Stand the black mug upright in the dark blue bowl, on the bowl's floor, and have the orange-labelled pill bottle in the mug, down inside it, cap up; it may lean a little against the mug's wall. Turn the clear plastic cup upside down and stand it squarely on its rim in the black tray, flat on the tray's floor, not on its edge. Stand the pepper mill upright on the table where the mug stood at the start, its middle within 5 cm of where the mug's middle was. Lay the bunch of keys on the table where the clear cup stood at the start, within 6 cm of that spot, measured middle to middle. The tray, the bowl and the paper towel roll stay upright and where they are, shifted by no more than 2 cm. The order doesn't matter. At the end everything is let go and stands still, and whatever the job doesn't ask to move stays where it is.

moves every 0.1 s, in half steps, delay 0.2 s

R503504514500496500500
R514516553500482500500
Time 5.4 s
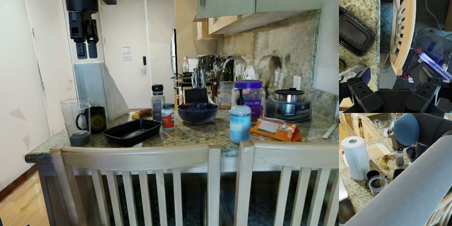C514 R447500406499600499503499400085

R519538613500464500500
R512564673500448500500
R484590717500438500500
R448612741500434500500
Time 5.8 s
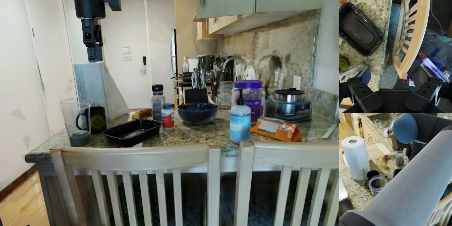C514 R449504419499600500517500401085

R407628742500434500500
R382630714500440500500
R380614665500452500500
R410576602500470500500
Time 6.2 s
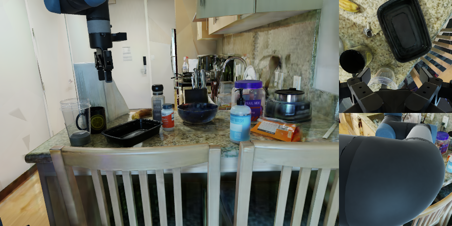C514 R439525461500600500554500416085

R456536543500486500500
R489510510
hold
hold
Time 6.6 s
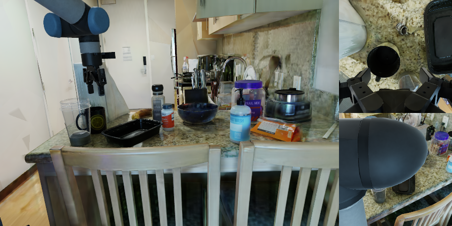C514 R425537479500600500569500427085

hold
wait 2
R501508494500500500460
R504514490500500500460
R507518488500500500460
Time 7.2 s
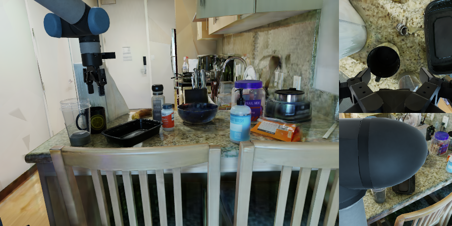C514 R425537479500600500569500428085

R509516489500500500466
R505520492500500500482
R501526494500500500492
R499530497
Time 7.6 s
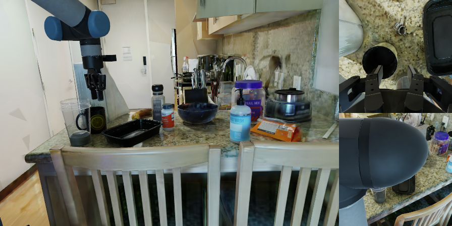C514 R426540477500600500569500428040

R501530498
R501528498
R499530497
R499530497
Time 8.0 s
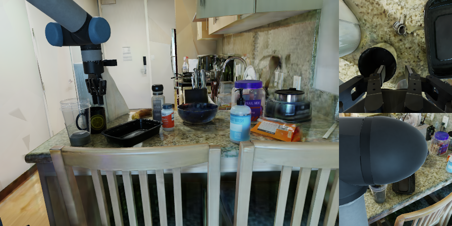C514 R427545477500600500569500428036

R499530497
R499530497
R499530497
R500530500
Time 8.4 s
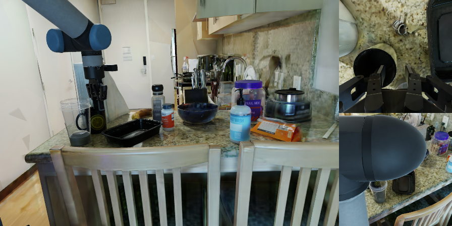C514 R426549477500600500569500428036

R500530500
R499520497
R499514497
R499510497
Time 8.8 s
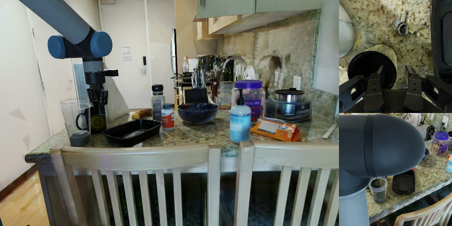C514 R427554477500600500569500428036

R498510499500500500486
R499508497500500500486
R499506497500500500475
R499504497500500500488
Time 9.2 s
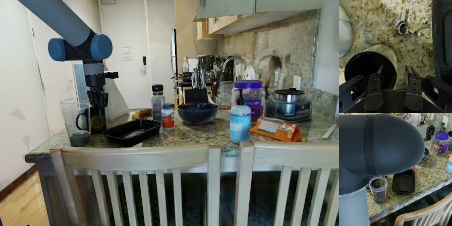C514 R427556477500600500569500428029

R498502499499500502484
R498500499499500502494
R498500499500500500491
R501498498
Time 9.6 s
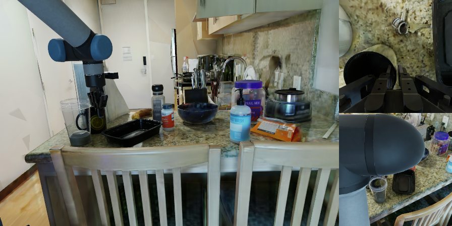C514 R426556477500600500569500428009

R501496498500500500494
R500494500500500500494
R500490500
R500488500
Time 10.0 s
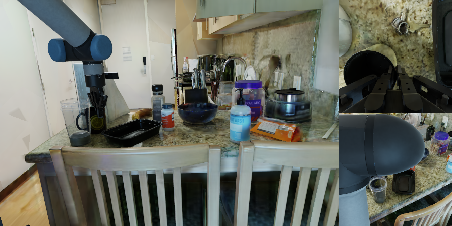C514 R426556477500600500569500428006

R500480504
R501474510
R502466515
R502466515
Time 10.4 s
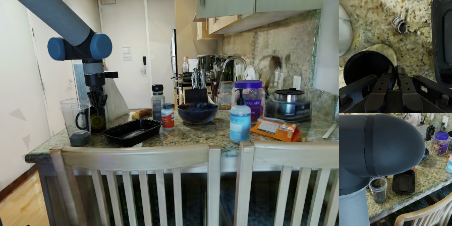C514 R426555477500600500569500428006

R500466514
R500466514
R500474512
R500484507
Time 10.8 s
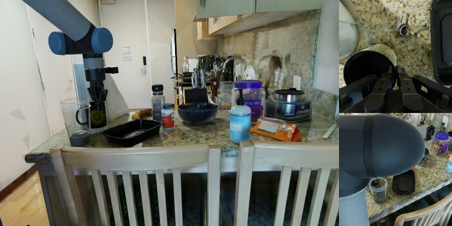C514 R426551479500600500569500428006

R501492503
R501492503
R501492503
R501492503
R501494503
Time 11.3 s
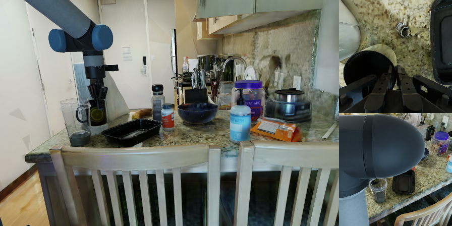C514 R426549480500600500569500428006

R499496502
hold
hold
hold
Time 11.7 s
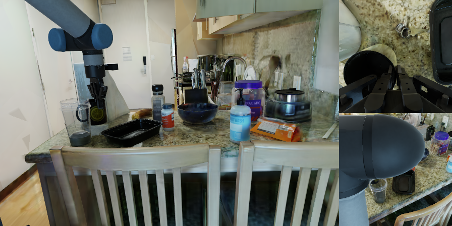C514 R427548480500600500569500428006

hold
R531488503500508500494
R609454503500528500494
R711412491500554500494
R784380461499572502494
R698420463499550502494
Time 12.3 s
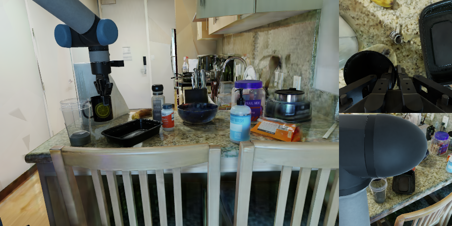C514 R438543480500600500561500421006

R689420439499548502494
R673424424500546500494
R677420417500548500494
R580468456500522500494
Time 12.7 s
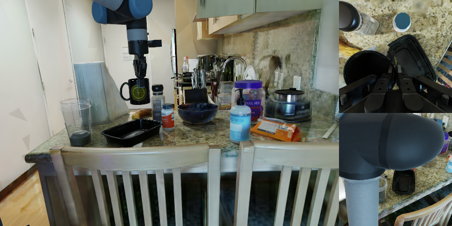C514 R477525472500600500530500405006

R522496488499506502494
R503506499
R503506499
R503508499
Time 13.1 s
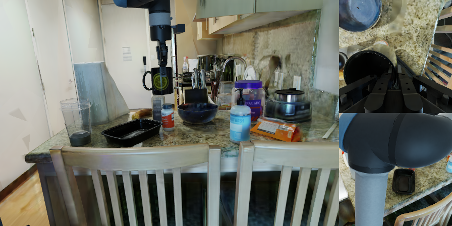C514 R493517464500600500516500401006

R503506499
R501504498
hold
R511504509500504500494
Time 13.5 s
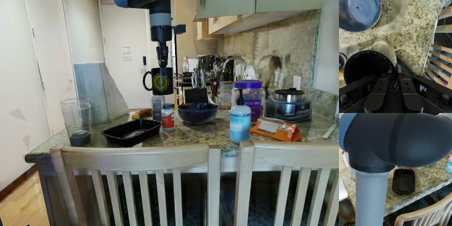C514 R493517464500600500516500401006

R539510532500510500494
R576522564500522500494
R605536589500530500494
R617552604500536500494
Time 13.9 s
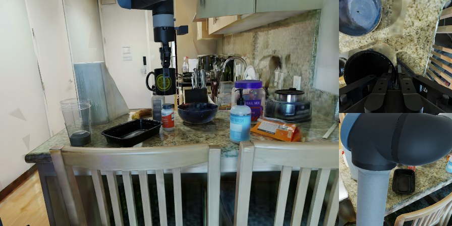C514 R498519468500600500511500401006

R614566605500536500494
R600574596500534500494
R574568577500528500494
R546548550500520500494
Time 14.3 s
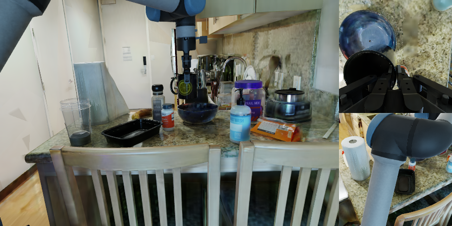C514 R519528485500600500489500401006

R518522523499510502494
R503504507
hold
hold
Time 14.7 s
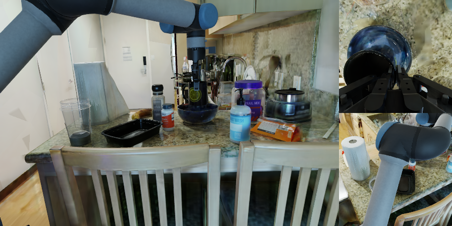C514 R527536494500600500478500402006

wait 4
R505510503
R510520506
R508528505
R503528502
R500528500
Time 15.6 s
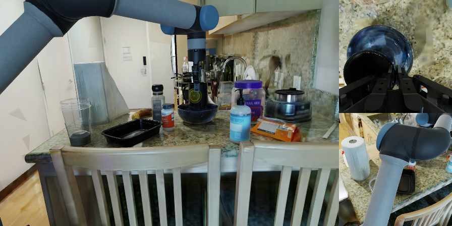C514 R528538494499600500478500402006

R500530500
R501532498
R501534498
R500534500
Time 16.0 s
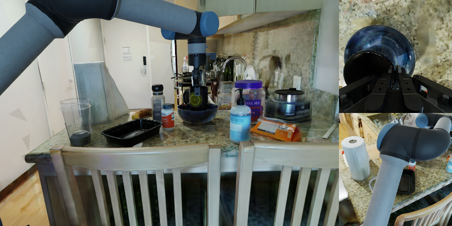C514 R528543495500600500478500402006

R500534500
R499534497
R499534497
R499524497
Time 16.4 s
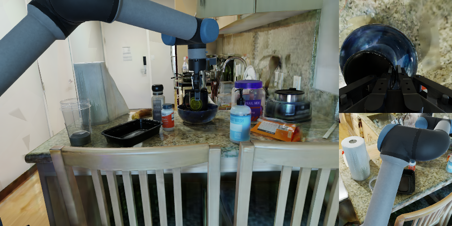C514 R528548495500600500478500402006

R501518498
R501516498
R501518498
R499514497
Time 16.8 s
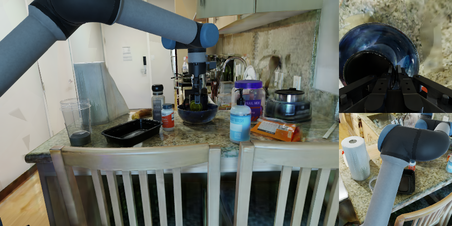C514 R528551495500600500478500402006

R499510497
R499508497
R501506498500500500514
R501504498500500500508
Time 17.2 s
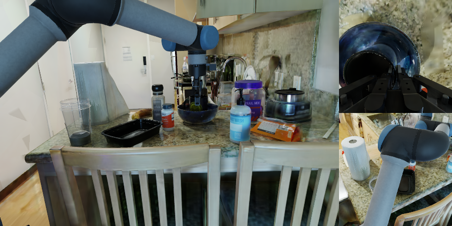C514 R528552495500600500478500402006

R501504498500500500522
R499504497500500500513
R498502499500500500513
R500500500500500500507
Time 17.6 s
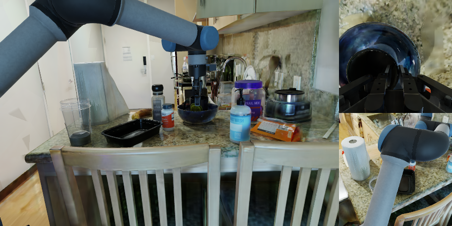C514 R528553495500600500478500402018

R500494500
R500490500
R500482500
R500472500
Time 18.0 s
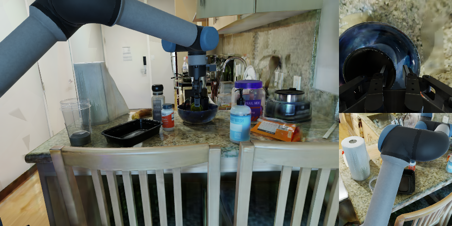C514 R528553495500600500478500402028

R502466501
R502464501
R502464501501500498534
R502462501501500498534
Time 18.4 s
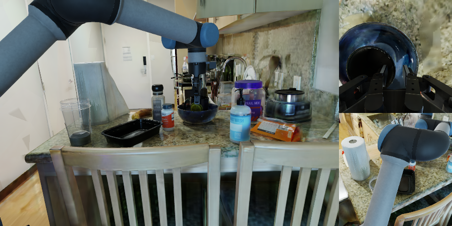C514 R528550494499600500478499402028

R502472501501500498534
R502482501501500498521
R500490500501500498509
R500490500
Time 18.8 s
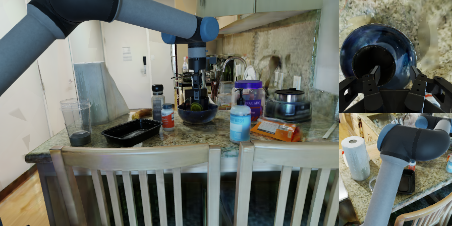C514 R528546495499600500478500402057

R500490500
R500492500
R500494500
hold
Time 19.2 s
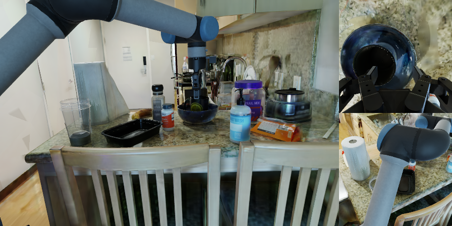C514 R528545495500600500478500402062

hold
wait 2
R492500497500502500500
R471498489500512500500
R442494476500524500500
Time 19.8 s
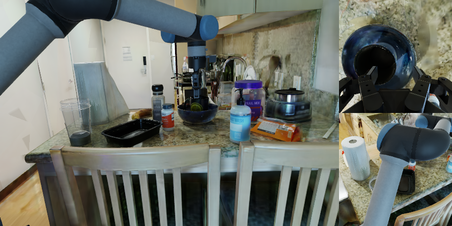C514 R528545495500600500478500402062

R413494462500534500500
R393496452500540500500
R385500447500542500500
R388502446500540500500
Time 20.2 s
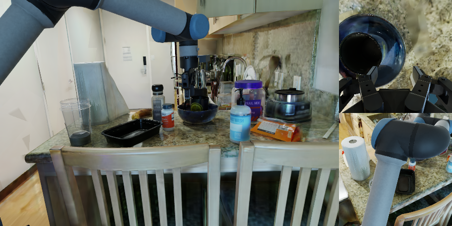C514 R517544489500600500463500407062

R405504452500532500500
R436504467500520500500
R471504486500508500500
R492504497
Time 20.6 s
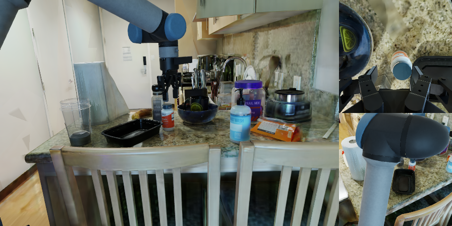C514 R498544480500600500442500418062

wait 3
R497510501
R497518501
R500524500
R500526500
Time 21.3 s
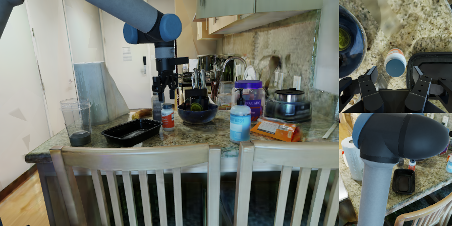C514 R495545479500600500441500419062

R500528500
R498528499
R498524499
R498520499
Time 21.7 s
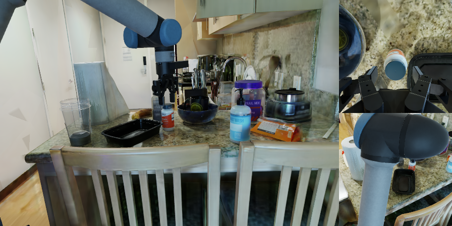C514 R496548479500600500441501419062

R500516500499502502494
R498514499499502502494
R498510499499500502483
R498506499500500500488
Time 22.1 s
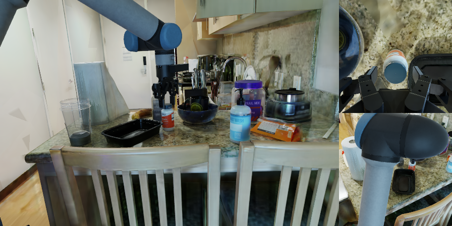C514 R496551479500600500441500420059

R500504500500500500484
R500504500500500500495
R500500500499500502491
hold
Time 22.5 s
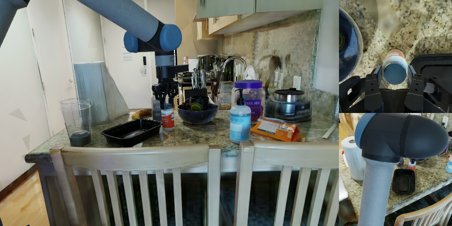C514 R495552479500600500440500420042

R500498500500500500491
R500496500500500500494
R500494500500500500463
R500492500500500500463
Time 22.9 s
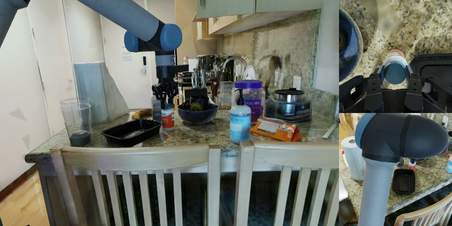C514 R495551479500600500440500420037

R503482502500500500464
R505472503
R507464504
R504462505
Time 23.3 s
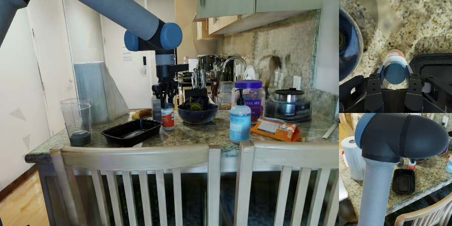C514 R495550479499600500440499420036

R506462506
R506460506
R507460504
R507460504
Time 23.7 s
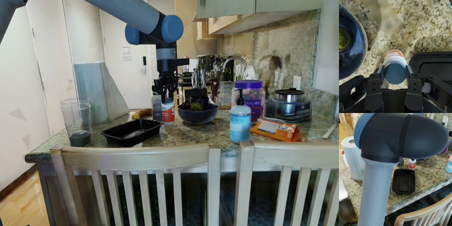C514 R496545480499600500440499420036

R506462506
R506460506
R506460506
R507460504
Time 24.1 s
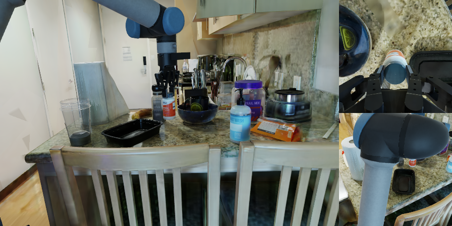C514 R497539481499600499440499420036

R507460504
R504460505
R506460506
R506460506
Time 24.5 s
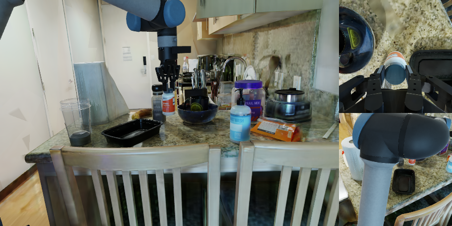C514 R498534481499600499440499420036

R507460504
R505460503
R505460503
R504460505
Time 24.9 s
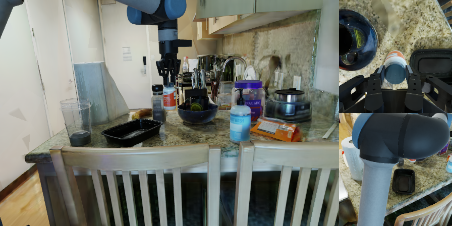C514 R499528482499600499440499420036

R506462506
R506460506
R507460504
R505462503
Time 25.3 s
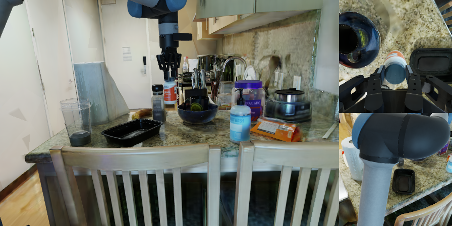C514 R500523483499600500440499420036

R503476502
R502488501
R500496500
R500496500
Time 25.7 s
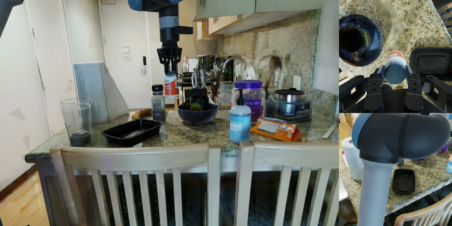C514 R501518484499600500440499420036

R500496500
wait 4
R507496504
R523494517500502500490
R547494534500504500490
R567498547500508500490
R582502554500510500490
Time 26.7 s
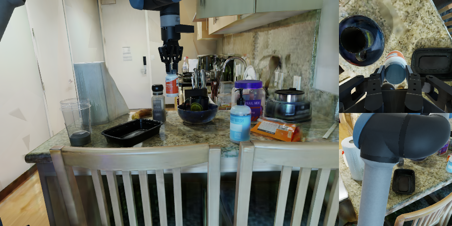C514 R503516486500600500440500420036

R588508555499510502490
R586514554499510502490
R580522550499510502490
R569524541500510500490
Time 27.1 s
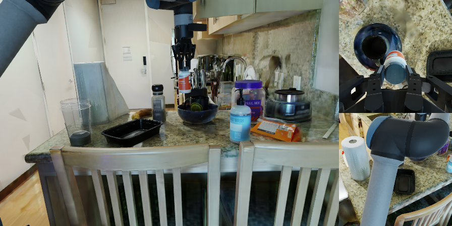C514 R517515495500600500436500424036

R558526532500510500490
R541526521499508502490
R526522511
R512516503
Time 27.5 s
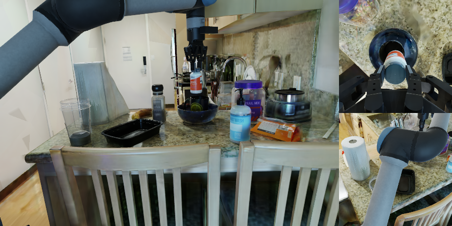C514 R529518503500600501431501428036

R506512499
R503510499
R503510499
R503510499
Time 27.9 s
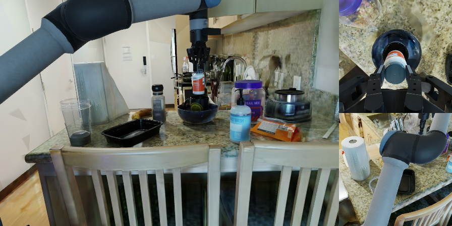C514 R531519504500600500430500428036

R501510498
R501508498
R501504498
hold
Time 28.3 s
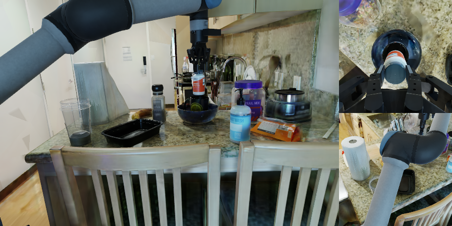C514 R531520504500600500430500429036

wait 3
R501512498
R502522497
R502528497
R501522498
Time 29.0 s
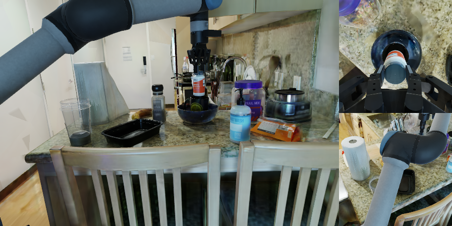C514 R531521504499600500430499429036

R500522500
R500520500
R500520500
R500520500
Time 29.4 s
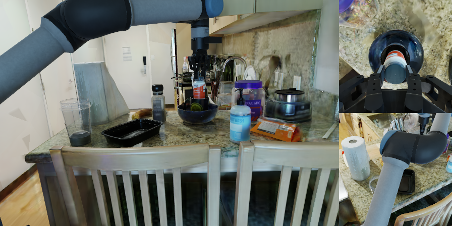C514 R532527503499600500430499429036

R498520499
R498520499
R498518499
R500520500
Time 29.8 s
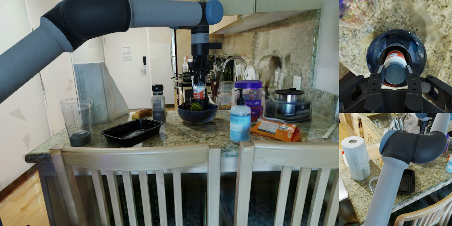C514 R532533503499600499430499429036

R500520500
R500520500
R500522500
R500522500
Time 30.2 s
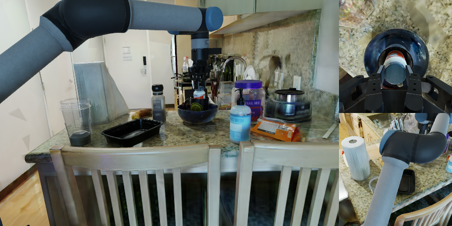C514 R532538503499600500430499429036

R500512500
R498512499
R498514499
R498518499
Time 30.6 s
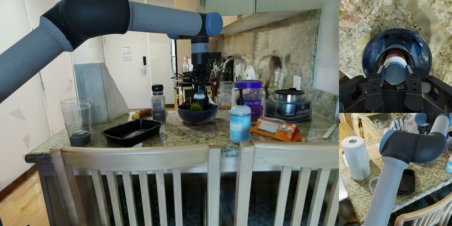C514 R532542503499600500430499429036

R500512500
R500512500
R500510500
R500510500
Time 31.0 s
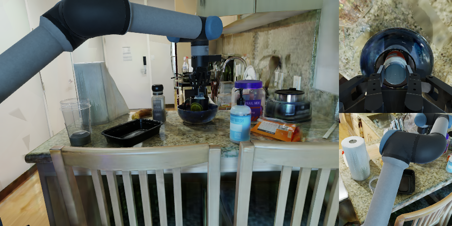C514 R532544503499600500430500429036

R500506500
R498504499
R498504499500500500514
R498502499500500500512
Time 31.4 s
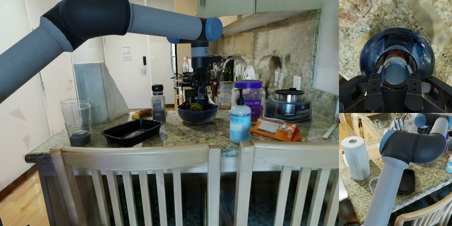C514 R532545503500600500430500429036

R498502499500500500518
R498502499500500500515
R498498499500500500506
R500490500
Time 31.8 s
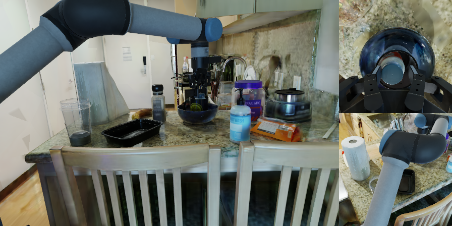C514 R532546503500600500430500429051

R500478500500500500531
R502470501500500500531
R502466501501500498530
R502466501501500498518
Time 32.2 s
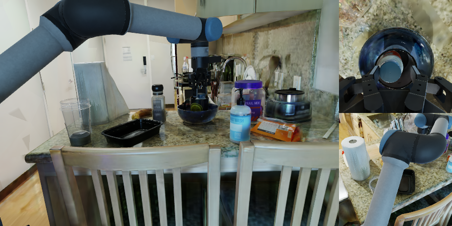C514 R531545503499600500430499429061

R502476501501500498506
R502484501
R502494501
R502494501
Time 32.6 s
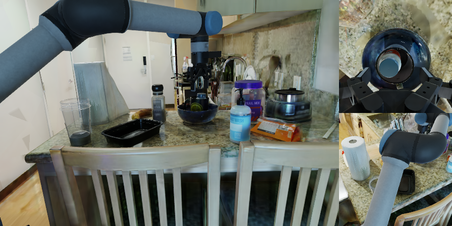C514 R531541503499600500430499429085

R502494501
R502494501
R500496500
hold
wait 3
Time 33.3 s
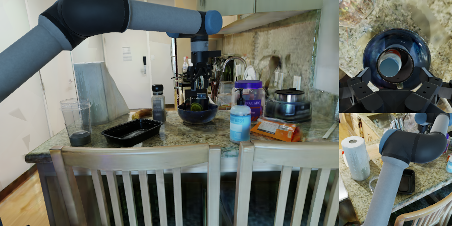C514 R532540503500600500430500429085

hold
R483492508498498499500
R434468527498490499500
R360434549497478498500
R285402561495466497500
R223380558492456495500
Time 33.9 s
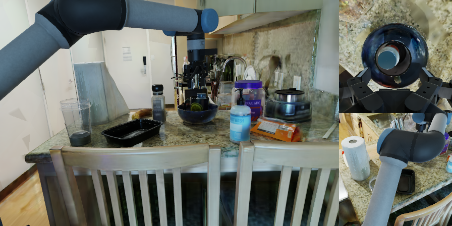C514 R525536506500600499433500426085

R306420531495470497500
R282416512493466496500
R232408487494458494500
R263420486494464494500
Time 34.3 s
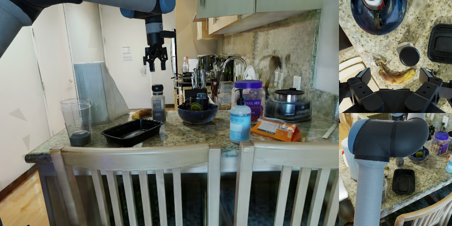C514 R485519515504600496450498413085

R265428457496462495500
R243430424494458494500
R274440431494462494500
R303452412495464492500
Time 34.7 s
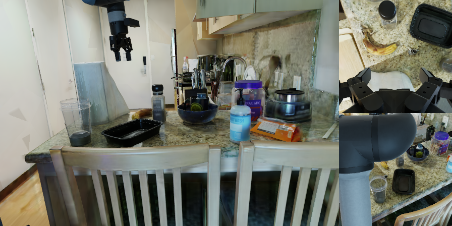C514 R441504510508599494472497404085

R304464387495460492500
R330468398496466495500
R364480401498470496500
R381488400498472496500
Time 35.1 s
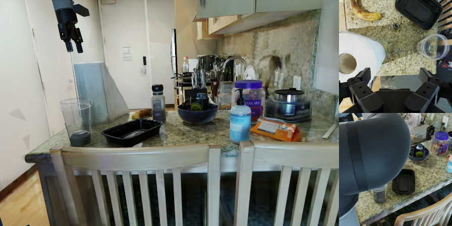C514 R401494491515599494497494400085

R368488379497468493500
R425496424498480496500
R467502465498492499500
R491504492
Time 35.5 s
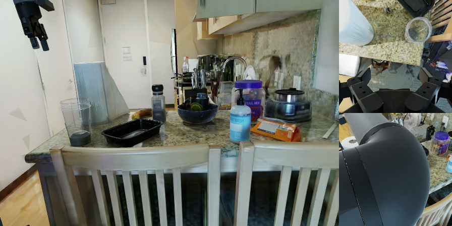C514 R379491473518598496515493401085

R498504499
hold
hold
hold
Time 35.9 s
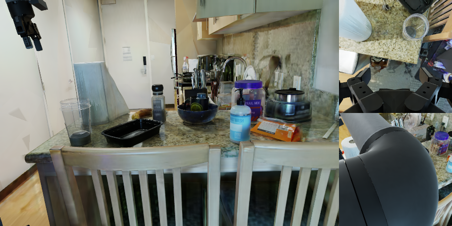C514 R377491471519598496516493402085

hold
R502510504499500497500
R512536510499502490500
R525572520496504481500
R538610526495506471500
R546638529494506461500
R551658520495506455500
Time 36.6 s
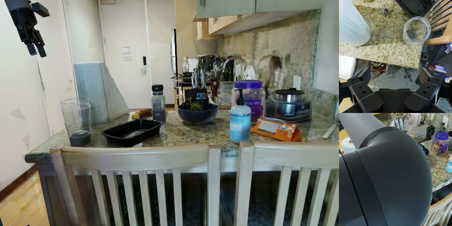C514 R380500473526596494514490402085

R553668510497506448500
R553670495500506443500
R549664479505504439500
R543648461508500439500
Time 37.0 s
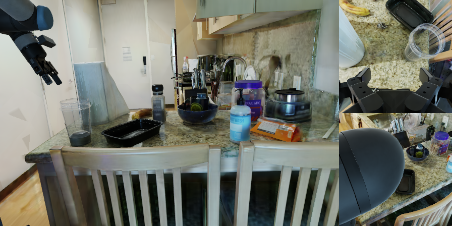C514 R389528476553584491507485401085

R537626445509496440500
R531600435513494442500
R523576429515492446500
R517552428515490450500
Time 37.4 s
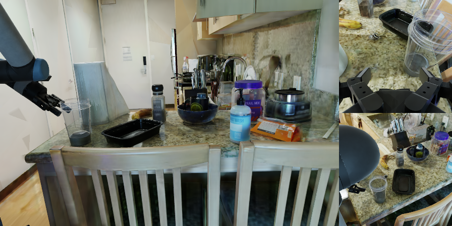C514 R397554469581559495502489401085

R510532431512488458500
R507516440512488465500
R503508454510490476500
R501504472508494484500
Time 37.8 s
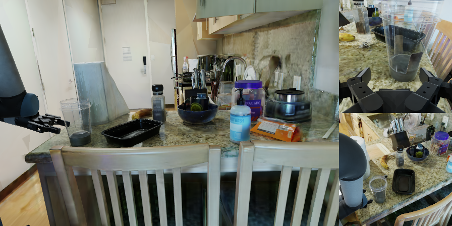C514 R400563456595532505506497400085

R500502488501498494500
hold
hold
hold
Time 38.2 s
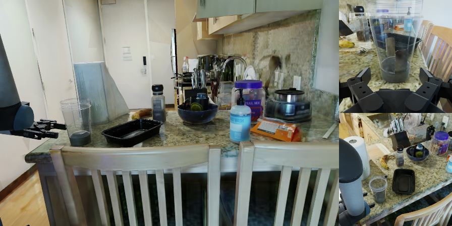C514 R400563451597523509509500400085

hold
R510502504501504498500
R520504506501506498500
R529506506500508500500
R530508505500508500500
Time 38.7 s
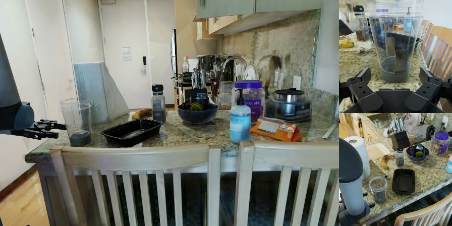C514 R401564451597522508508500400085

R530508505500508500500
R530508505500508500500
R531506503500508500500
R529508502500510500500
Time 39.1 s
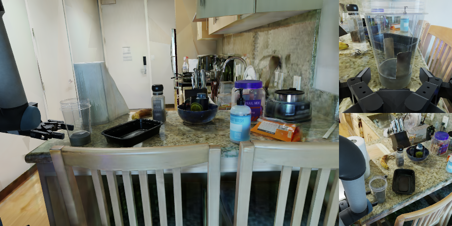C514 R407565452597522503503500400085

R529508502500510500500
R529508502500510500500
R531506500500508500500
R531508500500508500500
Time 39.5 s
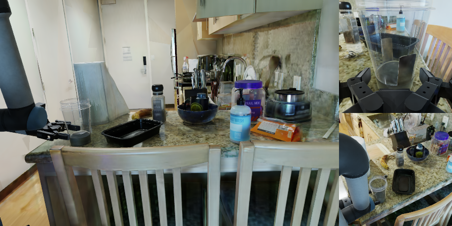C514 R412566452597522497497500400085

R524506499500506500500
R519506500
R512502500500504500500
R510504499
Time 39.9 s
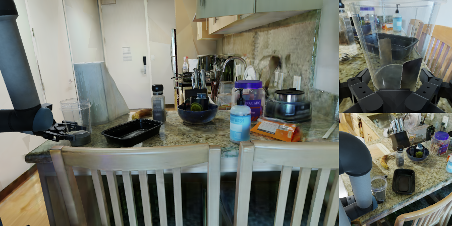C514 R417567452597522493493500400085

R506500499
hold
R500500500500500500485
R500500500500500500485
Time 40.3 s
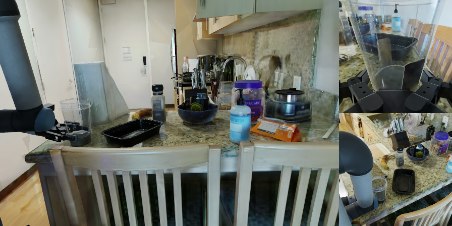C514 R418567452597522492492500400085

R501500498500500500460
R501500498500500500460
R500498500500500500460
R500498500500500500460
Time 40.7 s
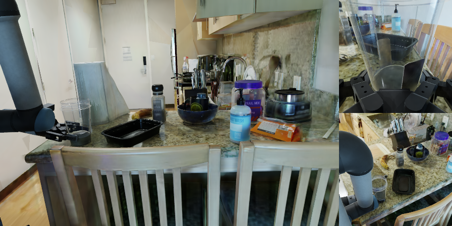C514 R418567452597522492492500400078

R500496500
R500492500
R500482500499500509490
R500474500501500517490
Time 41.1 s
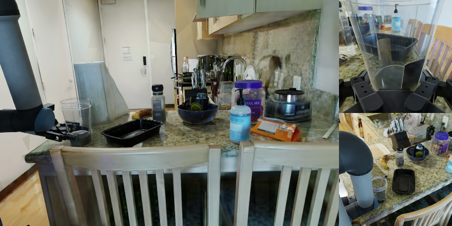C514 R418567452597522492492500400078

R499470502502500523490
R500470500503500521490
R500468500486494515490
R501466498469488509490
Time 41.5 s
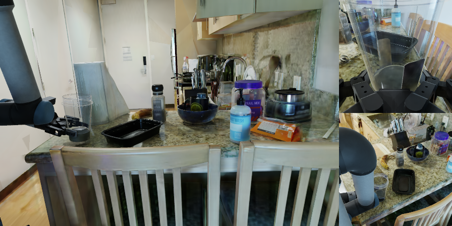C514 R418563452594532492492500400078

R500466500457484504490
R500468500457484504490
R500468500458484502490
R500466500458484502490
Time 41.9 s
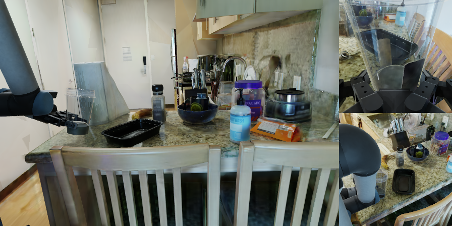C514 R418558452593536492499481402078

R500466500458484502490
R499466502457484504490
R501466503457482504490
R501464503459482505490
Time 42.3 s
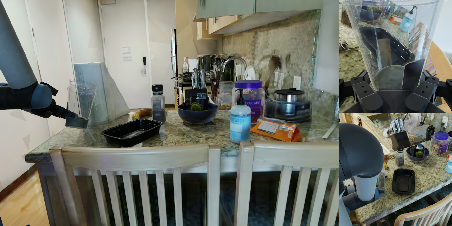C514 R418552452593535492509455411078

R499466502459484505490
R499466502457484504490
R499466502458484502490
R501466503458482502490
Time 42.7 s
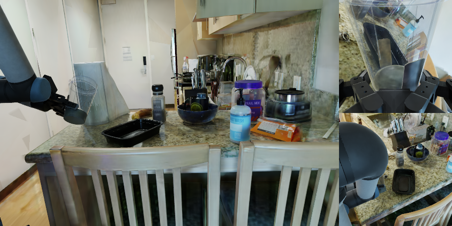C514 R418546452593536492520433428078

R499466502460484503490
R499466502457484504490
R499464502457484504490
R501464503457482504490
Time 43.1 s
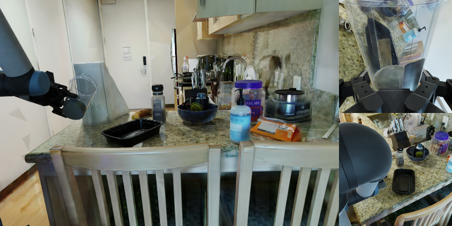C514 R418541452593536492528417451078

R501464503460482503490
R499466502460484503490
R499466502458484502490
R499464502457484504490
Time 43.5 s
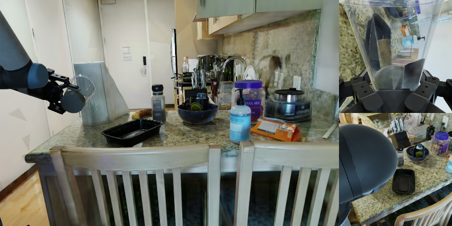C514 R418535452593536492534408478078

R501476503450480504490
R501486503445478505490
R501496503437476506490
R499498502437476506490
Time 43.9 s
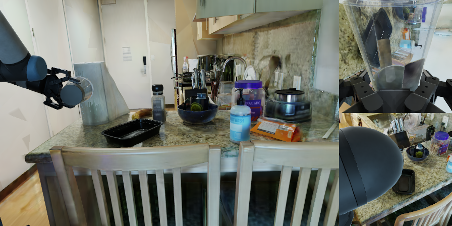C514 R418531452593536492537407510078

R499498502460484503490
R499498502485494502490
hold
hold
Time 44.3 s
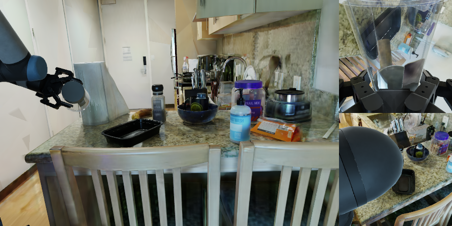C514 R418531452593536492536417544078

hold
hold
R513496499493500496490
R544490490475502484490
R587484482447506471490
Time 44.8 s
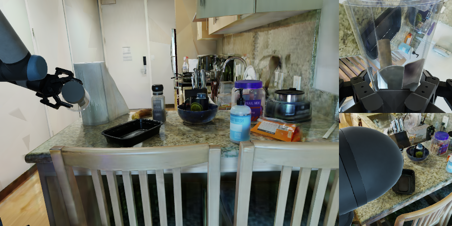C514 R418530452593536492536417544078

R620480478422508463490
R636480486404508461490
R640484498393506464490
R636496510392504472490
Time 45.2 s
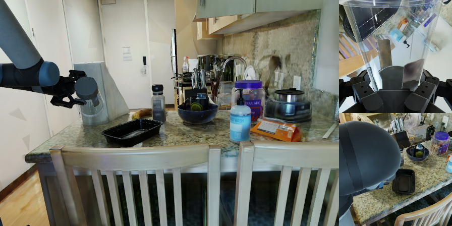C514 R434527449597514480524432570078

R619510518401502481490
R594520519422500489490
R560518514449500494490
R528510508478500498490
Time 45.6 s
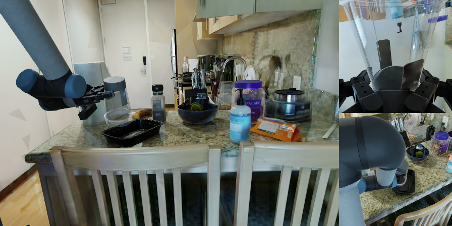C514 R457527450596482479518485597078

R508504503493500500490
hold
hold
hold
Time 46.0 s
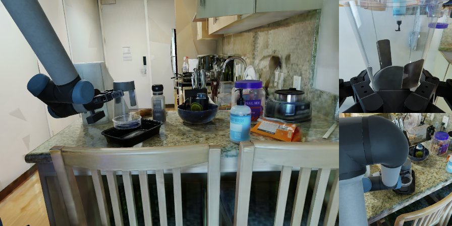C514 R463528452596478483518500598078

hold
R503512502
R504522505
R504528505
R502526501
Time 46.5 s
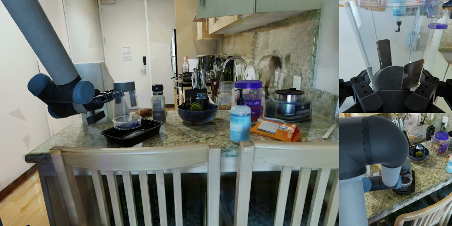C514 R463529452596478483518500598078

R500526500
R500526500
R500526500
R500526500
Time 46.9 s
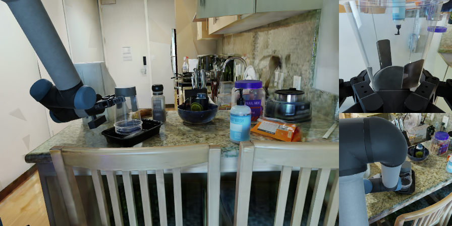C514 R463534452596478483518500598078

R500526500
R500528500
R500522500
R500518500
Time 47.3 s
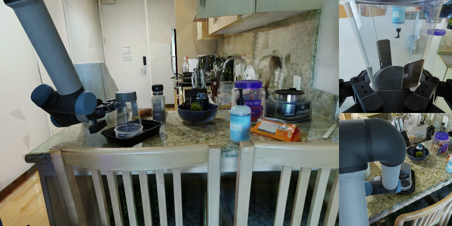C514 R463538452596478483518500598078

R500512500
R500510500
R500506500
hold
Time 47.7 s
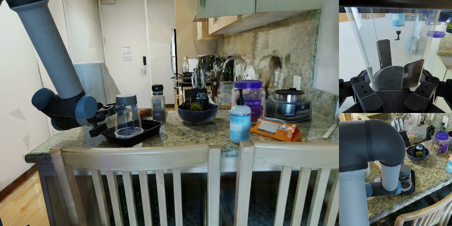C514 R463541452596478483518500598078

R500502500500500500514
R500502500500500500507
R500502500500500500507
R500502500500500500505
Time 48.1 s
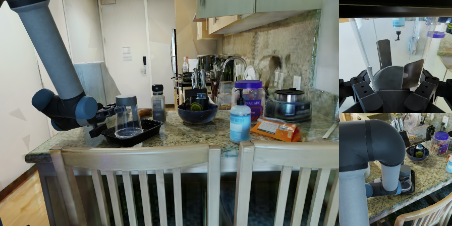C514 R463542452596478483518500598079

hold
hold
R500496500
R500492500
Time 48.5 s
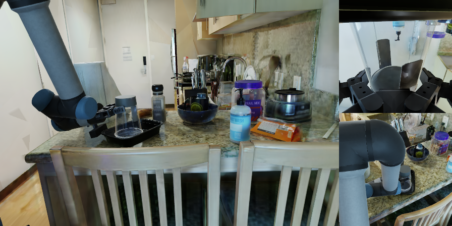C514 R463542452596478483518500598085

R500480500
R500470500
R500464500
R500466500
R500466500
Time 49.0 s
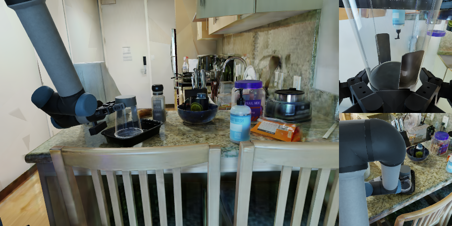C514 R463539453596478483518501598085

R500464500
R498462499
R498464499
R500464500
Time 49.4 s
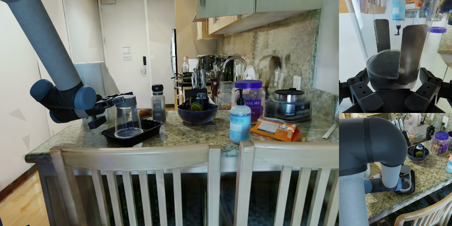C514 R463533453596478483518501598085

R500464500
R500464500
R498464499
R498464499
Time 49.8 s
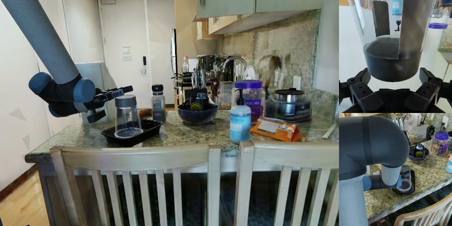C514 R463527453596478483518501598085

R498464499
R500464500
R500464500
R500462500501500498461
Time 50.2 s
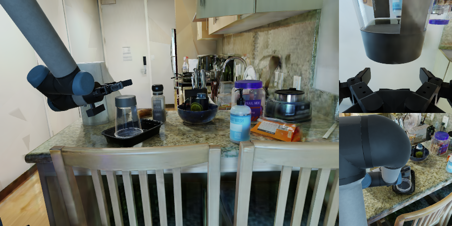C514 R463521452596478483518501598085

R498464499501500498461
R500476500500500500462
R500488500500500500476
R500496500502500501492
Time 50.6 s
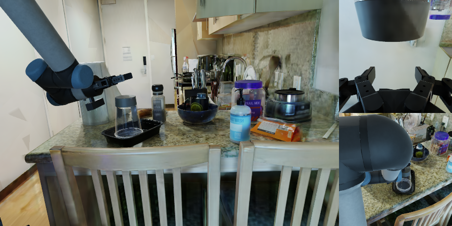C514 R463516453596477483518501598062

R498496499
hold
hold
hold
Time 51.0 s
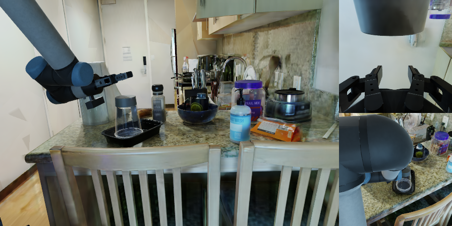C514 R464515453596478483518500598046

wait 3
R499500497503502499500
R500502496512506503500
R500506493526510507500
R498510492539514513500
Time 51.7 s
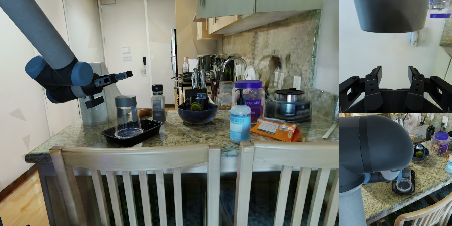C514 R463514452596478482519498598046

R493512493550520515500
R486514496559524516500
R477520502567528518500
R468526510571530519500
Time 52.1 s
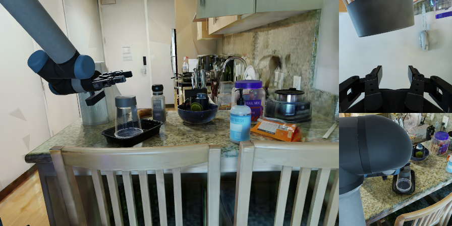C514 R463516451594492468529476593046

R455526519573532520500
R445526527571532519500
R439524533565532520500
R438520539559532518500
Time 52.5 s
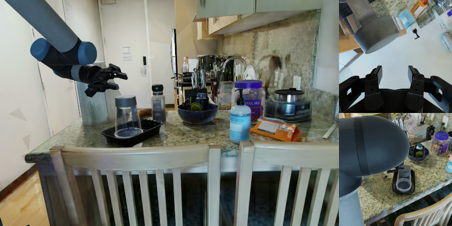C514 R456521452586521453550445567046

R438514542553530517500
R445510539544526516500
R456506532533520511500
R473502521519512507500
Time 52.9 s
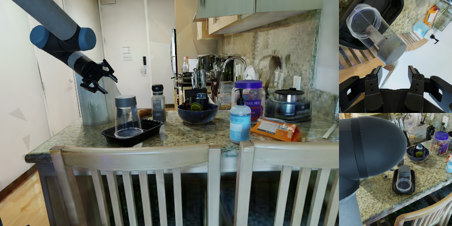C514 R445525459572549450567433532046

R488498511508506503500
R497498505
hold
hold
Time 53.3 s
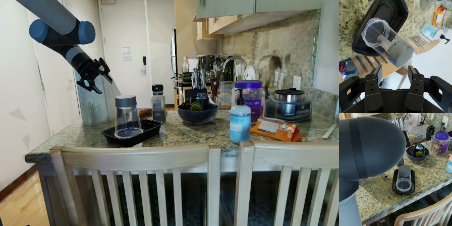C514 R440526462566557451572434519046

hold
R502508501502500504500
R503530499506504513500
R503560499512510526500
R504586505516514538500
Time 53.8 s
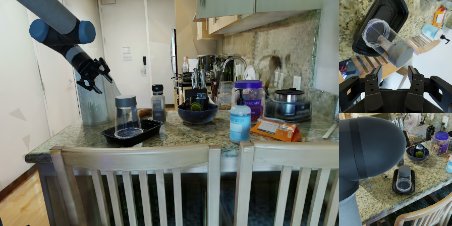C514 R440526462565559452573435518046

R504602517523514550500
R505610529529510556500
R506606544538506557500
R508596555541502554500
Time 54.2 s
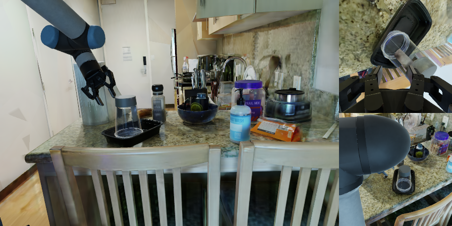C514 R440541464543578456589454505046

R512578564545498549500
R515560566544494542500
R517542560542494531500
R516528546533494523500
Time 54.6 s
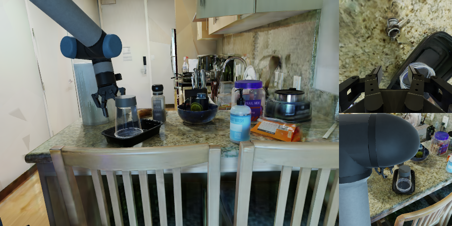C514 R442557475513597480599486496046

R512516526522496514500
R506510509510498506500
R501508498
R499504497
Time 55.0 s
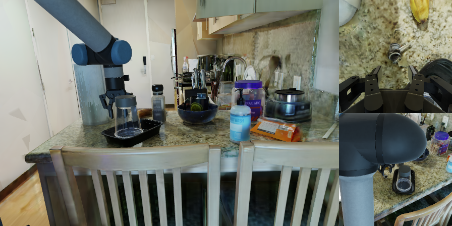C514 R444561484500600500600500498046

R499504497
R499504497
R501504498
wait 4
R500508507
R499514516
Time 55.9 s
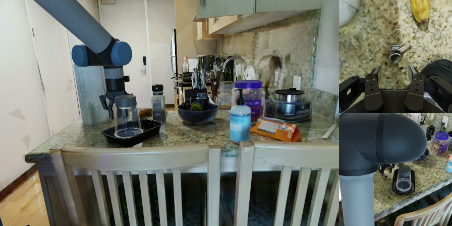C514 R444562483500600500600500498046

R500518523
R500518523
R499520516
R499522509
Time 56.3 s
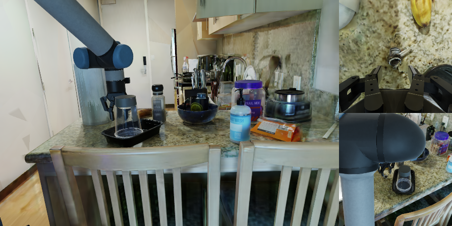C514 R444564486500600500600500498046

R500522504
R499524502
R499520502
R497516501
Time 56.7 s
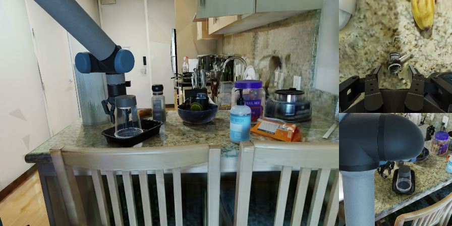C514 R444568487500600500600500498046

R497510501
R497506501
R499504502500498500484
R497502501500498500484
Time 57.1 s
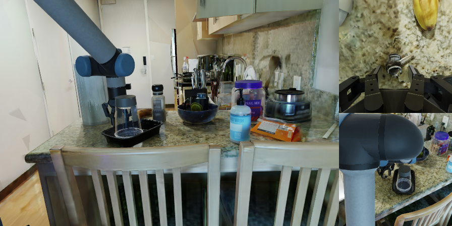C514 R444571487500600500600500498046

R497500501500500500479
R497500501500500500493
R499498502500500500491
R500496500
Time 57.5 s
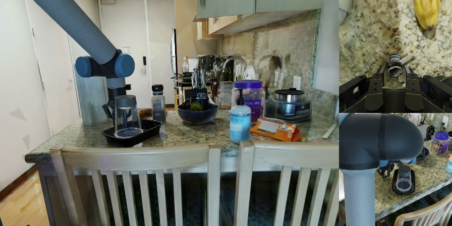C514 R444571487500600500600500498028

R500494500500500500491
R500492500500500500492
R499490502500500500476
R501488503500500500476
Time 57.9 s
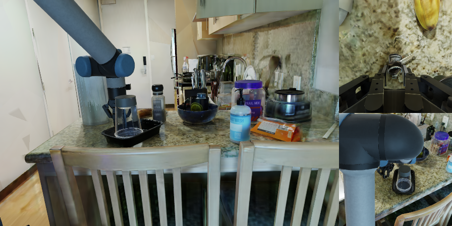C514 R444571487500600500600500498024

R497480508500500500476
R495474511
R493470515
R495470516
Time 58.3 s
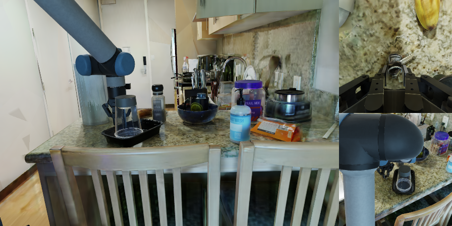C514 R443570487499600499600501498024

R494470517
R494470517
R492470516
R492470516
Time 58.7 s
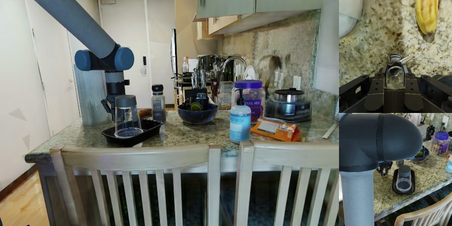C514 R442566490499600499600501498024

R492468509
R492468502
R493466496
R492468495
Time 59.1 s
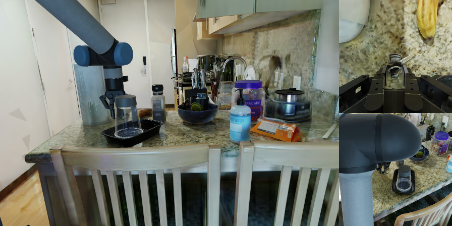C514 R441562491499600499600501498024

R493468493
R491468492
R493478496
R497488498
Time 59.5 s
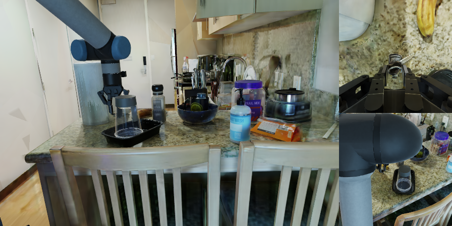C514 R439557490499600499600501498024

R497496501
R500496500
R500496500
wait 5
R492498490
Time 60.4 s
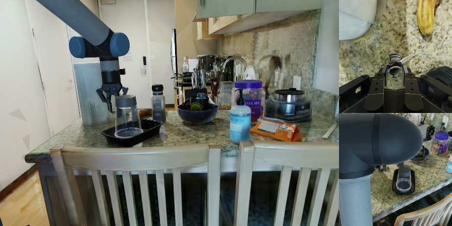C514 R439555490500600500600500498024

R474496462
R451492424
R428492389
R415498369
R410506361
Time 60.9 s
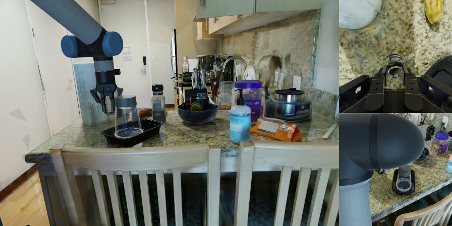C514 R433554481500600499600500498024

R416512370
R432516391
R455514429
R481506469
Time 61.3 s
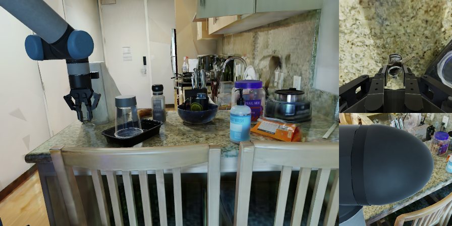C514 R417555456500600500600500498024

R497500493
hold
hold
hold
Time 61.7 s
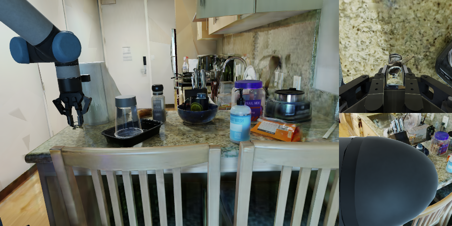C514 R413556450500600500600500498024

hold
R502512501
R502524501
R500534500
R500536500
R498536499
R498536499
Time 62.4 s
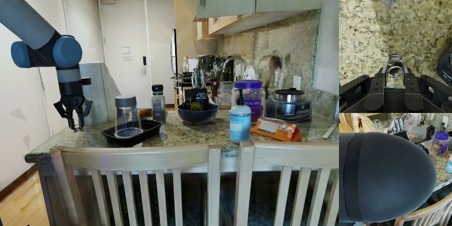C514 R413560450500600500600500498024

R499536497
R499536497
R499528497
R497520498
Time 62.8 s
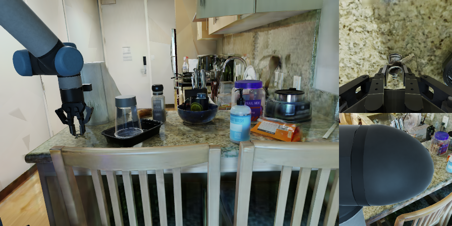C514 R413566450500600500600500498024

R497514498
R497512498
R498510499
R498506499
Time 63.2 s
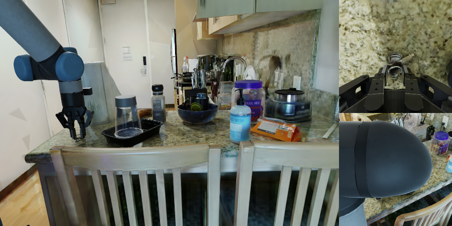C514 R413569450500600500600500498024

R498504499500500500514
R498504499500500500509
R498504499500500500520
R498502499500500500515
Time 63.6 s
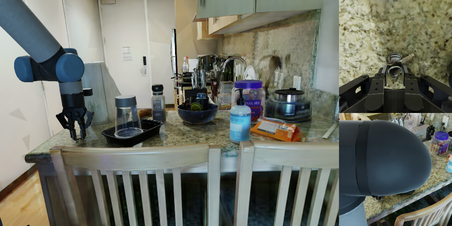C514 R413569450500600500600500498026

R498496499500500500510
R498492499
R500482500
R502474501
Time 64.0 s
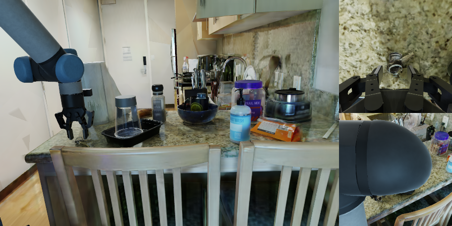C514 R413569450500600500600500498044

R501466503
R501466503
R502464504
R503464502
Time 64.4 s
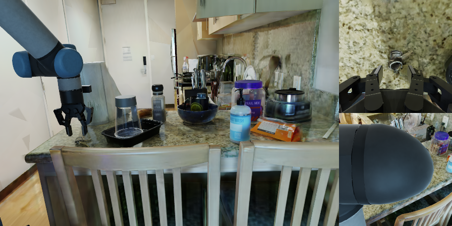C514 R413565450500600500600500498044

R503464502
R503466502
R502466504
R502464504
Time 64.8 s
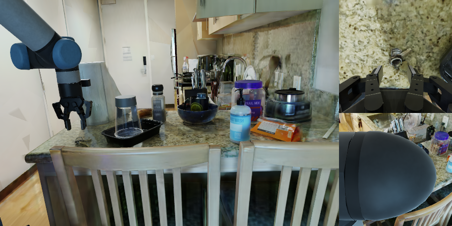C514 R413560450500600500600500498044

R502464504
R502464504
R503464502
R503464502
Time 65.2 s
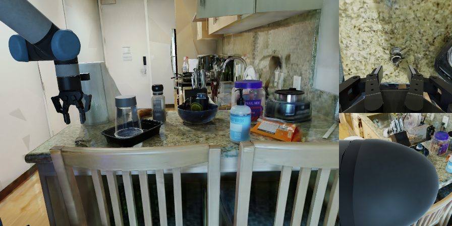C514 R413554450500600500600500498044

R502464504
R502466504
R502464504500500500530
R503464502500500500530
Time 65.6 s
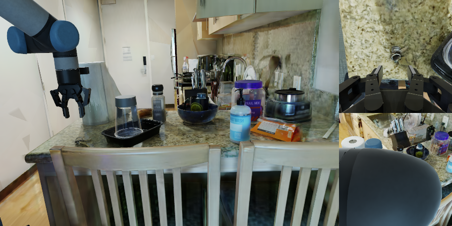C514 R413548450500600500600500498044

R503476502501500498530
R502488501501500498517
R501496503501500498506
R501496503
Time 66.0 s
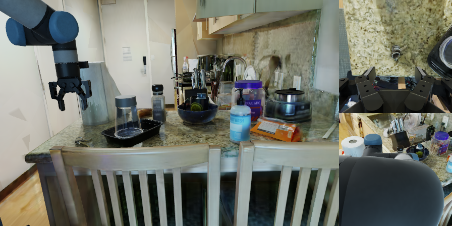C514 R413544450500600499600500498071

R501496503
R502496501
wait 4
R507496507
R525486525
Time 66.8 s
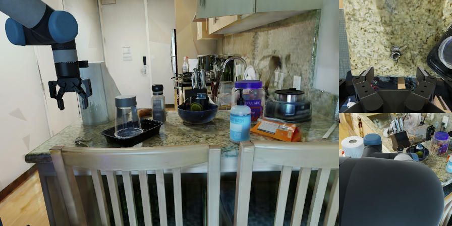C514 R413543450500600500600500498074

R549474550
R575464576499504502500
R597456594
R617454607499506502500
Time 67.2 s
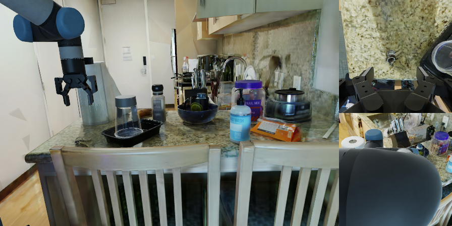C514 R419540456500600500600500498074

R632454613500506500500
R642460615500506500500
R646466610500506500500
R645474603
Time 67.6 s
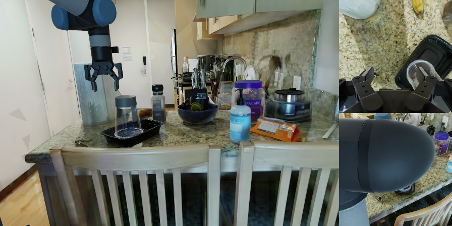C514 R440531476500600500600500495074

R640484593499506502500
R632492580
R618498564499506502500
R597502549
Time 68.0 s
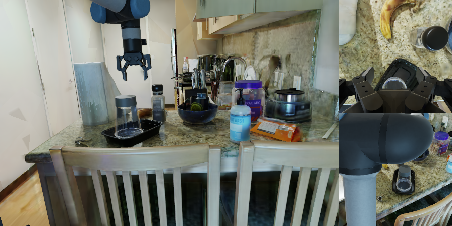C514 R466525494500600500600500492074

R573506534
R544508520
R521508508
R506506501
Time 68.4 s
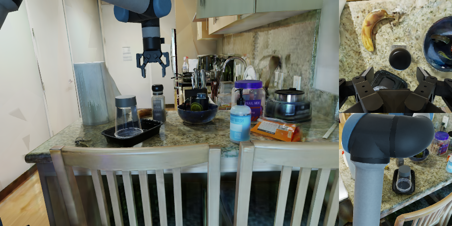C514 R483524503500600500599500490074

R501508498
R500508500
R500506500
hold
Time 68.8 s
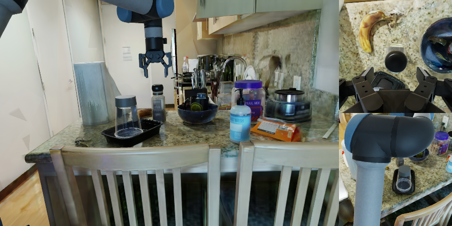C514 R484525504500600500599500490074

hold
hold
R502510504
R504520509
R505530508
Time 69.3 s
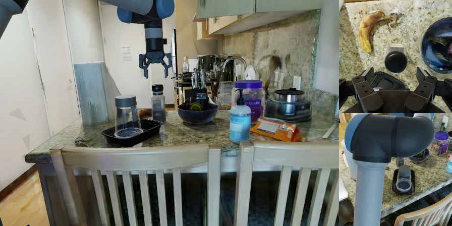C514 R485525504500600500599500490074

R501530506
R499530502
R499530502
R497530501
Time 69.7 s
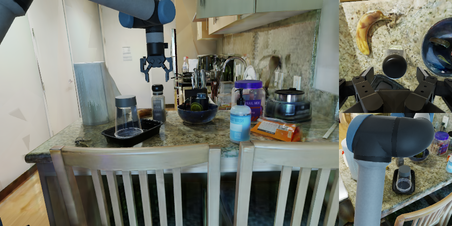C514 R485530505500600500599500489074

R497530501
R497532501
R497532501
R497526501
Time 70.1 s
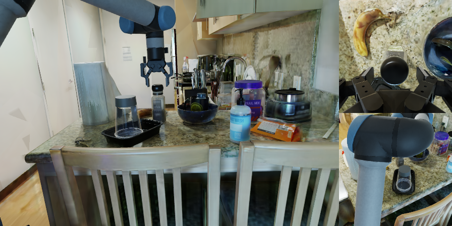C514 R485535505500600500599500489074

R497518501
R497512501500502500493
R497510501500502500493
R497506501500502500483
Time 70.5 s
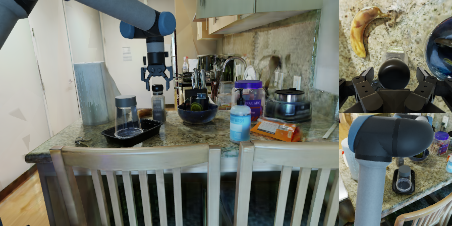C514 R485539505500600500599500489074

R497502501500500500489
R497500501500500500485
R497500501500500500494
R497500501500500500491
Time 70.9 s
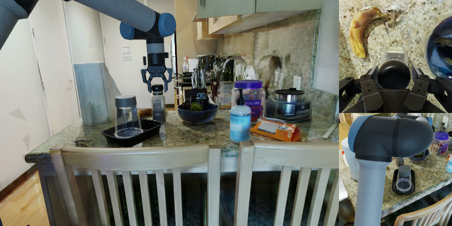C514 R485540505500600500599500488057

R500498500500500500495
R500494500500500500491
R500494500500500500494
R499490502500500500460
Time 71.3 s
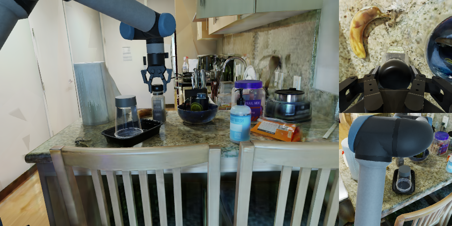C514 R485540505500600500599500488049

R501488503500500500460
R496478502500500500460
R494470501
R490464501
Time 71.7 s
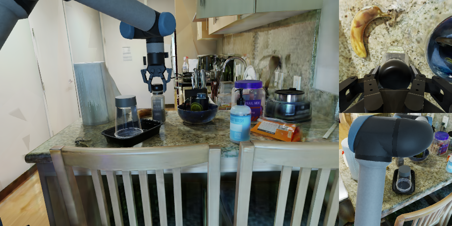C514 R485539505499600499599501488049

R489462503
R489460503
R491460504
R491458504
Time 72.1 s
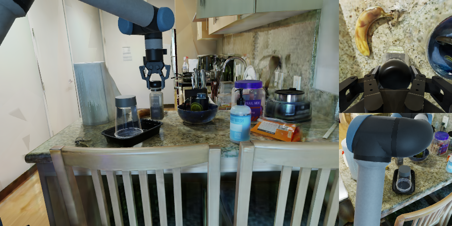C514 R483535505499600499599501488049

R491458504
R489458503
R489458503
R489458503
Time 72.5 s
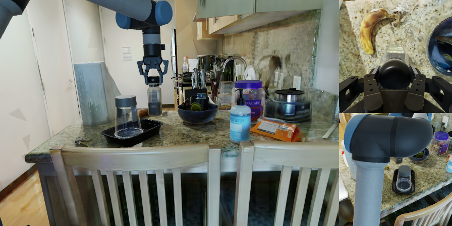C514 R481530505499600499599501488049

R491458504
R489458503
R489458503
R492468502
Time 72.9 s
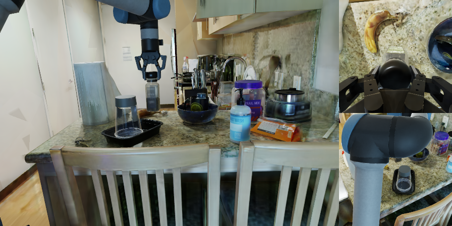C514 R479525505499600499599501488049

R498478503
R501486503
R501486503
R499488502
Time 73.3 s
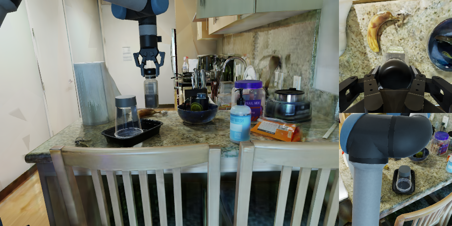C514 R478522505499600499599501488049

R499490502
R500492500
R500496500
hold
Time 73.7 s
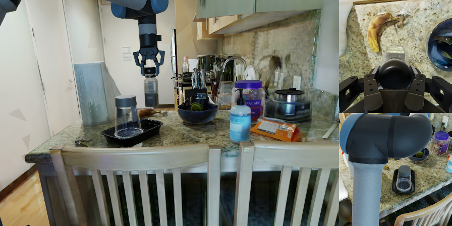C514 R478521505499600499599501488049

hold
hold
R491500499501498498490
R464504494501494498490
R424512485500490500490
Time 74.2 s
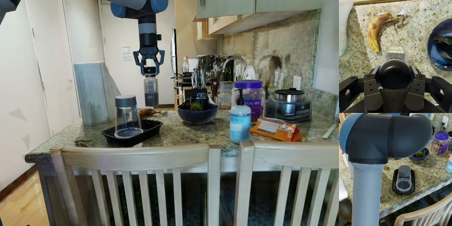C514 R478520505500600500599500488049

R387520474500486500490
R358528463500482500490
R342534448500478500490
R336540435499478502490
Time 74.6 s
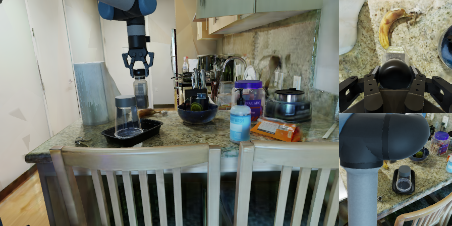C514 R463522502500600500600500495049

R339542425500478500490
R351544421500480500490
R373542425498482499490
R403536437498486499490
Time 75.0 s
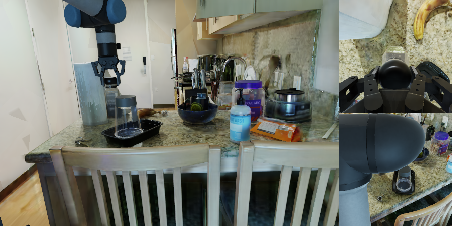C514 R434529490500600500600500509049

R439524457500492500490
R473512479
R493504493
R499504497
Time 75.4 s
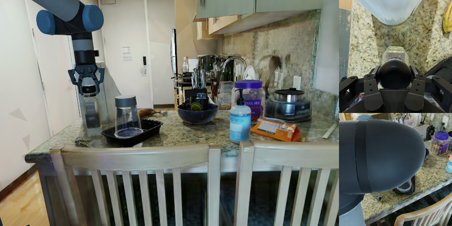C514 R418534480500600500599500516049

R499504497
hold
hold
hold
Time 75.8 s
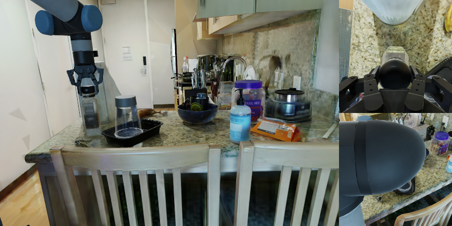C514 R417535480500600500599500516049

R500508500
R500514500
R500518500
R500520500
R500518500
R500518500
R500514500
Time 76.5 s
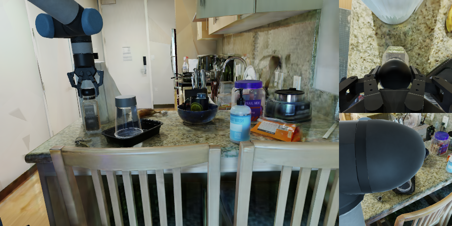C514 R417537480500600501599500516049

R500514500
R500510500
R500508500
R500504500498500499514
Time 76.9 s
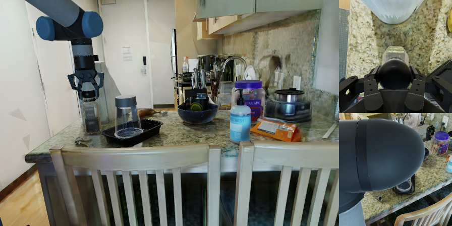C514 R417539480500600501599500516049

R500504500498500499511
R500502500500500500519
R500500500499500502515
R500496500499500502507
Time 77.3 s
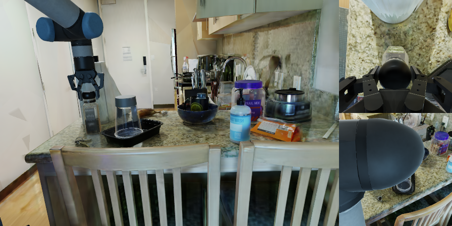C514 R417540480500600500599500516057

R500492500
R500482500
R500472500
R502464501
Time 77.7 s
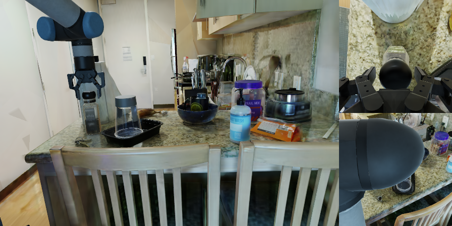C514 R417539480499600499599501516068

R502462501
R502462501
R502462501
R502464501
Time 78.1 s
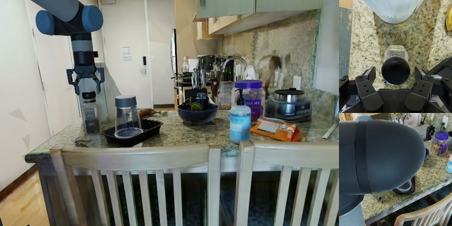C514 R417534479499600499599501516068

R502464501
R502462501501500498517
R502462501501500498517
R502462501503500499517
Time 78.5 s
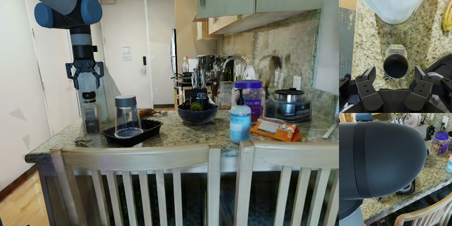C514 R417529479499600499599501516068

R501462503503500499505
R501474503
R502484501
R500494500
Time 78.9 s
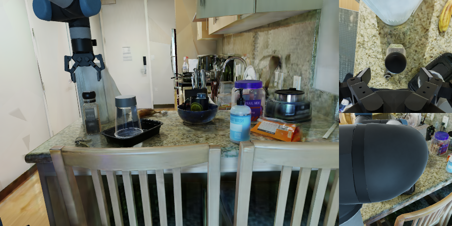C514 R417523480500600500599500517085

R500494500
R500496500
R500496500
hold
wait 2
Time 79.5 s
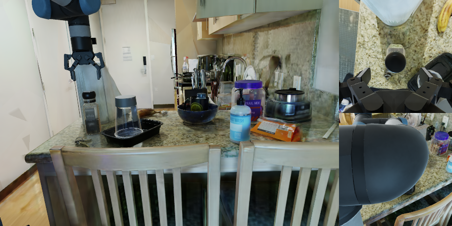C514 R417522480500600500599500517085

hold
hold
hold
hold
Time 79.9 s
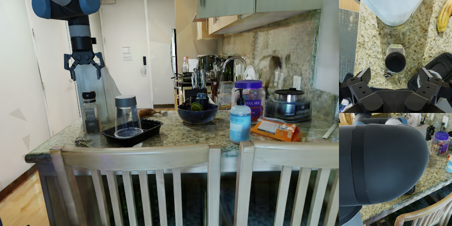C514 R417522480500600500599500517085

hold
hold
hold
hold
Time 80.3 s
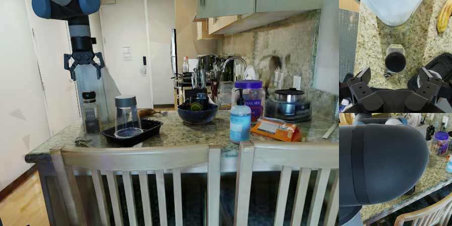C514 R417522480500600500599500517085

hold
hold
hold
hold
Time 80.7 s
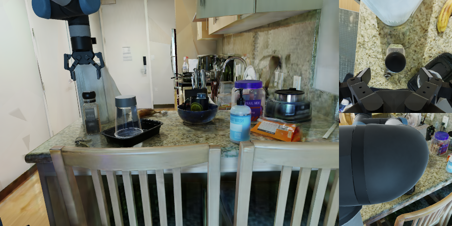C514 R417522480500600500599500517085

done
